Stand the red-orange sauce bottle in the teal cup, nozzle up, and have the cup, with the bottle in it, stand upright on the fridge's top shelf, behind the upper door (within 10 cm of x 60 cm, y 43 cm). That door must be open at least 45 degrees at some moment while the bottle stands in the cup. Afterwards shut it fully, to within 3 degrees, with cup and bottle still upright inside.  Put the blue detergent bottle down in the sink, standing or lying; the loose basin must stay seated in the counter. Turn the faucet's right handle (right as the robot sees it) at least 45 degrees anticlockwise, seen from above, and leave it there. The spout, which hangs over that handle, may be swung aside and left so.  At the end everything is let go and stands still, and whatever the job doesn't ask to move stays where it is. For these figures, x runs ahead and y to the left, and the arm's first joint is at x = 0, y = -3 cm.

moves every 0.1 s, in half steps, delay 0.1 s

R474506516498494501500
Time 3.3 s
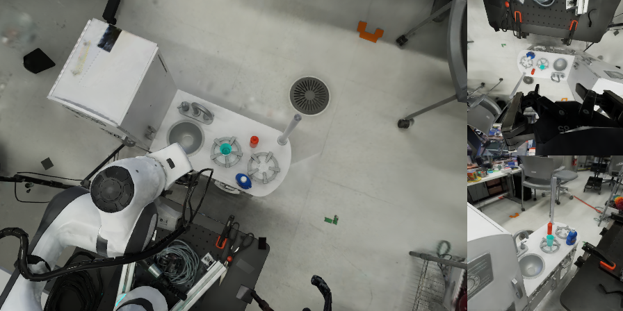C581 R461714276511597521404505528087e419613156

R451514531496486500500
R429518546494480501500
R441514544496484502500
R438514552496484502500
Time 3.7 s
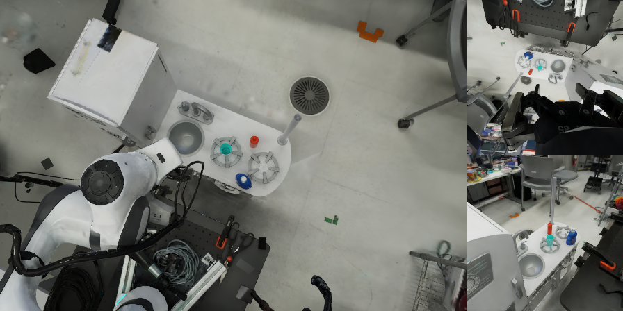C581 R453716279510598519402506520087e419613158

R435514556495484502500
R423516564495480502500
R434514557495484504500
R432514558495484504500
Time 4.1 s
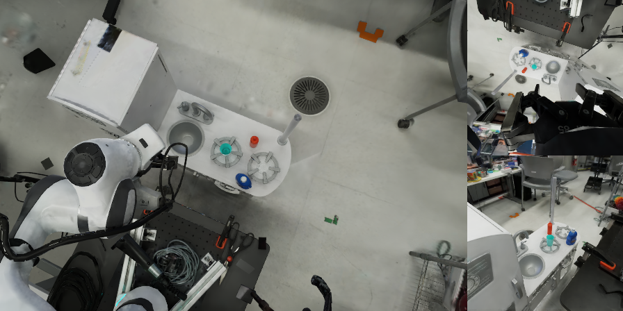C581 R443719285509598517401507511087e421612165

R430516558495484504500
R422516564495480502500
R433514555495484502500
R432516558495482502500
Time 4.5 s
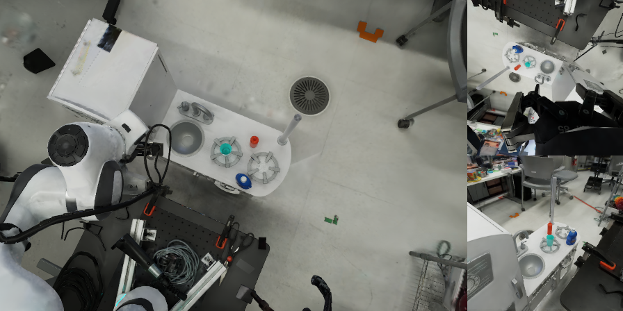C581 R433721292506599515400506502087e423611172

R432516558495482502500
R424518561492480502500
R438514552494482501500
R437516555493480499500
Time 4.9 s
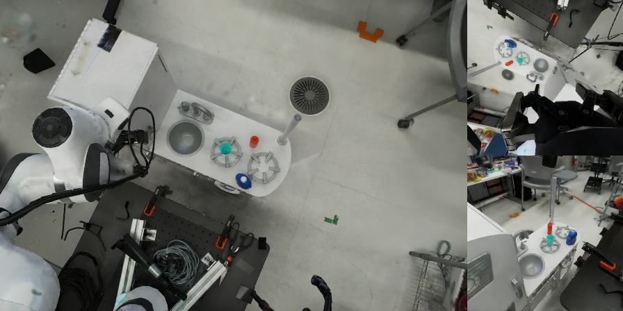C581 R422724299504599514400505493087e424612181

R437516555491480500500
R428518559490478498500
R441514549490480498500
R437516551490480498500
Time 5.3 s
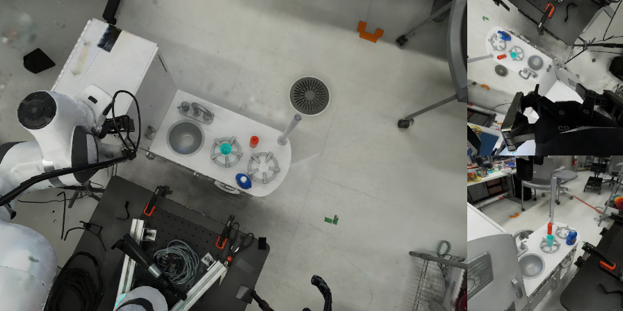C581 R412727305502599512402504483087e425613190

R436516553490480498500
R427518557488478499500
R439514550490482498500
R438516552490480498500
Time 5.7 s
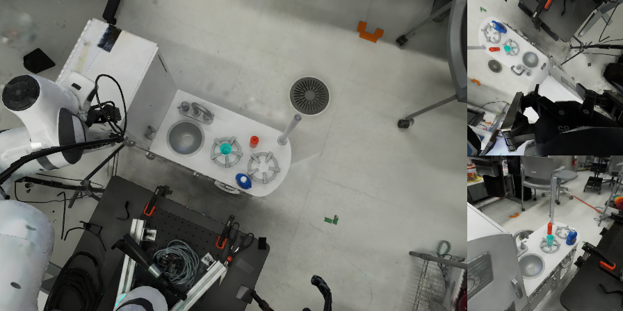C581 R402730312501600508404503474087e425616200

R437518555490480498500
R428518559490478498500
R440516552490480498500
R440524552490480498500
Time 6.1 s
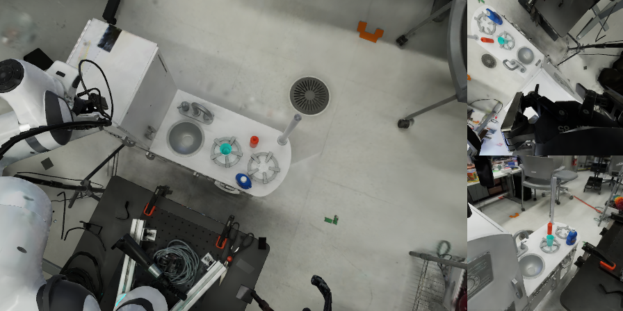C581 R392732318500600505406502465087e425620210

R442534551490480498500
R437540555492478497500
R452532544493484499500
R462548537495488498500
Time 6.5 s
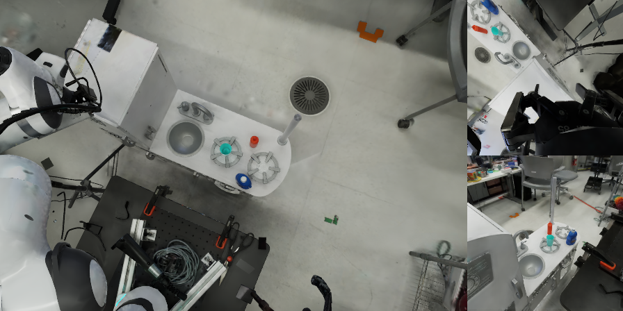C581 R383738324500600503410501457087e424625219

R473562532495490498500
R479566527497492497500
R474574516498494496500
R469580505
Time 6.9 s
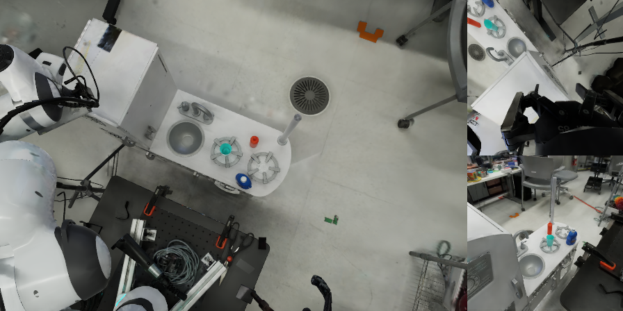C581 R379747325500600499411499454087e423631226

R476558505
R468532484503504497500
R461510463503506497500
R472498467503506497500
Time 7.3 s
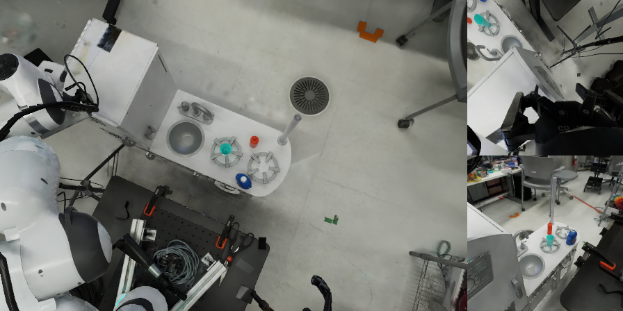C581 R374755323499600498411498454087e421634229

R460492455499508498500
R447490447497510499500
R448490449496510502500
R436488446492510502500
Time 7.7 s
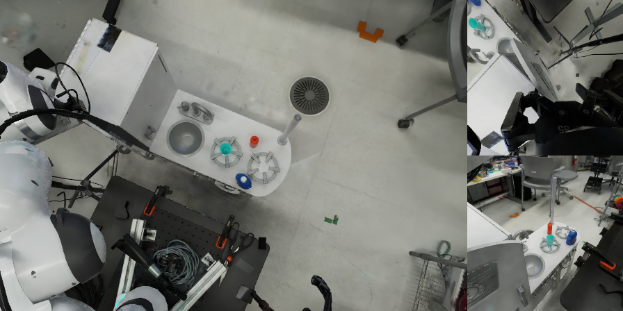C581 R367756318500600497410498456087e419633228

R424488445486512504500
R437488454488510503500
R426488459483510506500
R417488468481508506500
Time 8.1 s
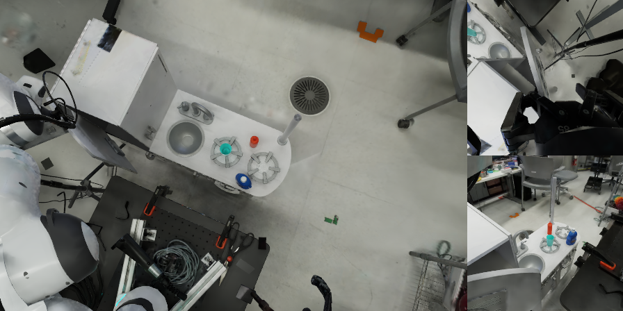C581 R358756311498600492409495459087e416634228

R433488478483508506500
R424490488481506506500
R417492492479506507500
R431494498484506507500
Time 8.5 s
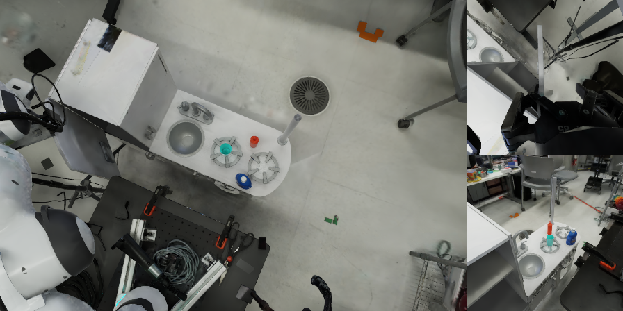C581 R349754308495599485409490461087e414636230

R446496503489506505500
R467498504493504503500
R479498503495504502500
R487496501494504501500
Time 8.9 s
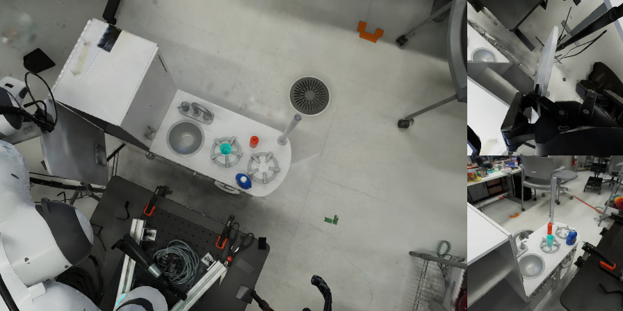C581 R344755308493598482409487462087e413638232

R488494499494504501500
R504458498
R519422498
R548412494
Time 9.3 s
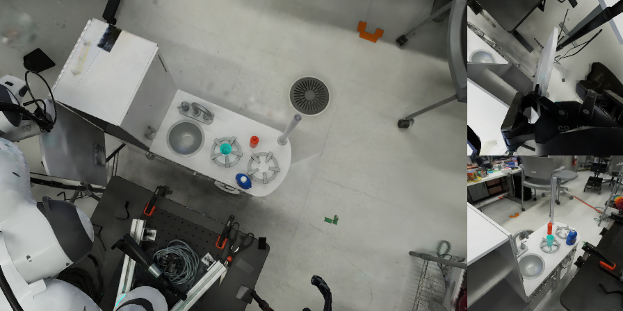C581 R344752308492598479408485464087e413638232

R574414488
R596428480504498498500
R616430469513492500500
R626426458524488500500
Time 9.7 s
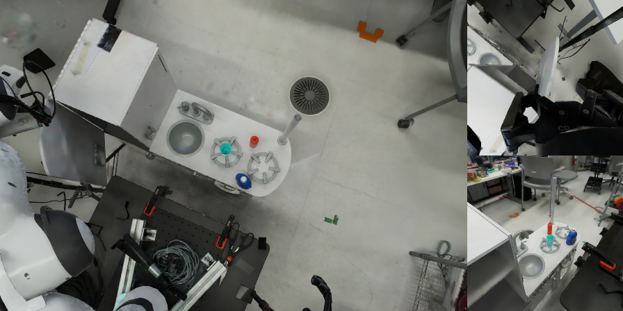C581 R352740310492598480407485465087e416631225

R623412452537486499500
R619402448549484497500
R614398441556482497500
R612400438557482496500
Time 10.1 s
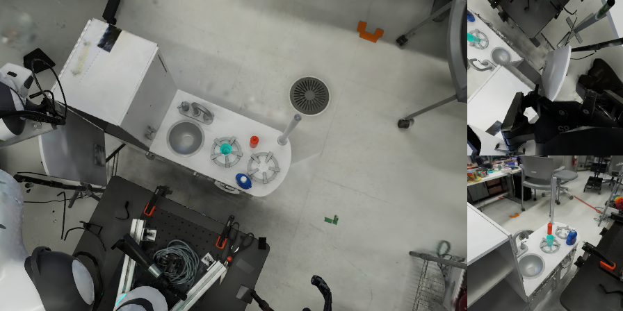C581 R365726308490599498410490458087e420620208

R593434444541486494500
R573466453528492494500
R551494468517494494500
R536510483509496496500
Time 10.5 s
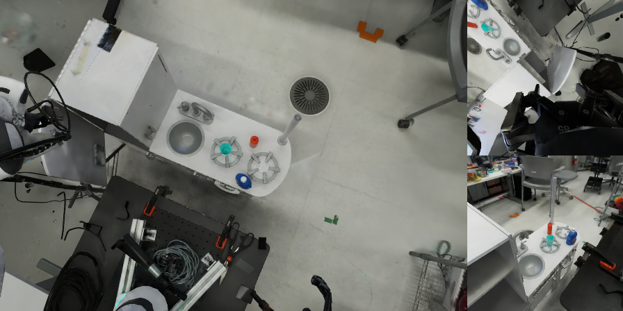C581 R373715302491599513411498453087e420613190

R529514491507496497500
R527512496506496499500
R522508495505496498500
R515502493
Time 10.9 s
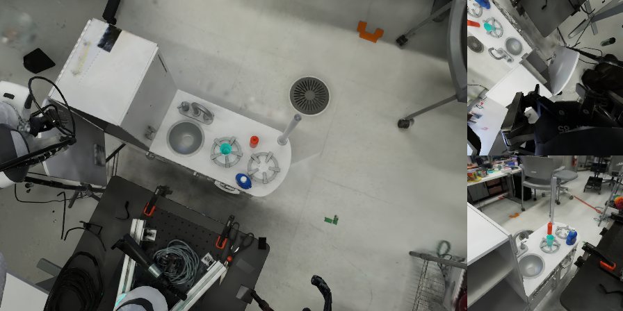C581 R376718302492599515412500452087e420613187

R506496493
R500494496
R497496499
R496500500
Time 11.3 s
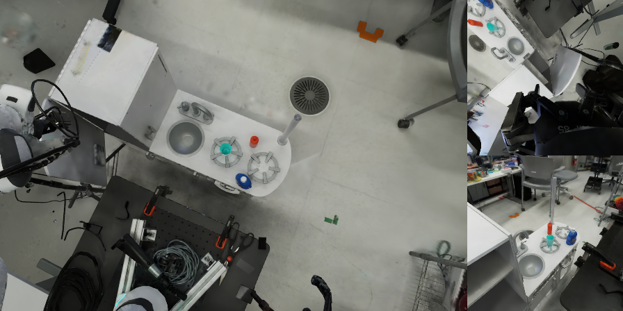C581 R377717301493598516412501452087e420612185

R496502500
R496504502
R496502502
R496502502
R496502502
R497502503
R497502503
R497502503
R497502503
hold
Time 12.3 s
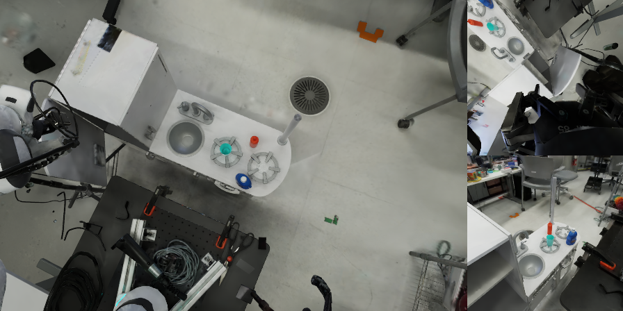C581 R377717301493599516413501451087e420612185

R497498503
R497498503
R499498503
hold
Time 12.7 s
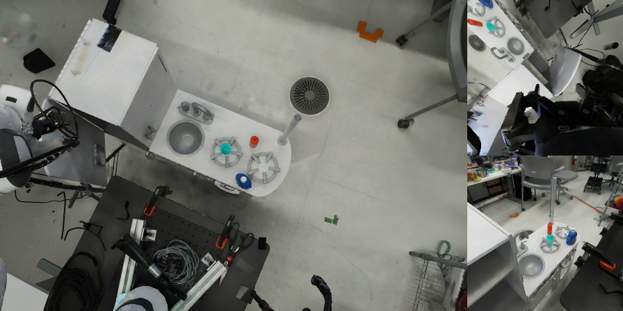C581 R376717301493598516413501451087e420612186

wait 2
R503500501e501500502
R509504505498500501500e502500505
R518510511497498503500e504502514
R531520521498494505500e508504523
R546528529496490506500e512506532
R559536537495488509500e517508543
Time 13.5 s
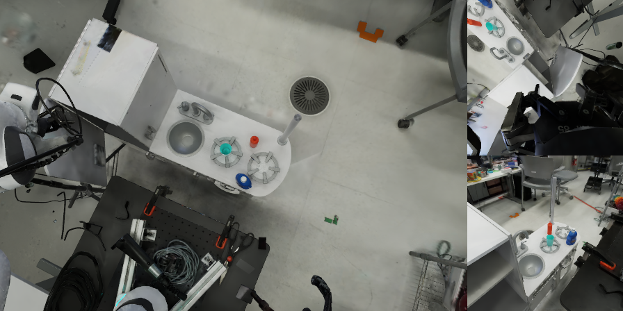C581 R380719303491599514413499451087e421613188

R568544544496486511500e521510550
R577552548497484512500e524514557
R585560551500484513500e529516564
R597568553500482515500e535520567
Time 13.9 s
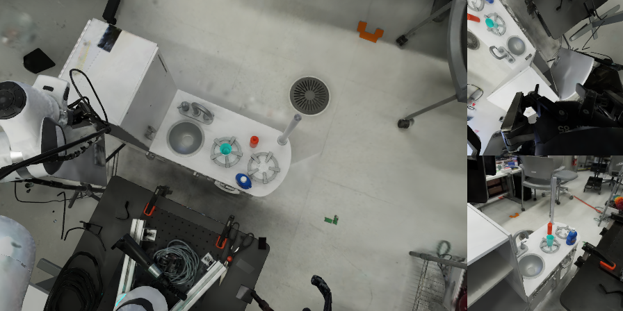C581 R392726308485598511416493446087e424614195

R609574551502482514500e541524571
R619580549503482516500e546528571
R628586545505482515500e550532572
R639592540507482515500e555536572
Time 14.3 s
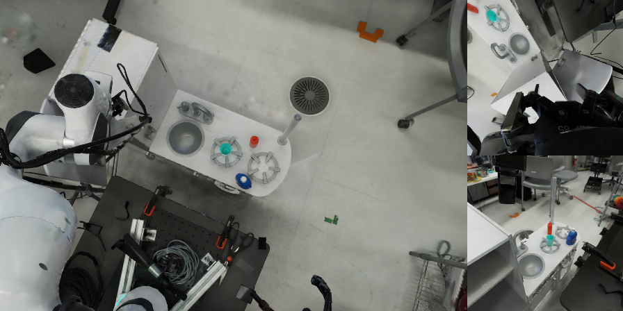C581 R410738315477597509421487440087e431618205

R647598532510482513500e560540569
R656604523511482510500e564544568
R660608513513484509500e568548563
R664612502514484507500e570552558
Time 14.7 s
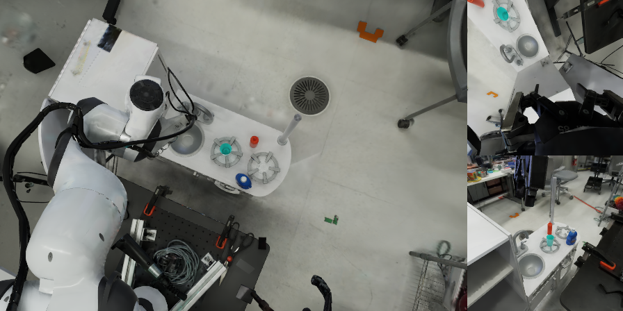C581 R435753317470595510427484434087e440624214

R667616490515484504500e572556553
R665618477514484502500e573558548
R664618465516486501500e575560543
R659618454515486500500e574560537
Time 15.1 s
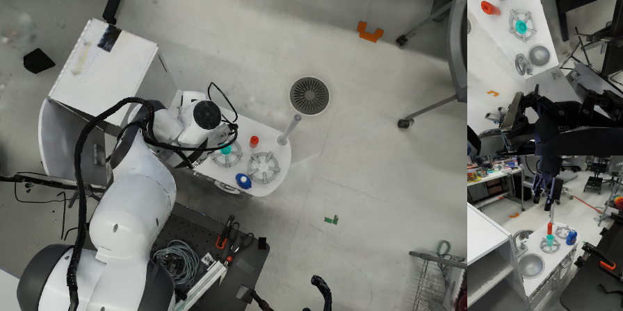C581 R461770312467593514431486429087e451631221

R655616445515486495500e573562530
R646612435515486493500e569562526
R637608429512486492500e566560518
R627602422511488491500e562558516
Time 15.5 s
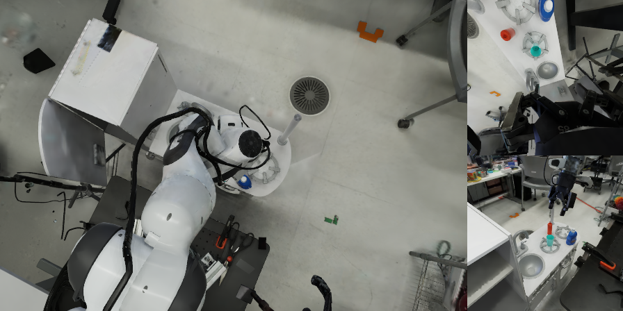C581 R484788301467593518435491425087e462640224

R616596421509488491500e558556511
R605588421509488491500e552552507
R593580425507488490500e546550505
R580572430507490490500e541544503
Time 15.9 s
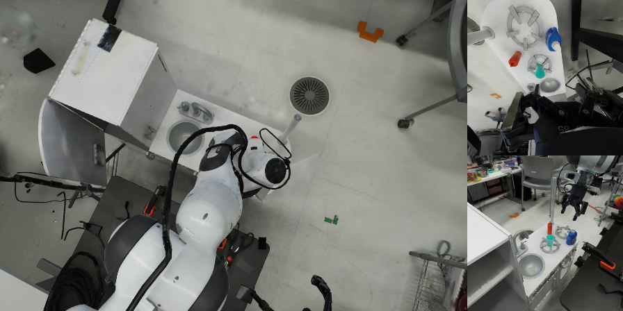C581 R500801288469593519438496421087e471648225

R566560437505490491500e534538502
R553550447505492491500e527530501
R543536459503492492500e518524501
R530524473503494492500e512514501
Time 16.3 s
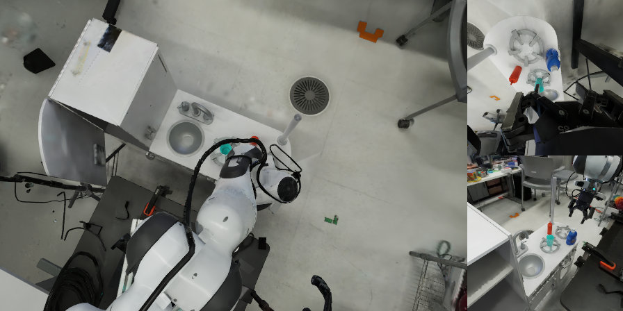C581 R509810278470593520441498420087e476653225

R518512487502496495500e503508503
R512504497502496495500
R508502498502496495500
R508500498
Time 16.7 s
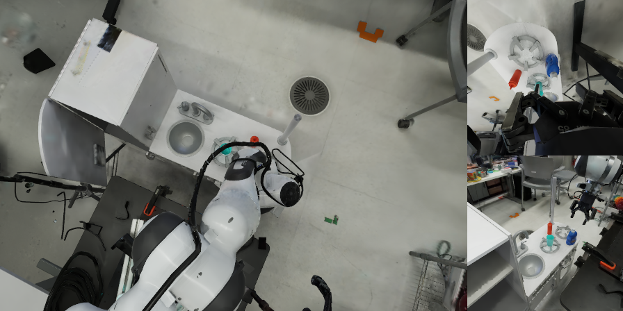C581 R510811277471594520441499419087e477654225

R505502498
R505502498
R505502496
R503502497
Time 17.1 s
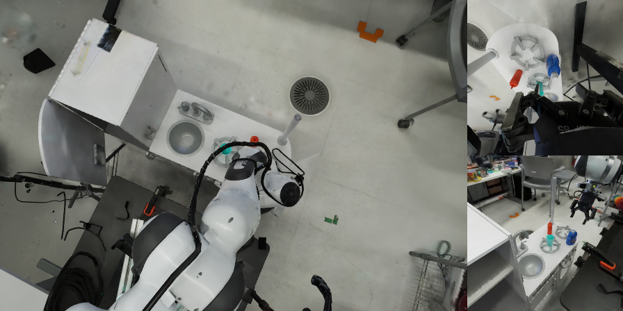C581 R511811277472594520442500418087e477654225

hold
hold
hold
hold
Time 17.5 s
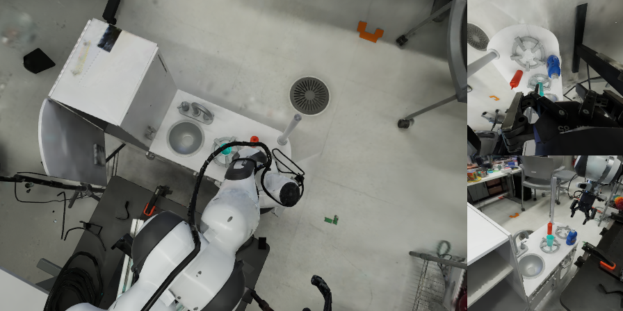C581 R511811277473594520443501418087e477654225

hold
hold
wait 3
R490526502500502500481
R482554508500502500481
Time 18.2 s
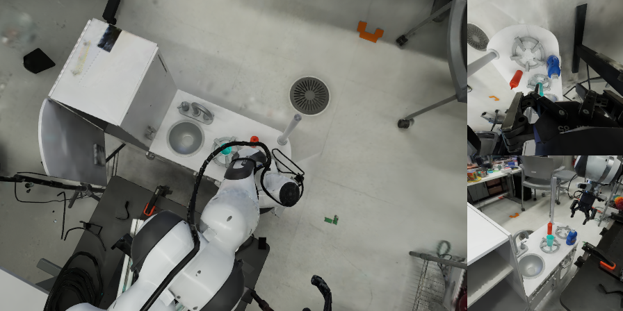C581 R511812277473594520442501418085e477655226

R475576512500500500469
R474588516501500502480
R484576523503500501488
R494560525
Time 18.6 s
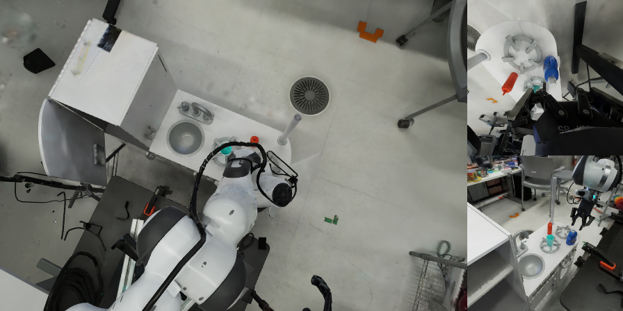C581 R506822276472594519442499418054e478661228

R503534525
R506516523
R510504522
R509500520
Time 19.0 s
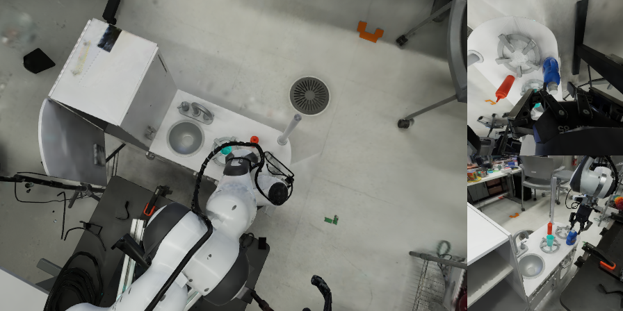C581 R506826277473594519442500418054e479665230

R506500517503500501460
R504502514503500501460
R502504508501500502460
R499504503501500502460
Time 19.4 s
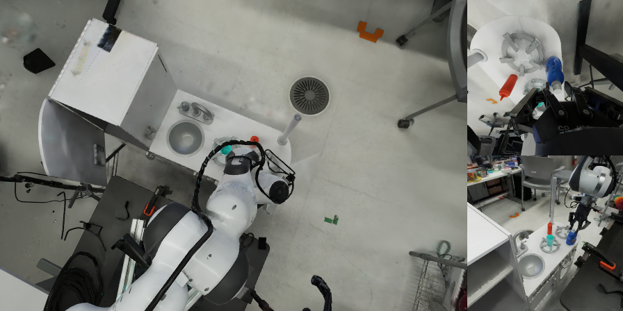C581 R507826279473594520442501418031e480666230

R498502501501500502469
R497502499501500502475
R497502499501500502475
R497502499501498502475
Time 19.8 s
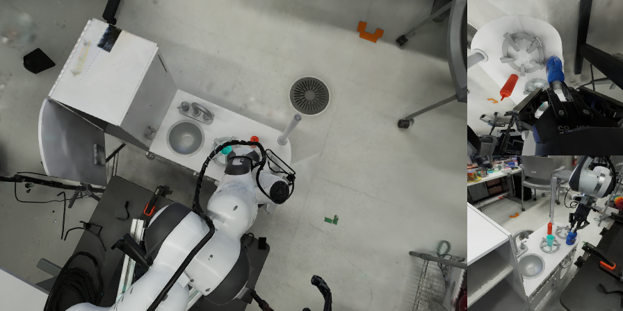C581 R507826279473594521442501419024e480666229

hold
hold
hold
hold
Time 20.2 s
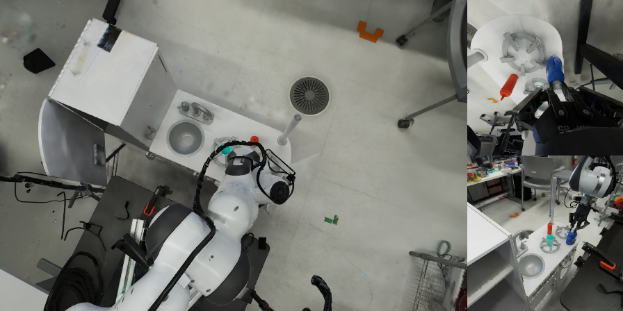C581 R507826279473594521442501418024e480666229

R496470500
R493438503
R487392506
R484350507
R472320506
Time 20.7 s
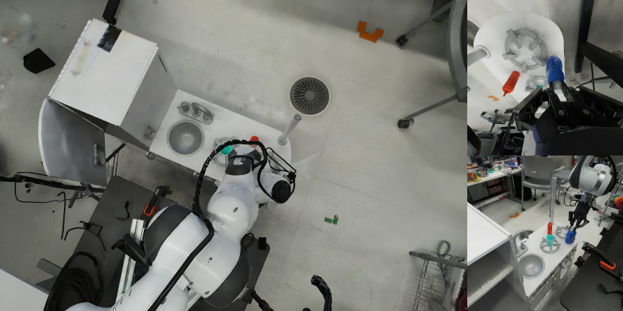C581 R507820282472593523443503418024e478661228

R472352495493502499490
R461352491491504500490
R435372503490504498490
R412378520490504498490
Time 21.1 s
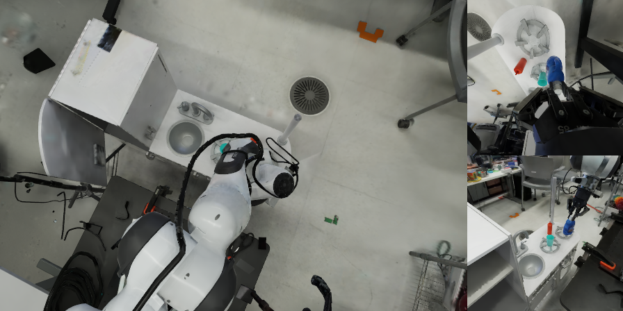C581 R504800287471593523443503418024e471648225

R402404531490504498490
R399430535493502499490
R407454532493504499490
R436470514493504499490
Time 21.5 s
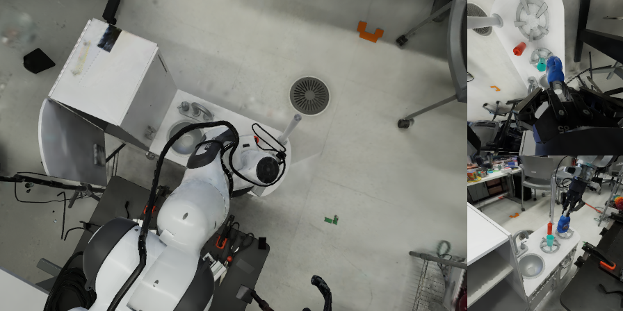C581 R490791296470593522444502417024e462641225

R442478518494506496490
R443480524496506495490
R433480537495506494490
R448480530497506493490
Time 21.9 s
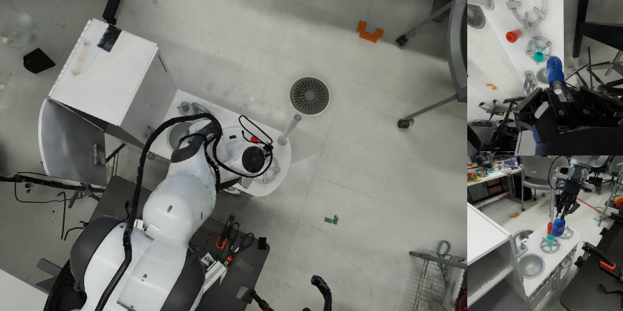C581 R480790300469593521445500417024e458640227

R446482536497506493490
R444482541497508493490
R439484550497508493490
R455486540498508492490
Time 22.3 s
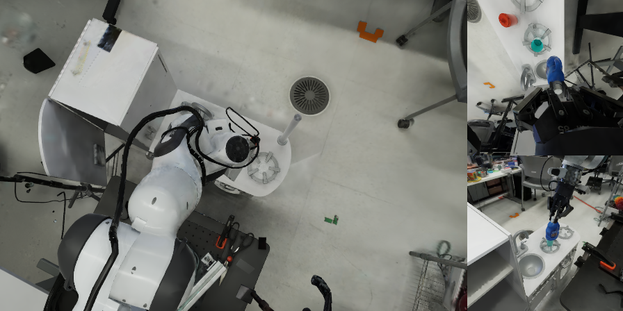C581 R470789307469593520445499417024e454640229

R453490546498506492490
R449494547499506494490
R442496555498506495490
R457496546497506493490
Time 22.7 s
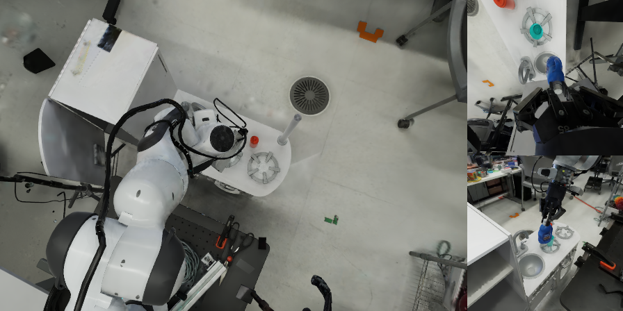C581 R461789313469593520445499417024e450641232

R457512546498506492490
R457526546498506492490
R453540550498508492490
R466532542498508492490
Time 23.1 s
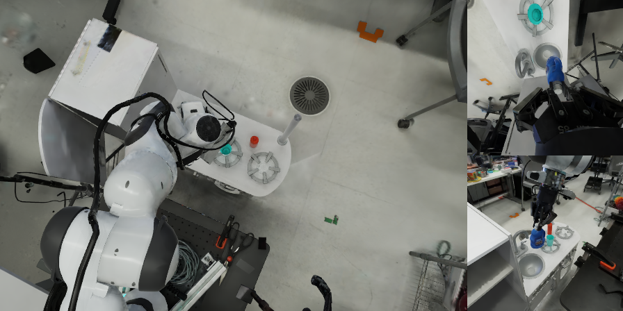C581 R452791320469593520445499417024e447644236

R476548535498506492490
R488562527499506494490
R492578526499506494490
R498564521501508493490
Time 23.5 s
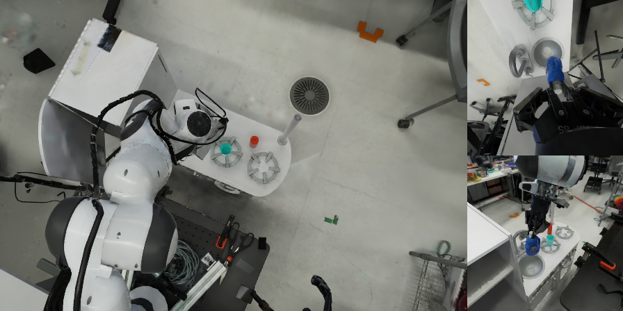C581 R447800323469593519445499417024e446651241

R498570521502508495490
R500572520502506495490
R501580522503506497490
R505562520505506496490
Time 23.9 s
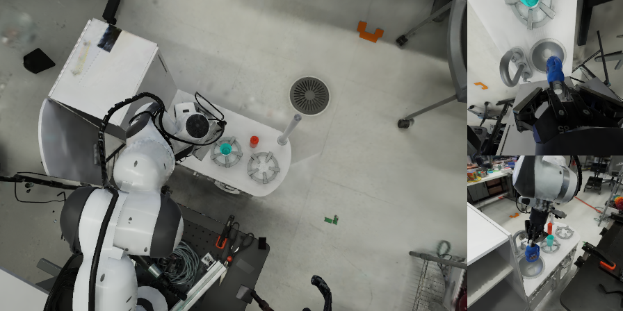C581 R446812323470594518444498417024e447661245

R505566522505504496490
R504570523505504496490
R504572523505504496490
R503560521505504496490
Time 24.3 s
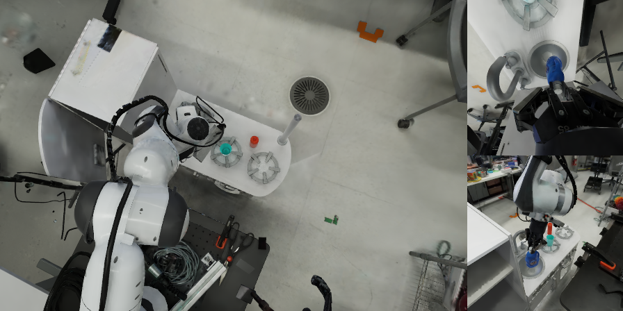C581 R445824324470594518443498418024e448670249

R505554520505504496490
R507544521506502495490
R507536521506502495490
R508528518505502496490
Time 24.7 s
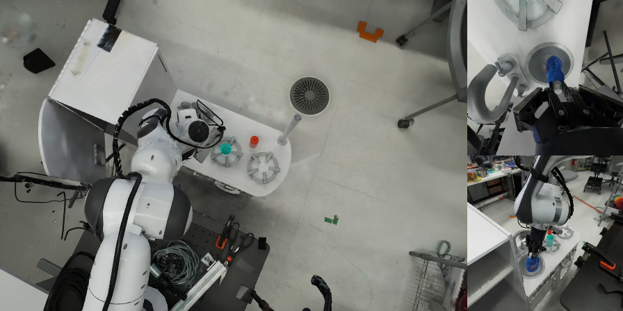C581 R445833324470594518443498418024e448678250

R507522516505504496490
R507514516505504496490
R507510516505502496490
R507510515505502496490
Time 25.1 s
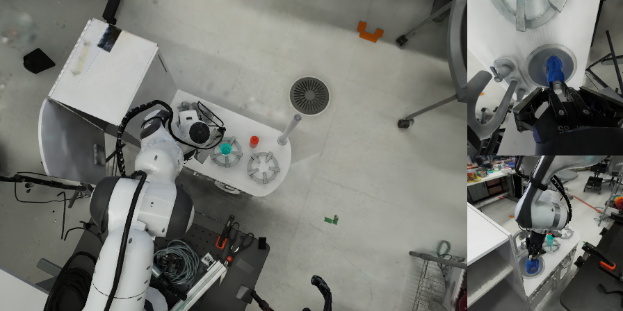C581 R445837325470594518443498418024e449683251

R507510515505502496490
R506510513505502496490
R508506512505502496490
R508500512504502494490
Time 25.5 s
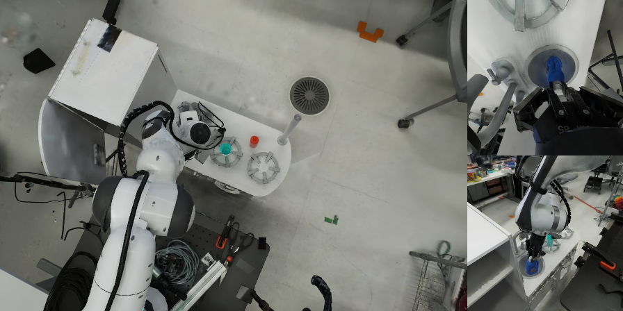C581 R445840325470594518443498418024e449685251

R507496510504502494490
R508494507504502494490
R508494507504502494490
R507494506502502495490
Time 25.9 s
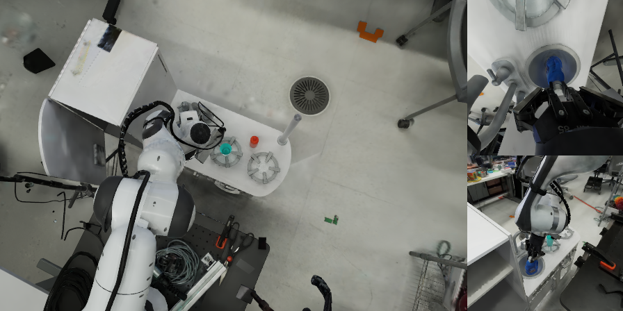C581 R445840326471594519443499418024e449686251

R504494505
R502494504
R499494503
R498494501
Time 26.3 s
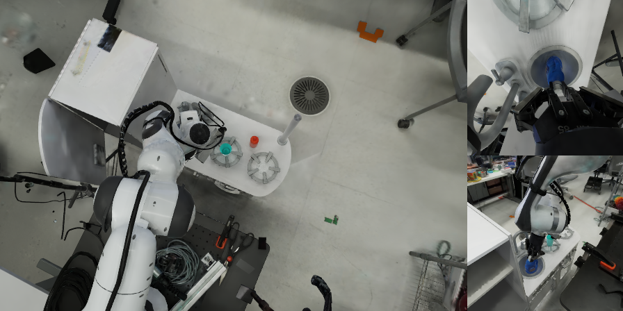C581 R446840326472594520443500418024e449686251

R497496499
R497496499
R499496498
R502496499
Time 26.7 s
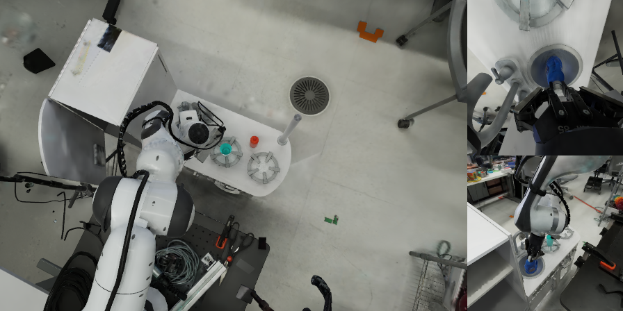C581 R446840327472594520443501418024e449686252

R504496498
R504496498
R501496497
R501498497
R498498496
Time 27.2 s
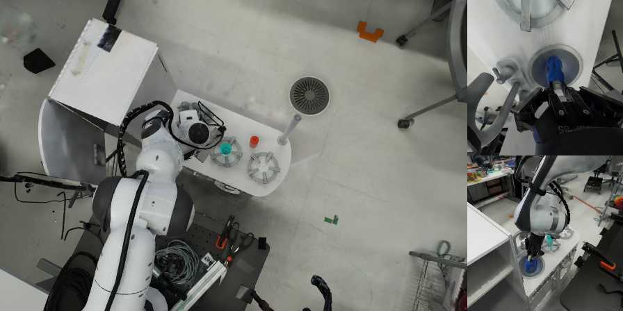C581 R446839327473594520443501418024e448686252

R498500496
R498500495
R498500496
R498498496
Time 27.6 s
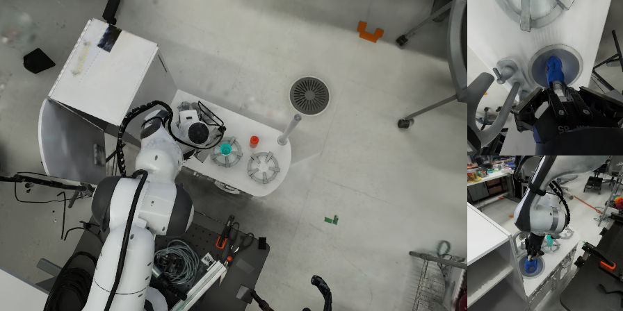C581 R446839327473594520442501418024e448686252

hold
hold
hold
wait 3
R499502498500500500529
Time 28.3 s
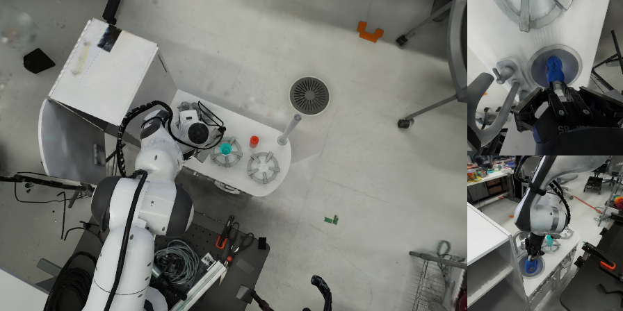C581 R446839326473594520442501418024e448685252

R499502498500500500529
R500500500500500500529
R500500500500500500521
R500500500500500500512
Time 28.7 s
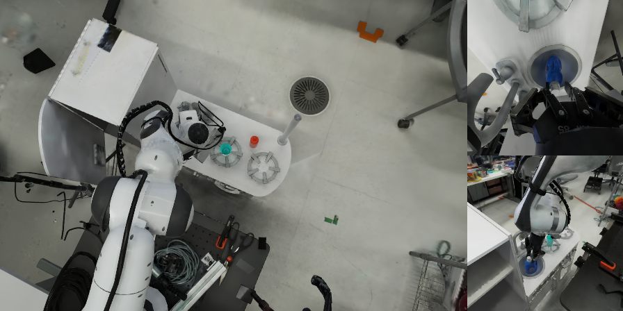C581 R446839326473594520442500418051e448685252

hold
hold
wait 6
R509470496
R517438490
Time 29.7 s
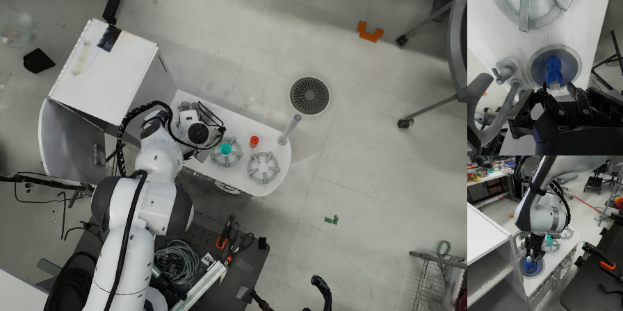C581 R446839326473594520442500418054e449684251

R543428493504504505484
R565430499507510510484
R570446499508510512486
R579470504511512515474
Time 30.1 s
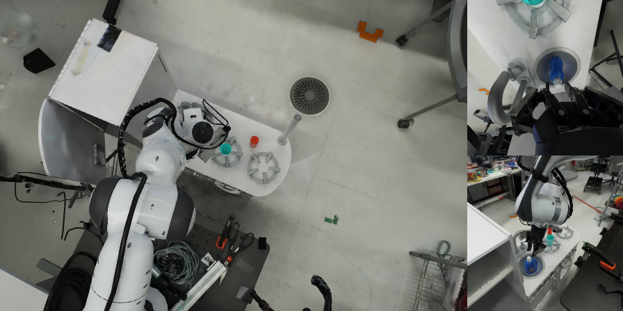C581 R454830327473594522438501421038e453678249

R579488510515512518478
R581500518517512519480
R556504523515508513490
R554524541517508512484
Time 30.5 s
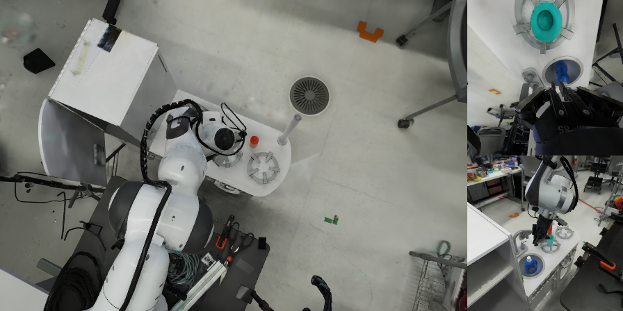C581 R466827325468590528432499426015e462678245

R552544556517510512484
R542552558516508510484
R525570564514506507494
R507582569512502503500
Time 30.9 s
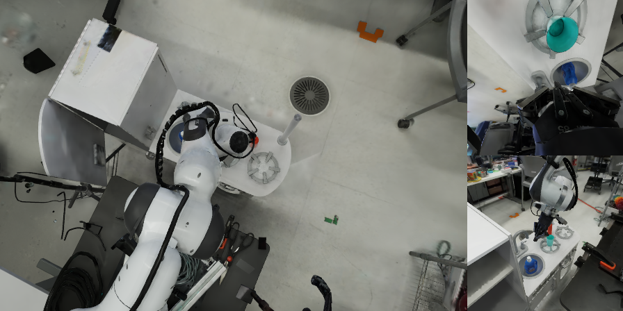C581 R472830330465588533429498430000e466684244

R507570578512500501500
R516556583509500500500
R528540580506500499500
R539528575
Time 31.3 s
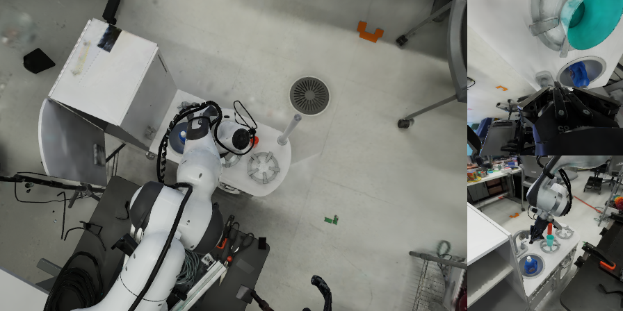C581 R471837338463586536429498430000e465694245

R540524568
R535524563
R529526559
R521526556
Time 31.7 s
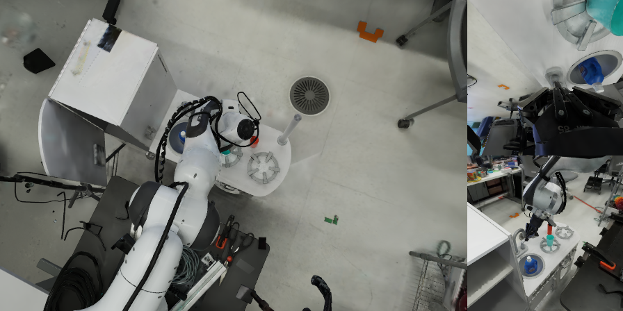C581 R475836346462585536429498430000e462701246

R516528541
R514528526
R516528515
R516528506
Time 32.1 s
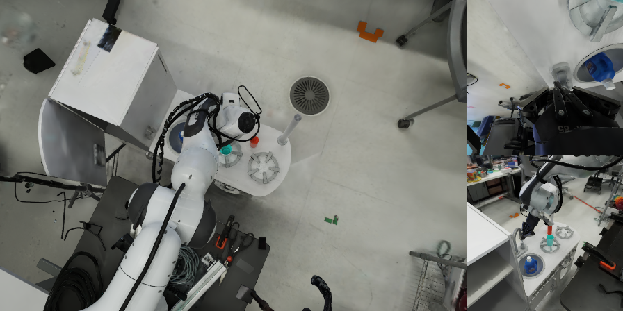C581 R475837351462585536429499430000e460707246

R524500489
R528470479
R532432464
R534402449
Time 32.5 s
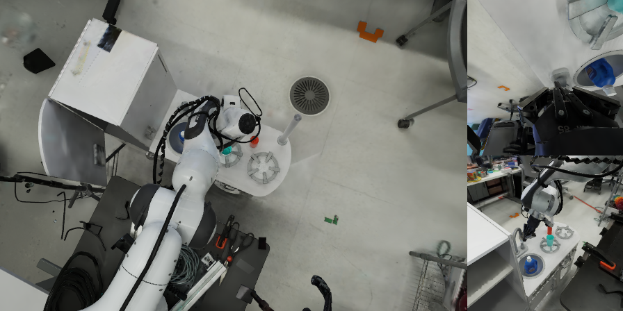C581 R477839348463586535429498430000e462706246

R527384428505500498540
R514376410506498499540
R500398423504498500540
R490424441504498498540
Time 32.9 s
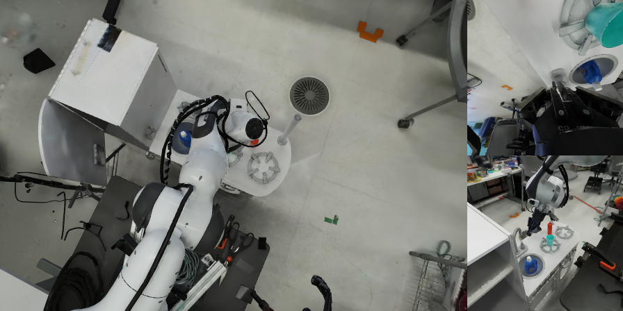C581 R483828341463586536428498430021e466694245

R484446461503498497540
R485462476505498496538
R487468486506498495529
R494470492506500495519
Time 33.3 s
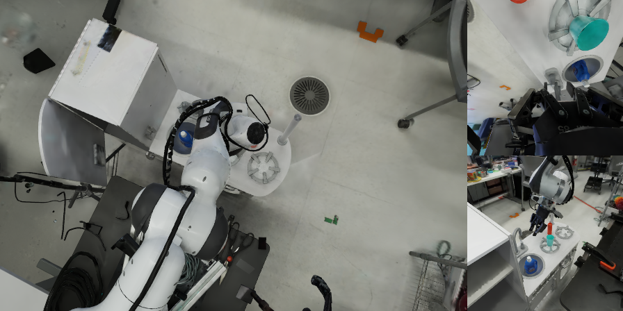C581 R482825337463586535428498430060e468685243

R493472490505498498509
R493482485
R492494482
R493506484
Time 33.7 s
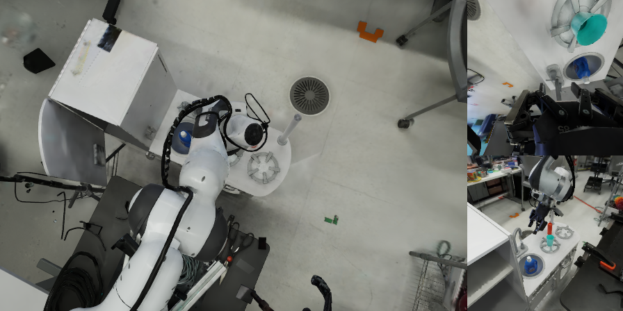C581 R482820337465586537429501430070e468681243

R494510492
R497510499
R500506504
R502504508
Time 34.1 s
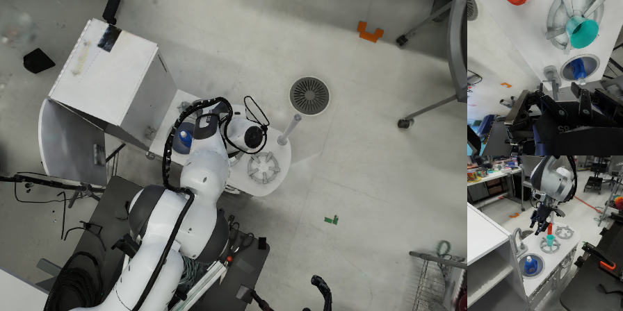C581 R481821335464586536429500429070e469680242

R502504508
R503504507
R503504507
R503504507
R503504507
R502506505
R502506504
R499506503
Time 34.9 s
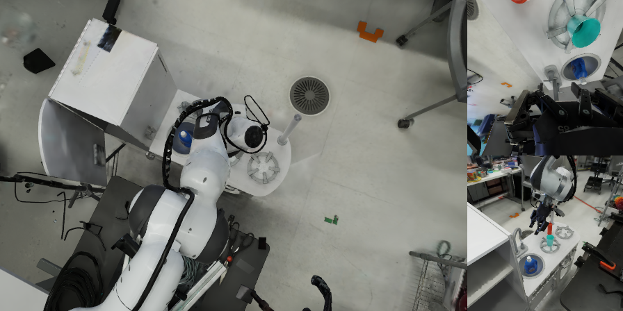C581 R481821336464586537429501430070e469681242

R498504501
hold
hold
hold
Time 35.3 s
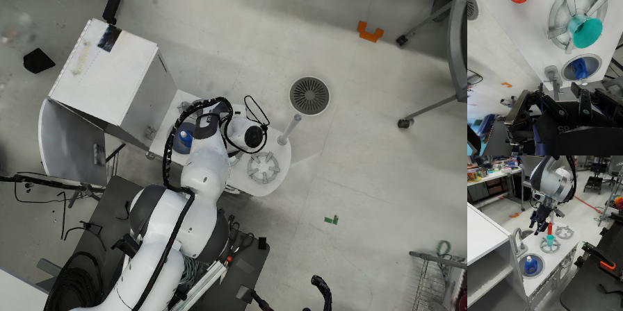C581 R481822336464586537429501430070e469681242

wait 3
R524494480501510502500
R549490462503518503500
R556488455506520504500
R564486442507522506500
R566480437510524507500
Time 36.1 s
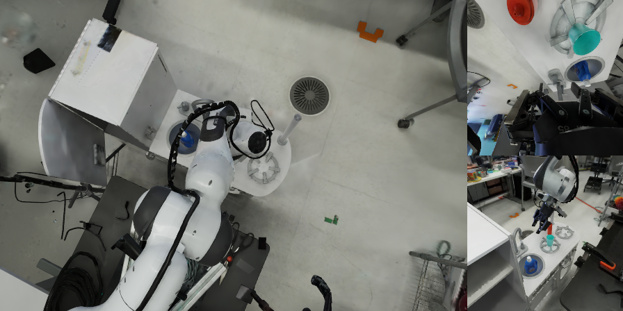C581 R489823333467585542422501437070e473681240

R559474440509522505500
R560474439509522505500
R560474439509522505500
R556476444507520506500
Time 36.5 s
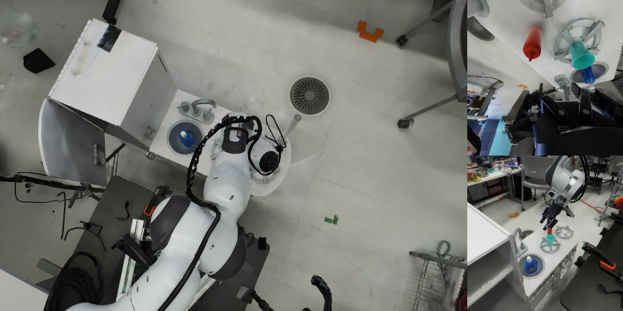C581 R501822325472582550414501448070e481680234

R558480443507520506500
R559484447509520505500
R555484451508520503500
R536486464505514502500
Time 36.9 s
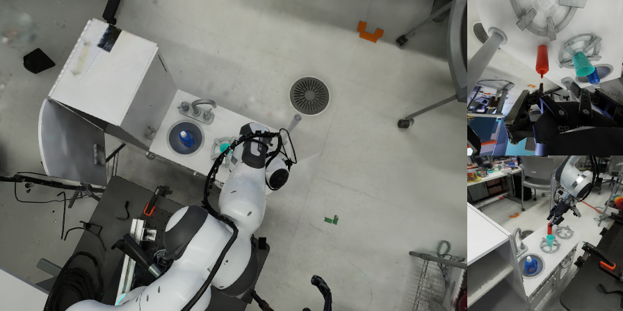C581 R512822318476580556409501459070e487680228

R529490471505510502500
R523494478504508500500
R520496482504508500500
R519498483504506500500
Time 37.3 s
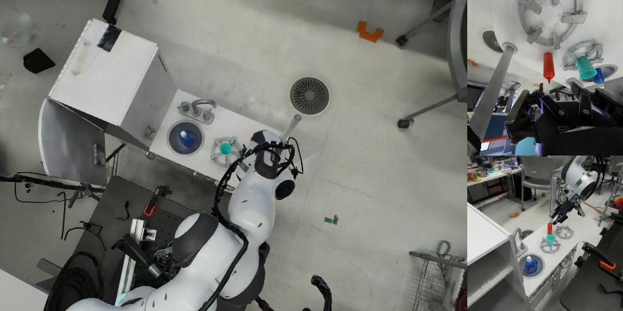C581 R517822314478578558406500465070e490680224

R517498484504506500500
R516498486504506500500
R515498489504504500500
R516498491504504500500
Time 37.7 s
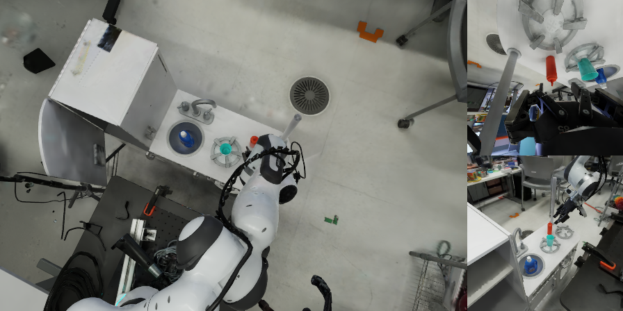C581 R520822312480578559405500468070e491680222

R516498493504504500500
R514498496
R509496500
R505496502
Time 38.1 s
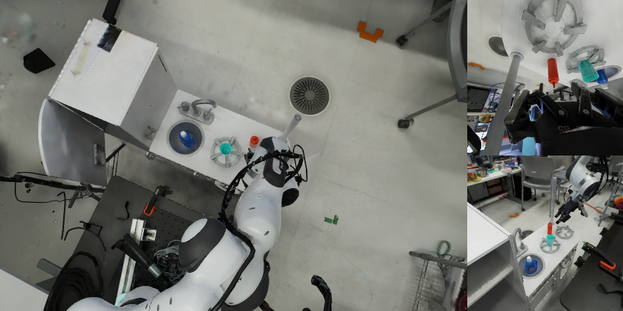C581 R522823311480578560405499470070e492681221

R502494504
R502494504
R502494504
R503496503
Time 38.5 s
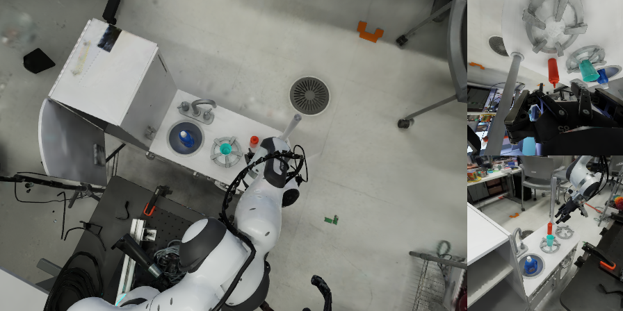C581 R522823311480577560405500470070e493681221

hold
hold
hold
hold
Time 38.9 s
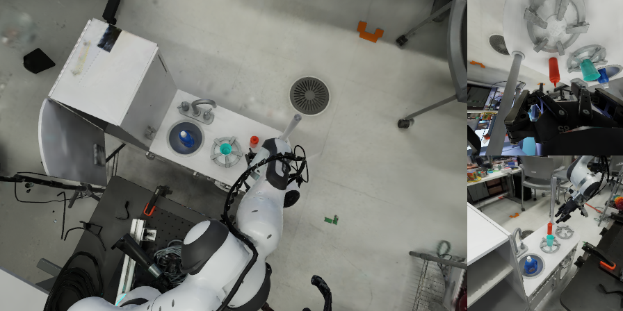C581 R522822311481577561405500470070e493681220

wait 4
R492524517
R485546535
R480564547
R478574554
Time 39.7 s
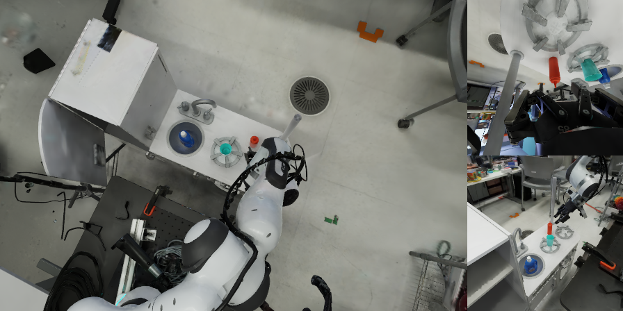C581 R521825314480576562405500469070e492685222

R486566546
R497552537
R505534522
R512518512
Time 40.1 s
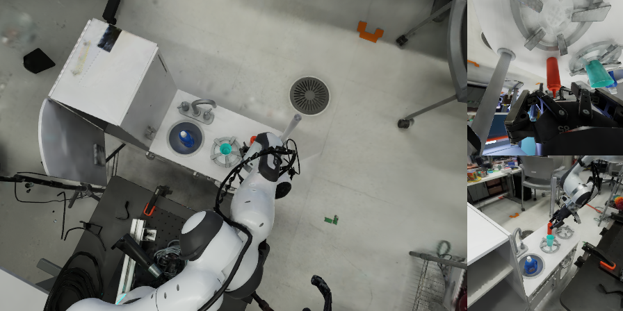C581 R517834320480575563405501468070e490693225

R513508505496504500500
R509504500496504500500
R506504499494502501460
R504504498494502501460
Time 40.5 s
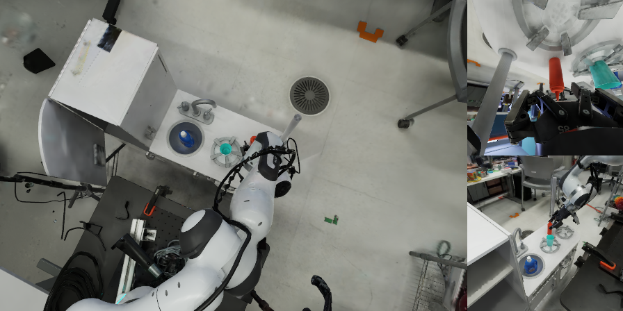C581 R518834321481575563405501469067e490695226

R501504497494502501460
R499504498496500500460
R499502498497498499460
R499502498497498499464
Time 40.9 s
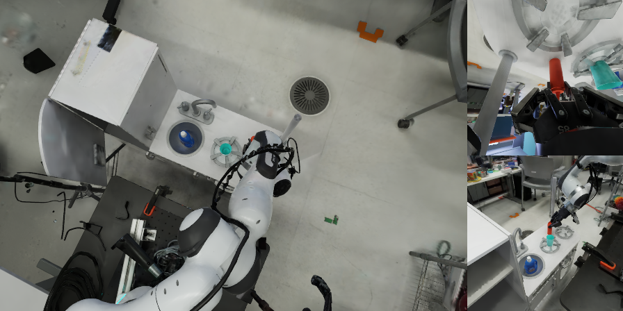C581 R519834321481576562405500470034e489695227

R500502496500500500465
R500502496500500500465
R500500496500500500465
R500500496
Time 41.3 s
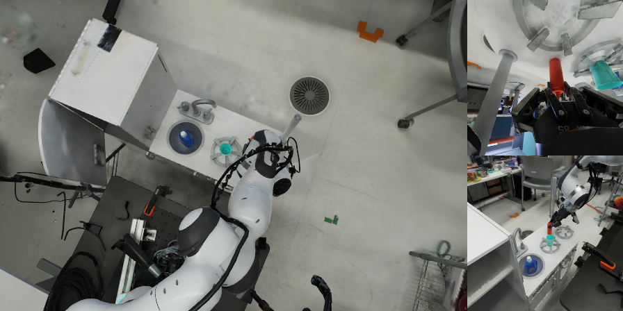C581 R519834321481577561405500470034e489694227

R500500496
R500500496
R500500496
R493468494
R488436492
R475392489
R465350490501496502490
R442346485502482504490
R424356473502468504490
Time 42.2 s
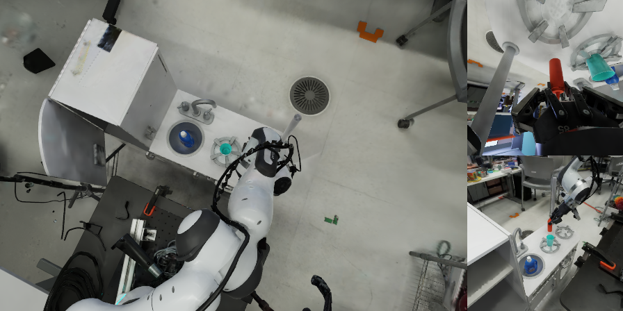C581 R518822321481577561405502468034e489684225

R409400465500456504490
R404440458500446504490
R408470456498442505490
R410484462500440504490
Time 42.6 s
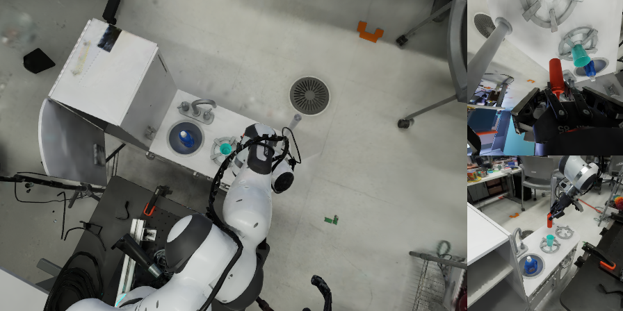C581 R507812318468577555414502448034e488672224

R433486473500456504490
R439482482502458504490
R442480485503460503490
R445478486503460503490
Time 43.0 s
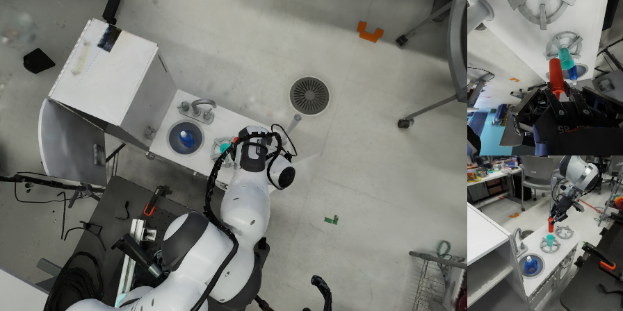C581 R499813314457578546426500432034e486671225

R458476490503468501490
R463476491503472501490
R466476493505474502490
R466476493503474503490
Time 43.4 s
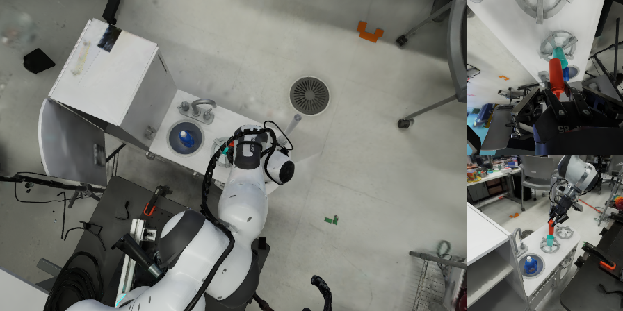C581 R495813313452578541435500424034e485670226

R465478492503474503490
R466478493503474503490
R467478495503476503490
R472478497504478505490
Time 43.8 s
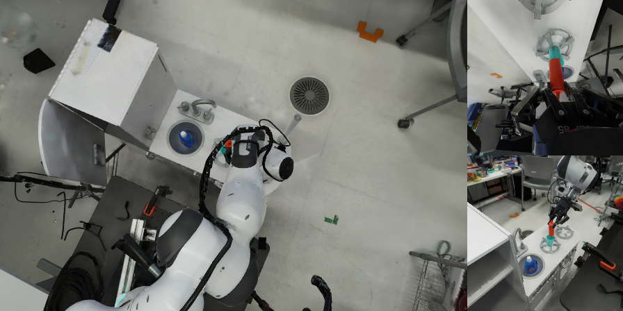C581 R491813311449578536442499419034e485670227

R478478499506484504490
R486476502506488504490
R488476503505490502490
R488476503503490503490
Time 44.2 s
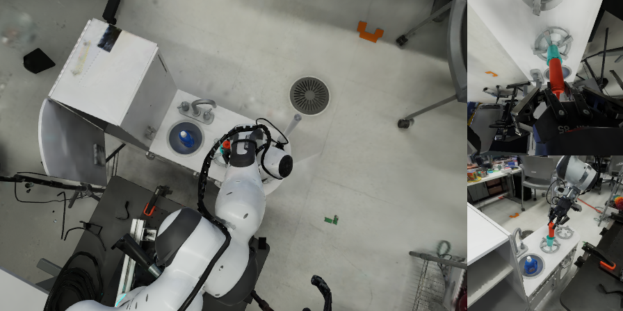C581 R490813311448578535444500417034e484670227

R488478503503490503490
R490480502503492503490
R495486502
R496494500
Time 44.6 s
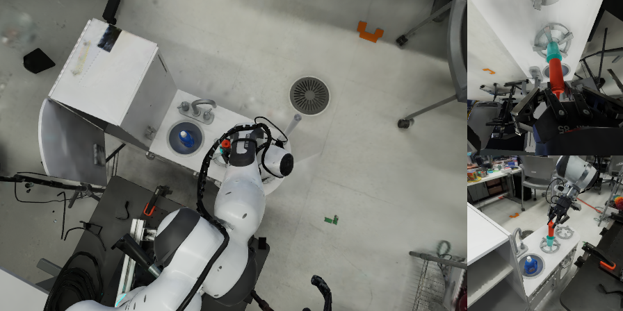C581 R489810311446577534448500415034e484669227

hold
R499502498
R499504498
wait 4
R496516502
R495528504503502503490
R498542505
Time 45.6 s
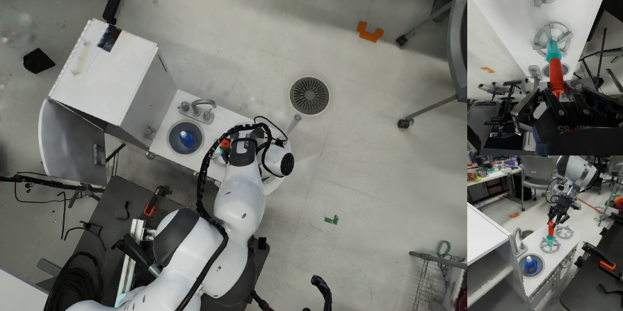C581 R488811311445577533448500414034e484669227

R502550510
R507564515
R513574518
R515584518
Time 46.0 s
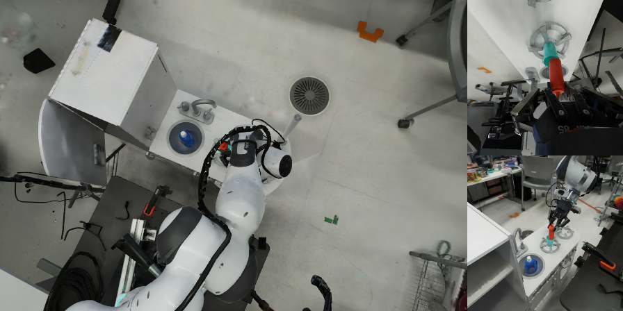C581 R487815310443576533449499414034e485674228

R513604514
R511592515
R513572518
R514544520503504497490
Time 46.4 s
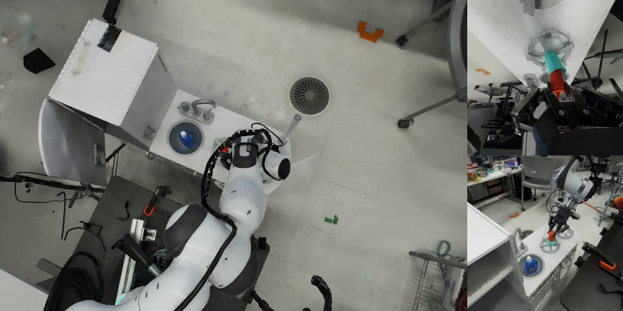C581 R487827310443575533449499414034e486682229

R510530517
R509520516
R508516514
R508514512500502496535
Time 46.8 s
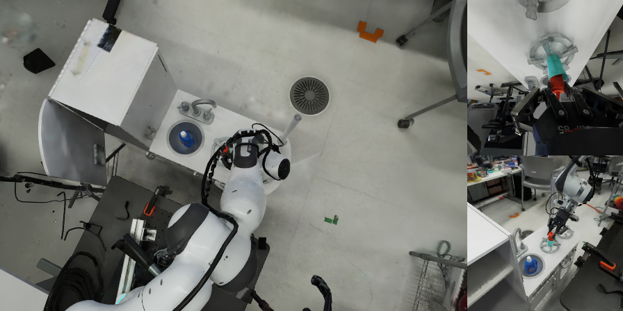C581 R487829310443575534449500414034e486685230

R508514512500502496535
R509512509501502497535
R508510507501502497528
R506506504499502498518
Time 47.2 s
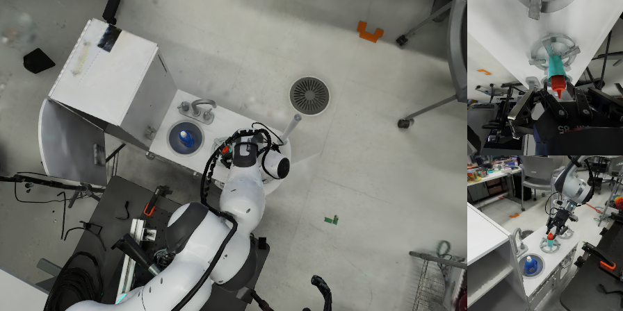C581 R488830311444575534449500414061e485686230

R503502503500502500509
hold
hold
hold
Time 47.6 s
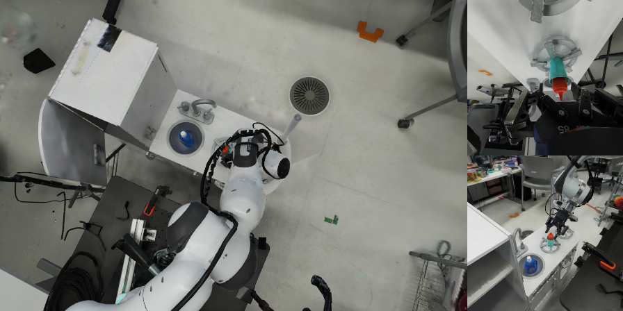C581 R488831312444576534448501414070e486689230

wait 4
R497518499504502509500
R497534499509504516500
R497544499513504523500
R500536500514504520500
R504532505515502519500
R504524509515502518500
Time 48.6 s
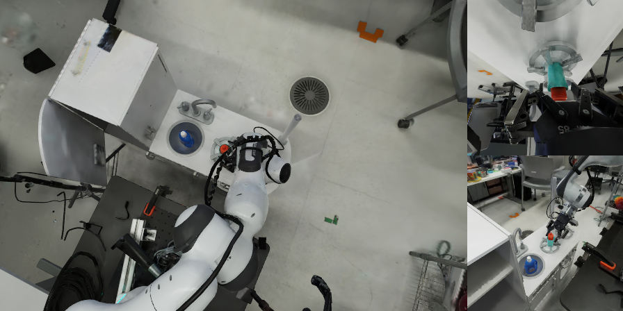C581 R488837310440570538446498416070e488695228

R503518512516500515500
R501516511515500513500
R500514509515500513500
R499514507515500513500
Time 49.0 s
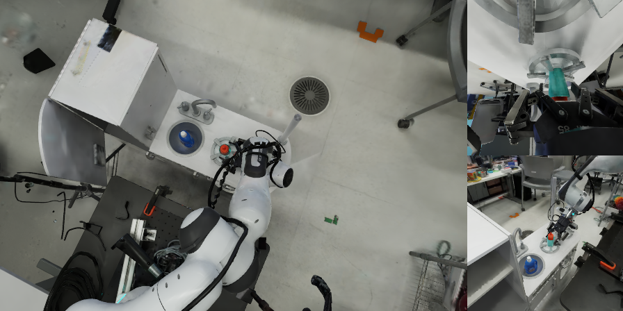C581 R488841311437566541445498417070e489702226

R501514506515500513500
R502510505514498511500
R502504505513498509500
R502498508510498507500
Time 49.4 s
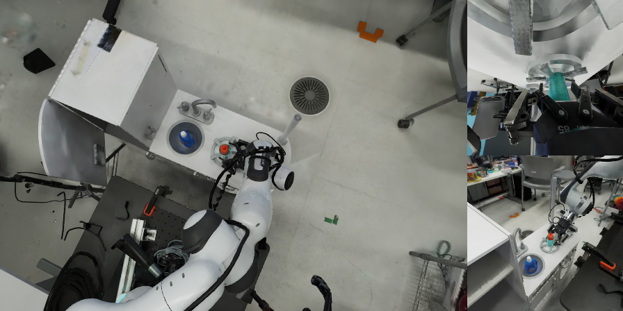C581 R488844311434562543444498417070e489707225

R501494506509498505500
R500492504509498505500
R499490503509496505500
R501492502506498504500
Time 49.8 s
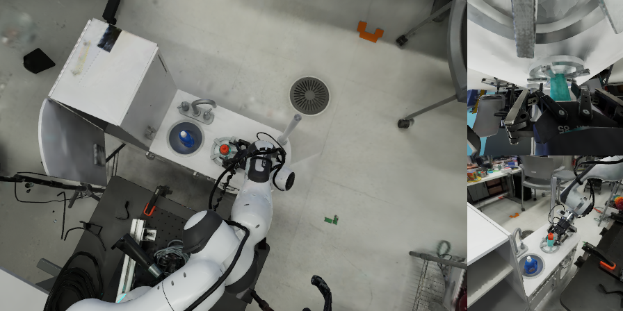C581 R488843311433560544445499417070e489709224

hold
hold
hold
hold
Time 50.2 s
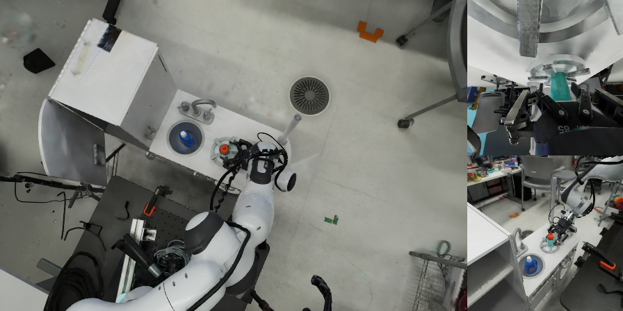C581 R488843311432559545445500417070e489710224

hold
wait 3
R497500497500500500484
R495500494500500500484
R495500494500500500460
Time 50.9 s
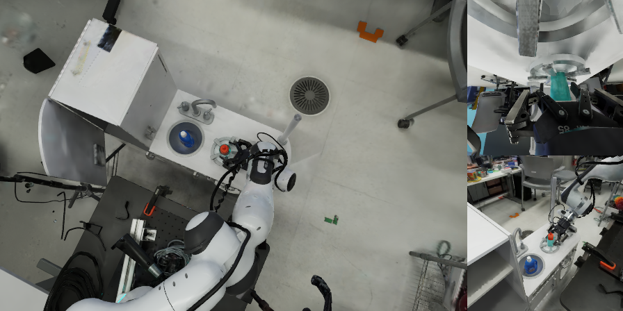C581 R488843312432559545445500417057e489710224

R495500494500500500460
R495500494500500500460
R496500495500500500460
R496500495500500500460
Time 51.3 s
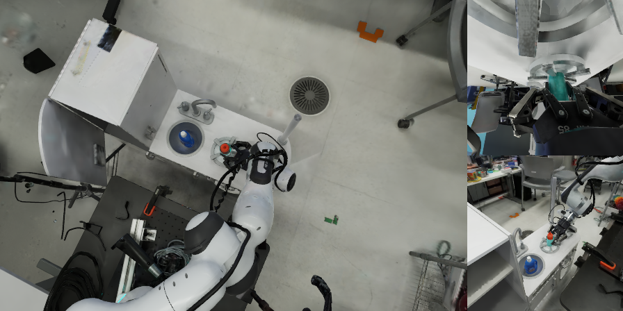C581 R488843311432558545445500416044e489710224

R496500495500500500460
R498500495500500500460
R498500495
R498500495
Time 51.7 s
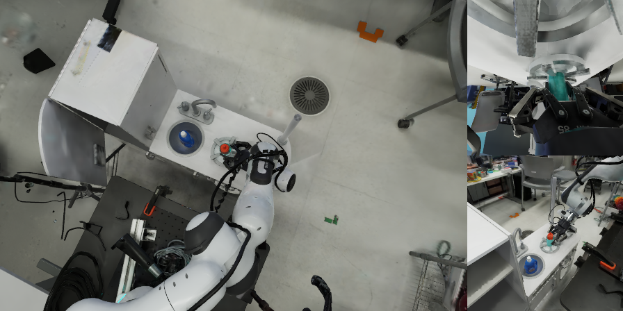C581 R488843311432558545445501417044e489710223

R498500496
hold
R501468497497502497490
R501436497
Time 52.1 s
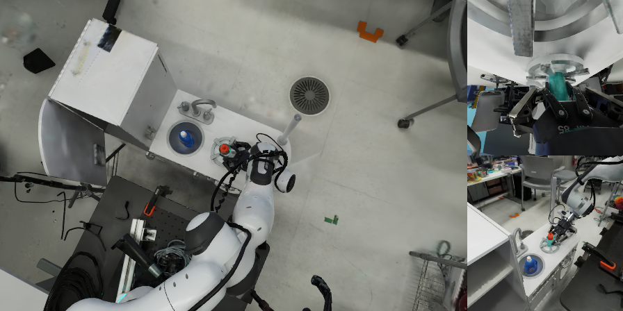C581 R487843311432558545445500417044e490707223

R496390495492506493490
R491354495489512490490
R482332490483518481490
R476322480477524478490
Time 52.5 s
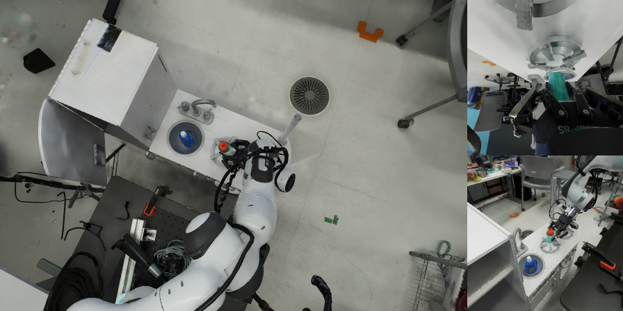C581 R487829312437562547440500420044e491692223

R475366474479518483490
R472368467475520483490
R472366469473524479490
R470354477470530477490
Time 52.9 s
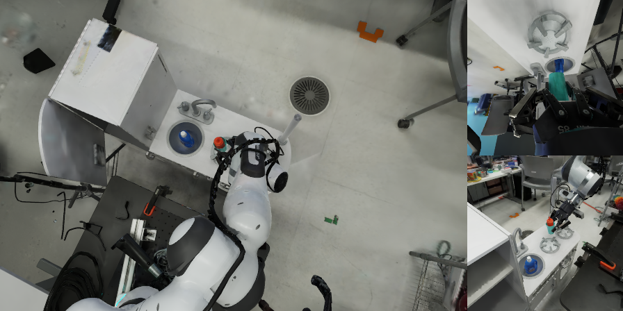C581 R484810309448571547432499426044e486666222

R463336482469534475490
R452328487470538477490
R464368492479528483490
R459368492482530484490
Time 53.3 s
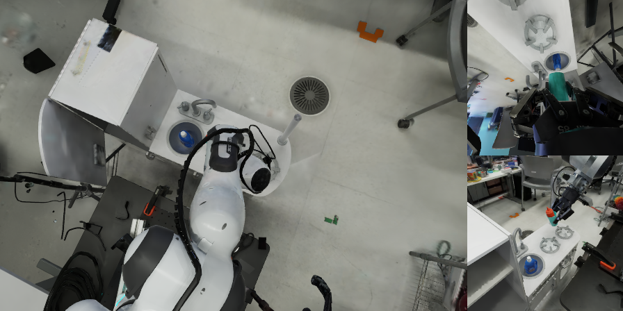C581 R478790307463583543422498437044e473645220

R455370492481536487490
R445360494480544485490
R429350499481548487490
R415342501483548486490
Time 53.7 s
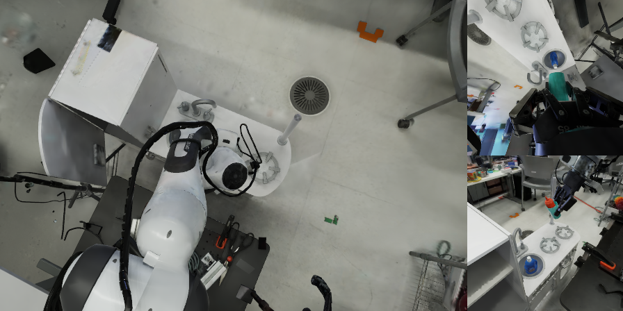C581 R471774304476589539412497453044e456629214

R406344501484550490490
R410356499487548491490
R432390500492538493490
R439406501496536495490
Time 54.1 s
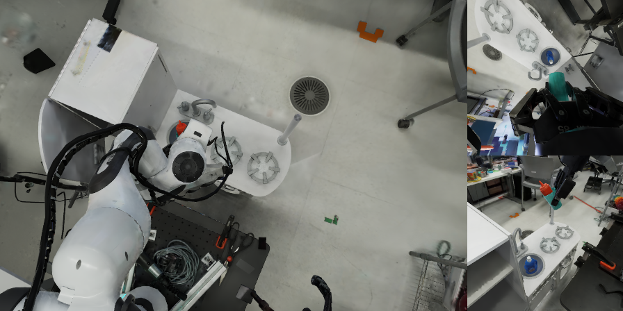C581 R457756303488593535404498473044e439619205

R443416504497536497490
R429414508497540497490
R436426514498532496490
R418420513499534498490
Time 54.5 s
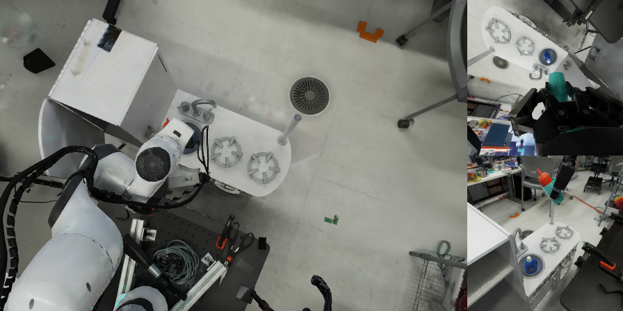C581 R449747302496594533400499490044e432614195

R437434511499526498490
R428440511499526498490
R418444509499526498490
R407446509501528497490
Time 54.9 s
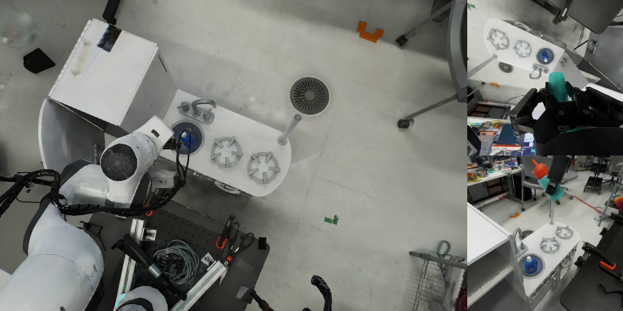C581 R439741301500595532400499503044e428613188

R425454510502520499490
R426468507504518498490
R425480508505516498490
R411490508505516498490
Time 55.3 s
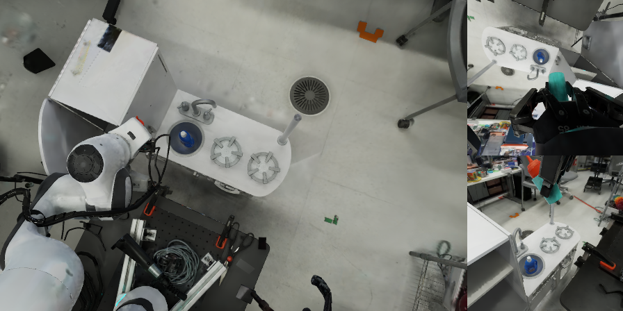C581 R427738300503595532401499512044e425612185

R429488513507512497490
R431500518510508498490
R433512522514504498490
R422526522516502497490
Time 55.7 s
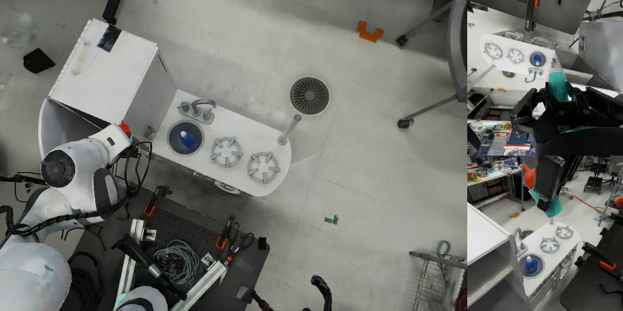C581 R417741297507594533401502516044e423612186

R434522524513502500490
R433528526513500505490
R449516532513500505490
R443522535513498505490
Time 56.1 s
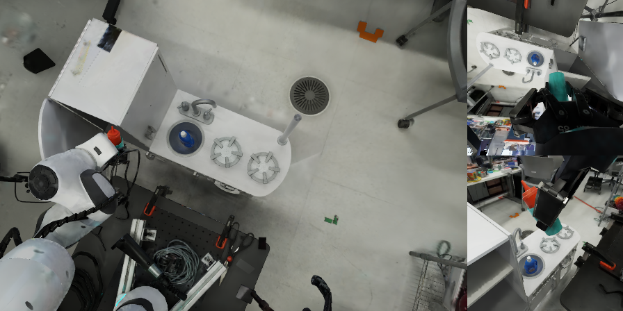C581 R410747295509593537401504515044e424613190

R450512540511500506490
R437522544514498507490
R445514547514498507490
R435528550518496505490
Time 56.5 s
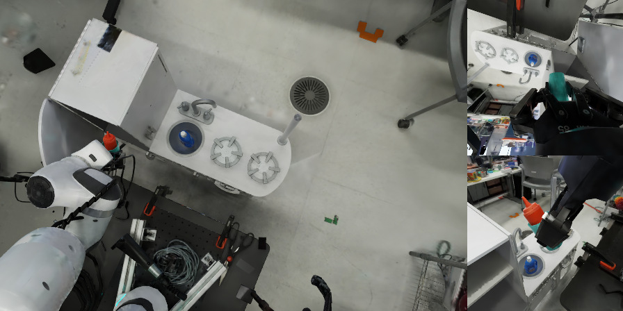C581 R405752294509591540401504513044e427615196

R429542552520496506490
R423554557524496504490
R437542560520500504490
R439548574526500504490
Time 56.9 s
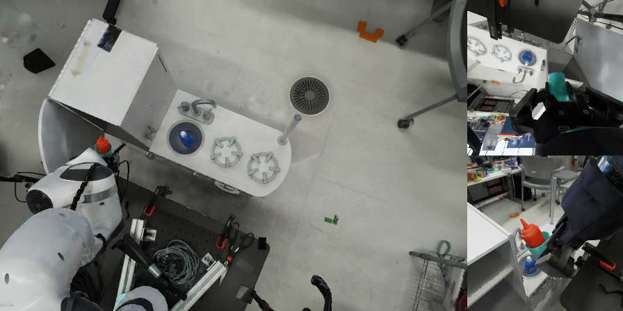C581 R397760293507589546400503509044e430618206

R444552585532498503490
R440560591537496503490
R445544582529498506490
R447546590533498509490
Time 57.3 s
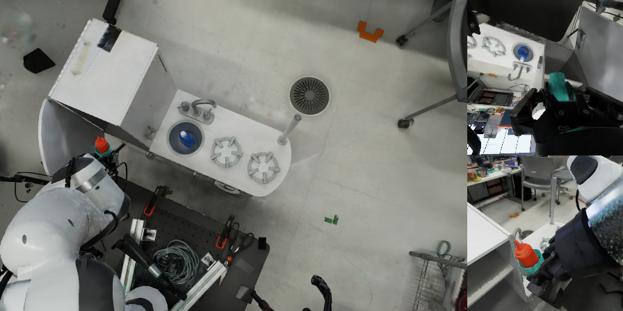C581 R394770297508583556400505507044e432624217

R455544600539498509490
R459544602541498508490
R458532587531498510490
R459526583529498511490
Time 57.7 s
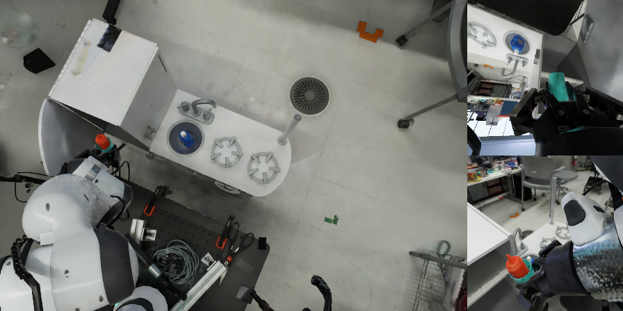C581 R393778304508574567400505505044e434631226

R462518581527500512490
R466512579526500510490
R465510573525500511490
R465506569524500509490e516548539
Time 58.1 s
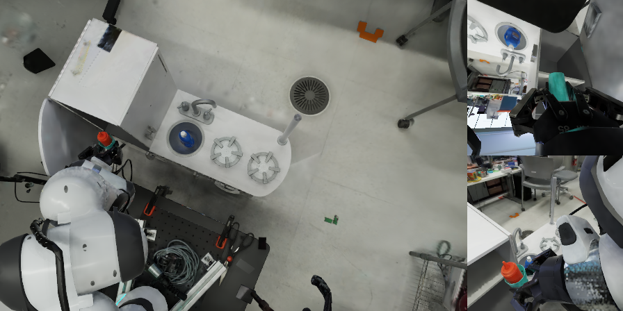C581 R392782309507569572400505505044e436637232

R468504565522500510490e517544536
R469502562520500511490
R474500563518500511490
R476498564518500511490
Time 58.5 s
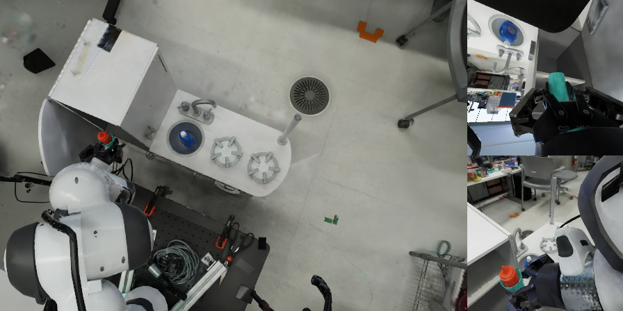C581 R391785311506565576400506504044e437641236

R476494559518500511490
R478492554516502510490e516530521
R479490549514502511490e516524515
R478486548512502512490
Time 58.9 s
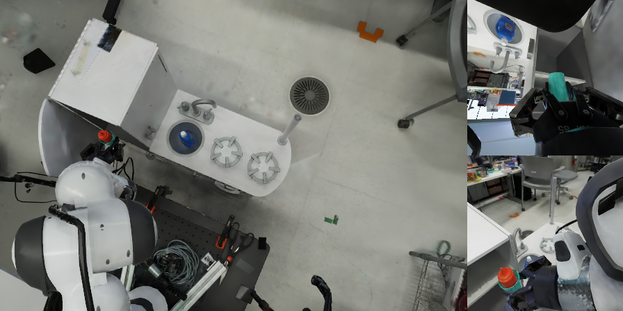C581 R390786312506562578400505504044e438644237

R480484547511502510490
R479482549511502510490
R482486541509500509490
R487494526505500506490
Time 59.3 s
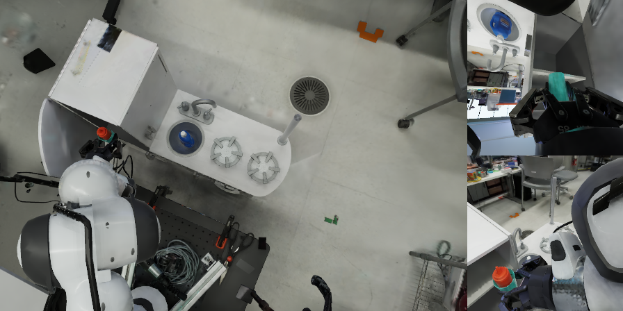C581 R389784317504560580400502504044e439645238

R494500511
hold
hold
hold
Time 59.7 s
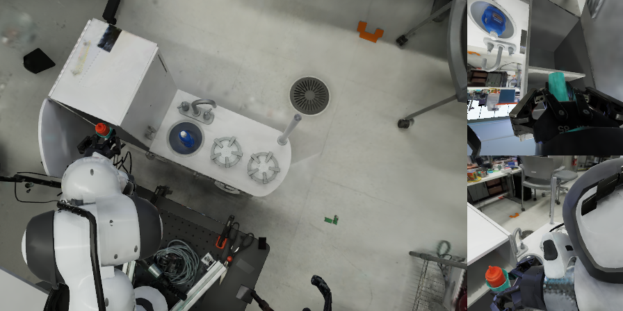C581 R388785319504559581400500504044e440646239

R501498497
R501496497
R501496497
R501498497
R503498497
R503498497
R503498497
R498502521
R494506545
R489510567
R482518581
R478530582
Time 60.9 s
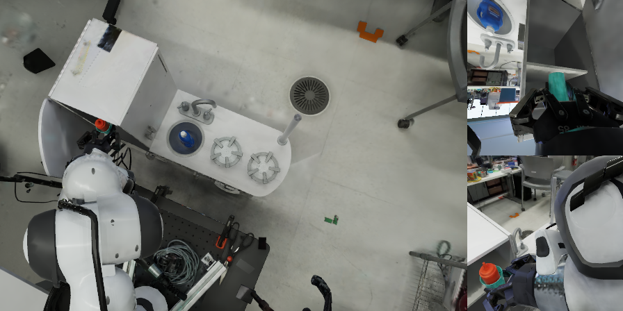C581 R388783325504557582400499506044e440648240

R479538580493498499490
R481542579492498497490
R484542576492498497490
R485544564492498497490
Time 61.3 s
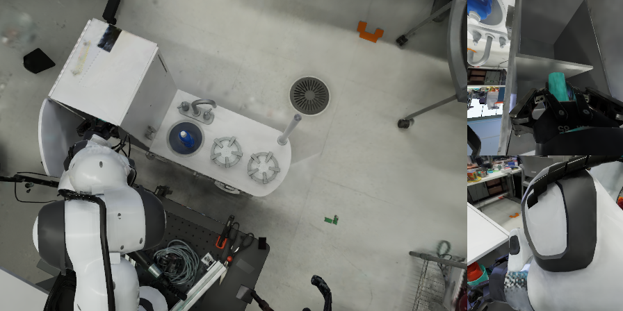C581 R386785336504556583400499505044e440654244

R488546551492498497490
R489546534492498497490
R489544520492498497490
R490536511492496497490
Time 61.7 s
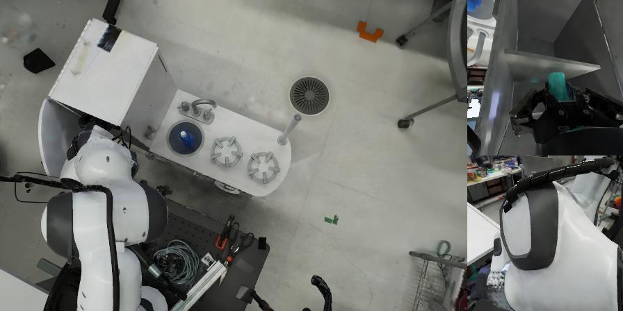C581 R385788342504556583400499506044e439659246

R492528506492496497490
R494522505492496497490
R494518505494496496490
R493516503494496496519
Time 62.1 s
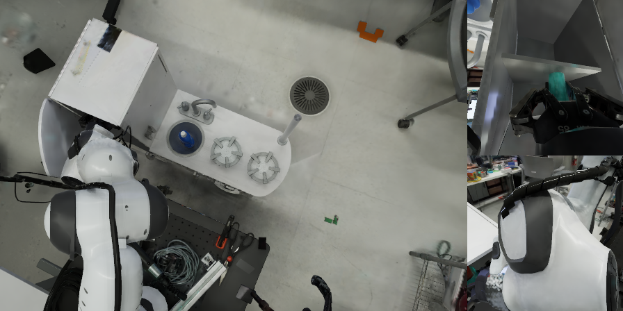C581 R385790343504557582400498506044e439661247

R493516503494496496519
R495516502494498496519
R496512502495500498513
R498508501
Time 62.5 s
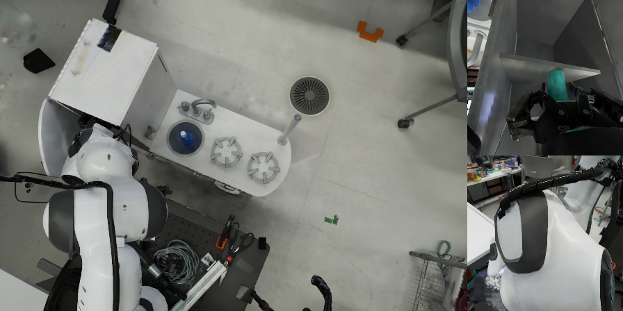C581 R384791343503558581400500504063e438661248

R500504500
hold
R504500498
R504500498
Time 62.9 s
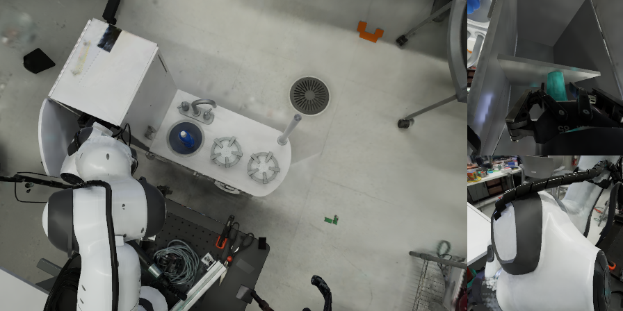C581 R384792343504559581400500504063e438662248

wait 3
R501492478
R502486457
R502476433
R506462418
R511442409
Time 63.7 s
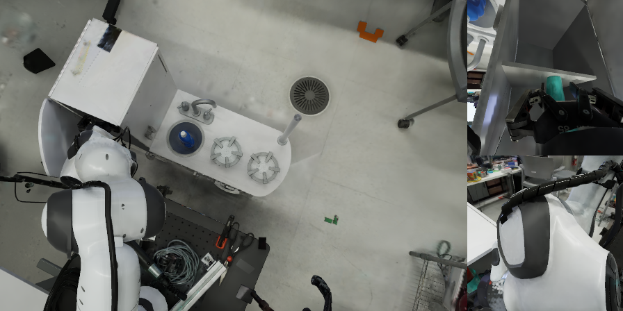C581 R383793337503561579400501503063e438659247

R518428404507504501500
R522414400507504501500
R528406397507504501500
R526422422509506500500
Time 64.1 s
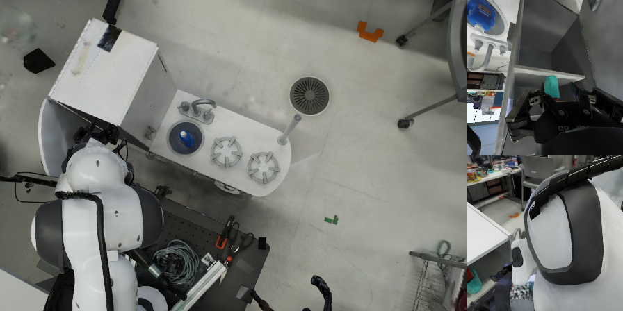C581 R383786325502562578400500502063e438651242

R525440449509506500500
R520458471509506500500e506462471
R515470484507504501500
R513478490507504501500
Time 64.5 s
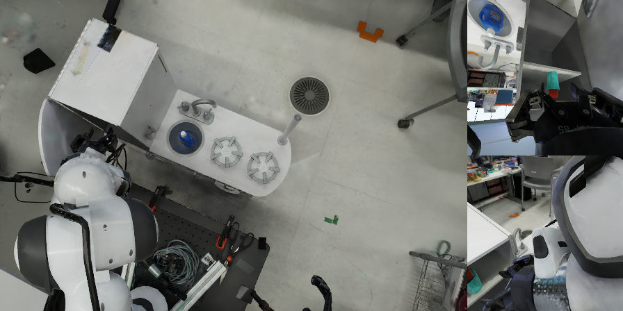C581 R384781320502561579400501502063e438644237

R512480492507504501500
R507482492507504501500
R502484495
R499488498
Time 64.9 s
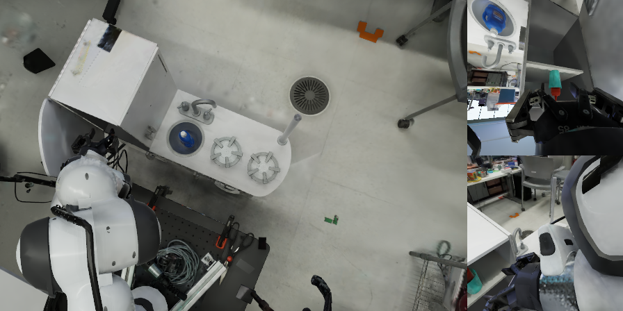C581 R386780319504559580400501505063e439643237

R498494501
hold
hold
R499502503
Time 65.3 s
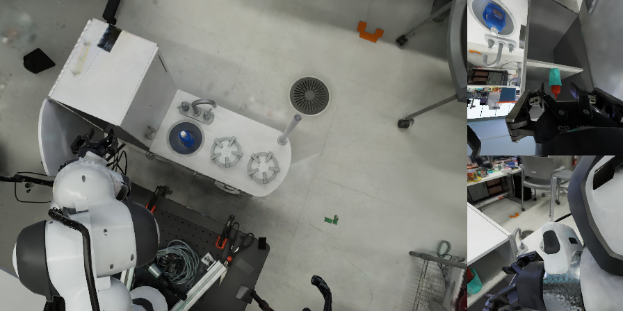C581 R386778318504559581400500505063e439642236

R498504501
R498504501
R498504501
R498504501
R498504501
R498504501
R498504501
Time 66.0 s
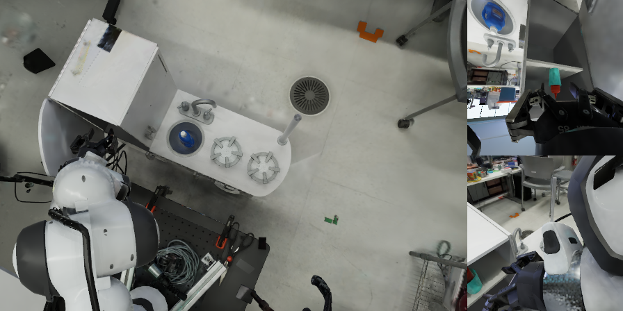C581 R386778319504558581400500505063e439641235

R503466488483502501509
R508426474468504502509
R510386465454504501516
R506350464450502501508
R497346469453498499512
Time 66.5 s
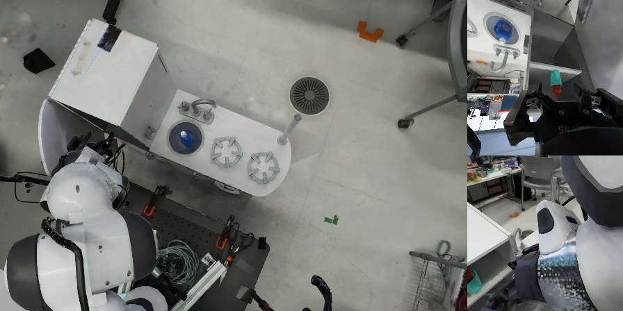C581 R388770314506574567400500509081e438634227

R487374477467494500505
R484398479471492500500
R487428477474492501500
R482434480471490500500
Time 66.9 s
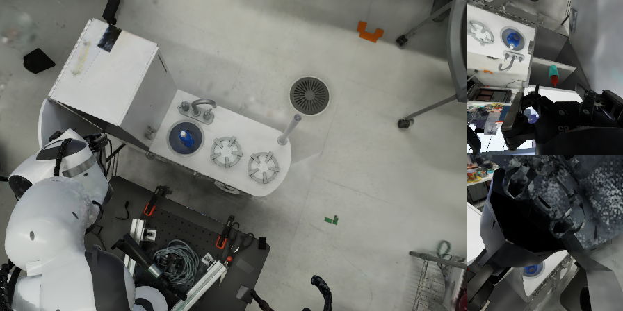C581 R386754312506584553400501509086e434623215

R480440485474488501500
R472430491472486502500
R472436491477486502500
R462430493471482500500
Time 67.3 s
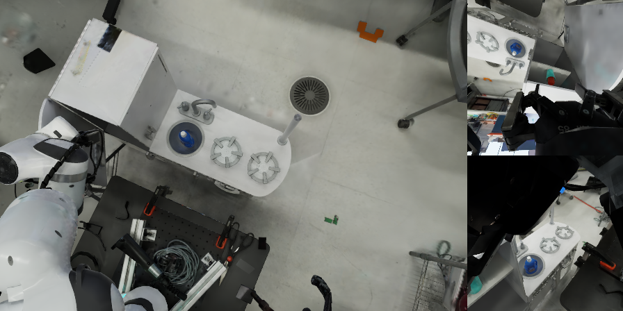C581 R382746310502591540400500505086e432619209

R451424494463480497500
R433430502459472497500
R417436511460466499500
R402462516460458503500
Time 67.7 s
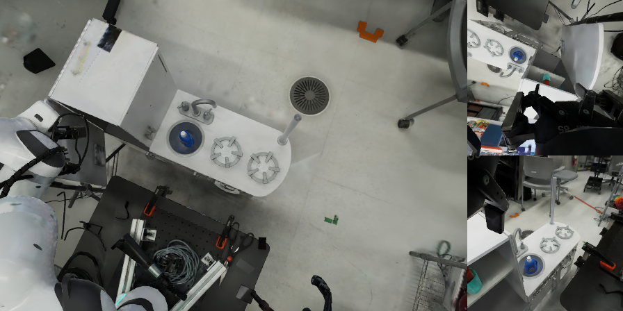C581 R376737308505597524400507495086e432619208

R395486520459454506500
R395524520459456508500
R397550521462460508500
R424550521473470508500
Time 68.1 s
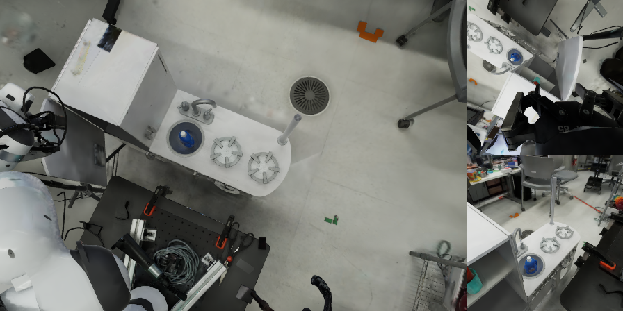C581 R363737308504600508403506475086e434626219

R449566523484480507500e493566580
R471576524490486507500
R484564523495490504500
R499554527498490505500
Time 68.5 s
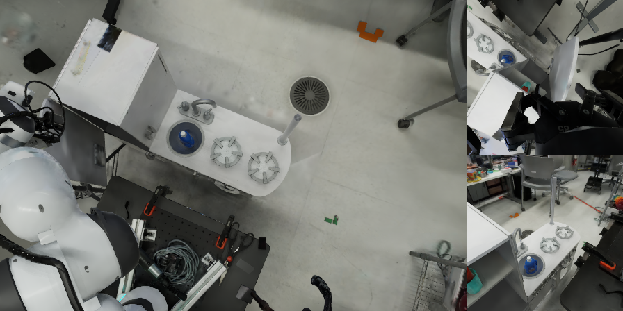C581 R360749308503600500405503469086e434634229

R515544533501490506500
R538526540502490505500
R553510544503488507500
R569500550503486507500
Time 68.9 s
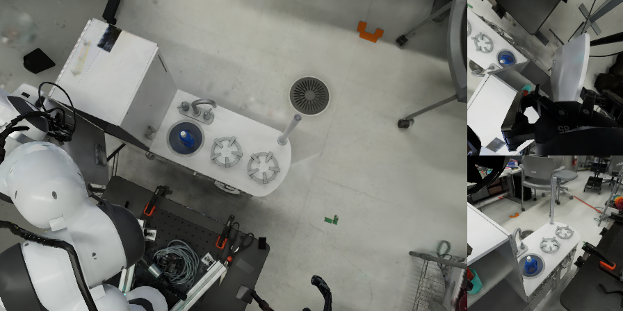C581 R365755310504600499406503466086e436637232

R579494556503486507500
R577494564503486507500e525502497
R571492569503484507500e521506502
R561492576502488505500
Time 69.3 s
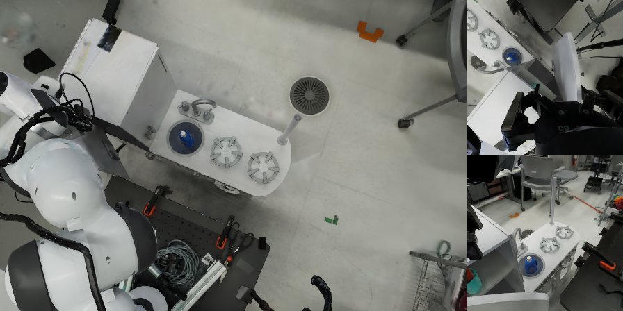C581 R378755316504600499408503462086e441637231

R552490575502490505500
R536490569501492506500
R524492562499494507500
R515492552499496507500
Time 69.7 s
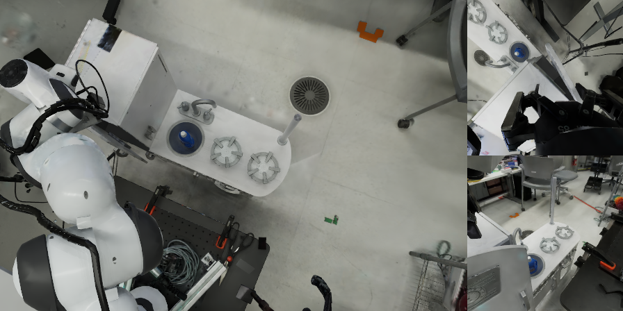C581 R386755325504600501409504460086e442639232

R511492548499496507500
R503494536498496505500
R497494528498496505500
R495494522498494505500
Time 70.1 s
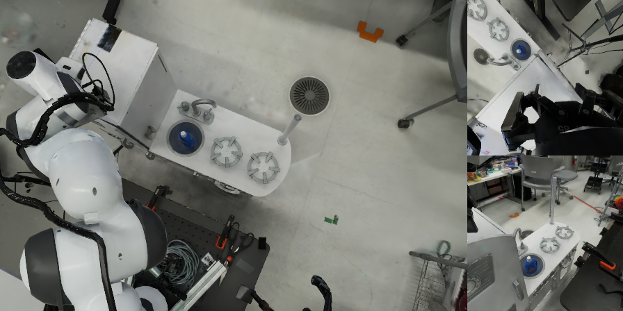C581 R388755328503600501408503460086e443641234

R493494519497494503500
R490464511497494503500
R486434502497496503500
R484392499
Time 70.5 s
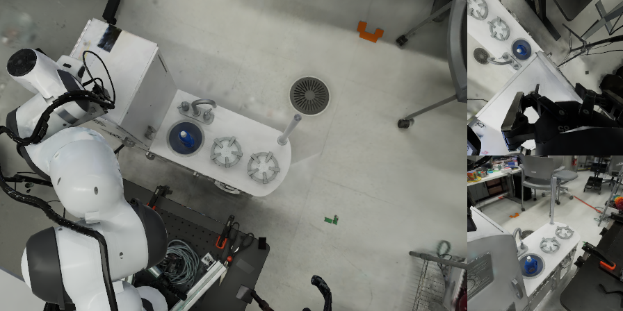C581 R388753329503600501409503459086e443640233

R488358492
R496382491e478444451
R500422491e480458461
R502462490
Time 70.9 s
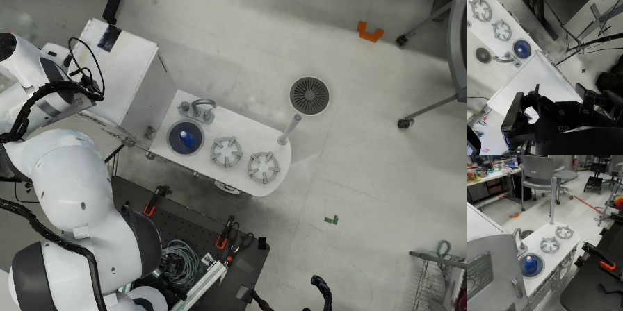C581 R386737329502600501409502459086e442636230

R500488491
R500498491
R498498492
R498494495
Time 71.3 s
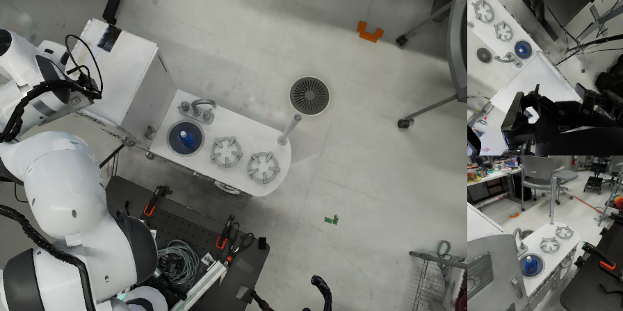C581 R386736329501600500409501459086e441634228

R498492496
R499492498
R500494500
hold
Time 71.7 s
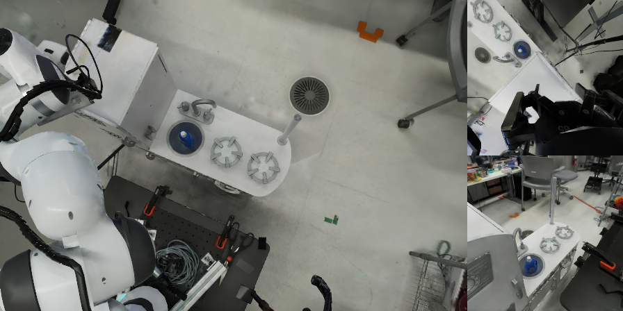C581 R386735328501600500409501458086e440633228

hold
hold
hold
hold
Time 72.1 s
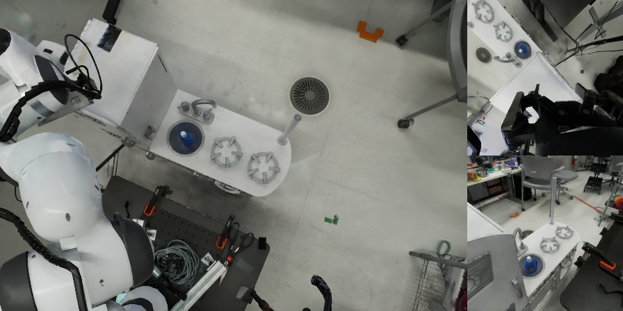C581 R386735328501600500409501458086e440633227

hold
hold
hold
hold
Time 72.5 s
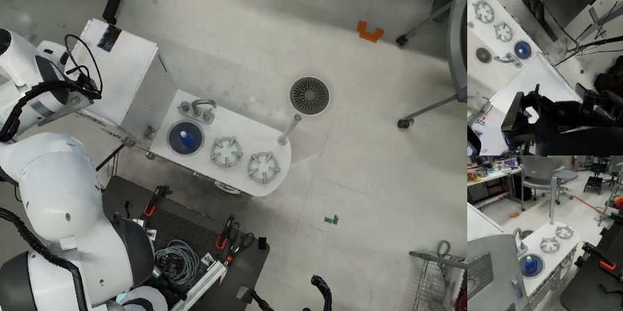C581 R386735328501600500409501458086e440633227

hold
hold
hold
hold
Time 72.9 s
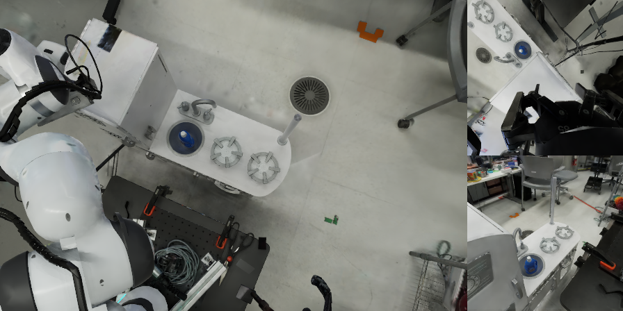C581 R386735328501600500409501458086e440633227

hold
hold
hold
hold
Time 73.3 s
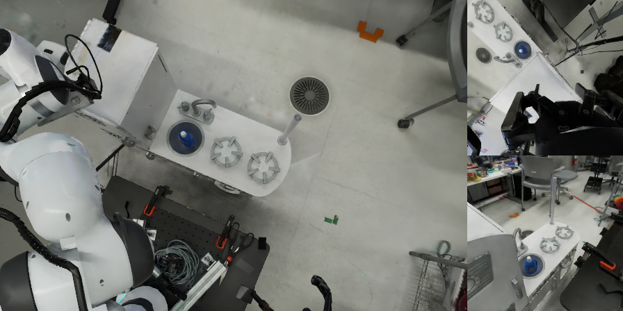C581 R386735328501600500409501458086e440633227

done
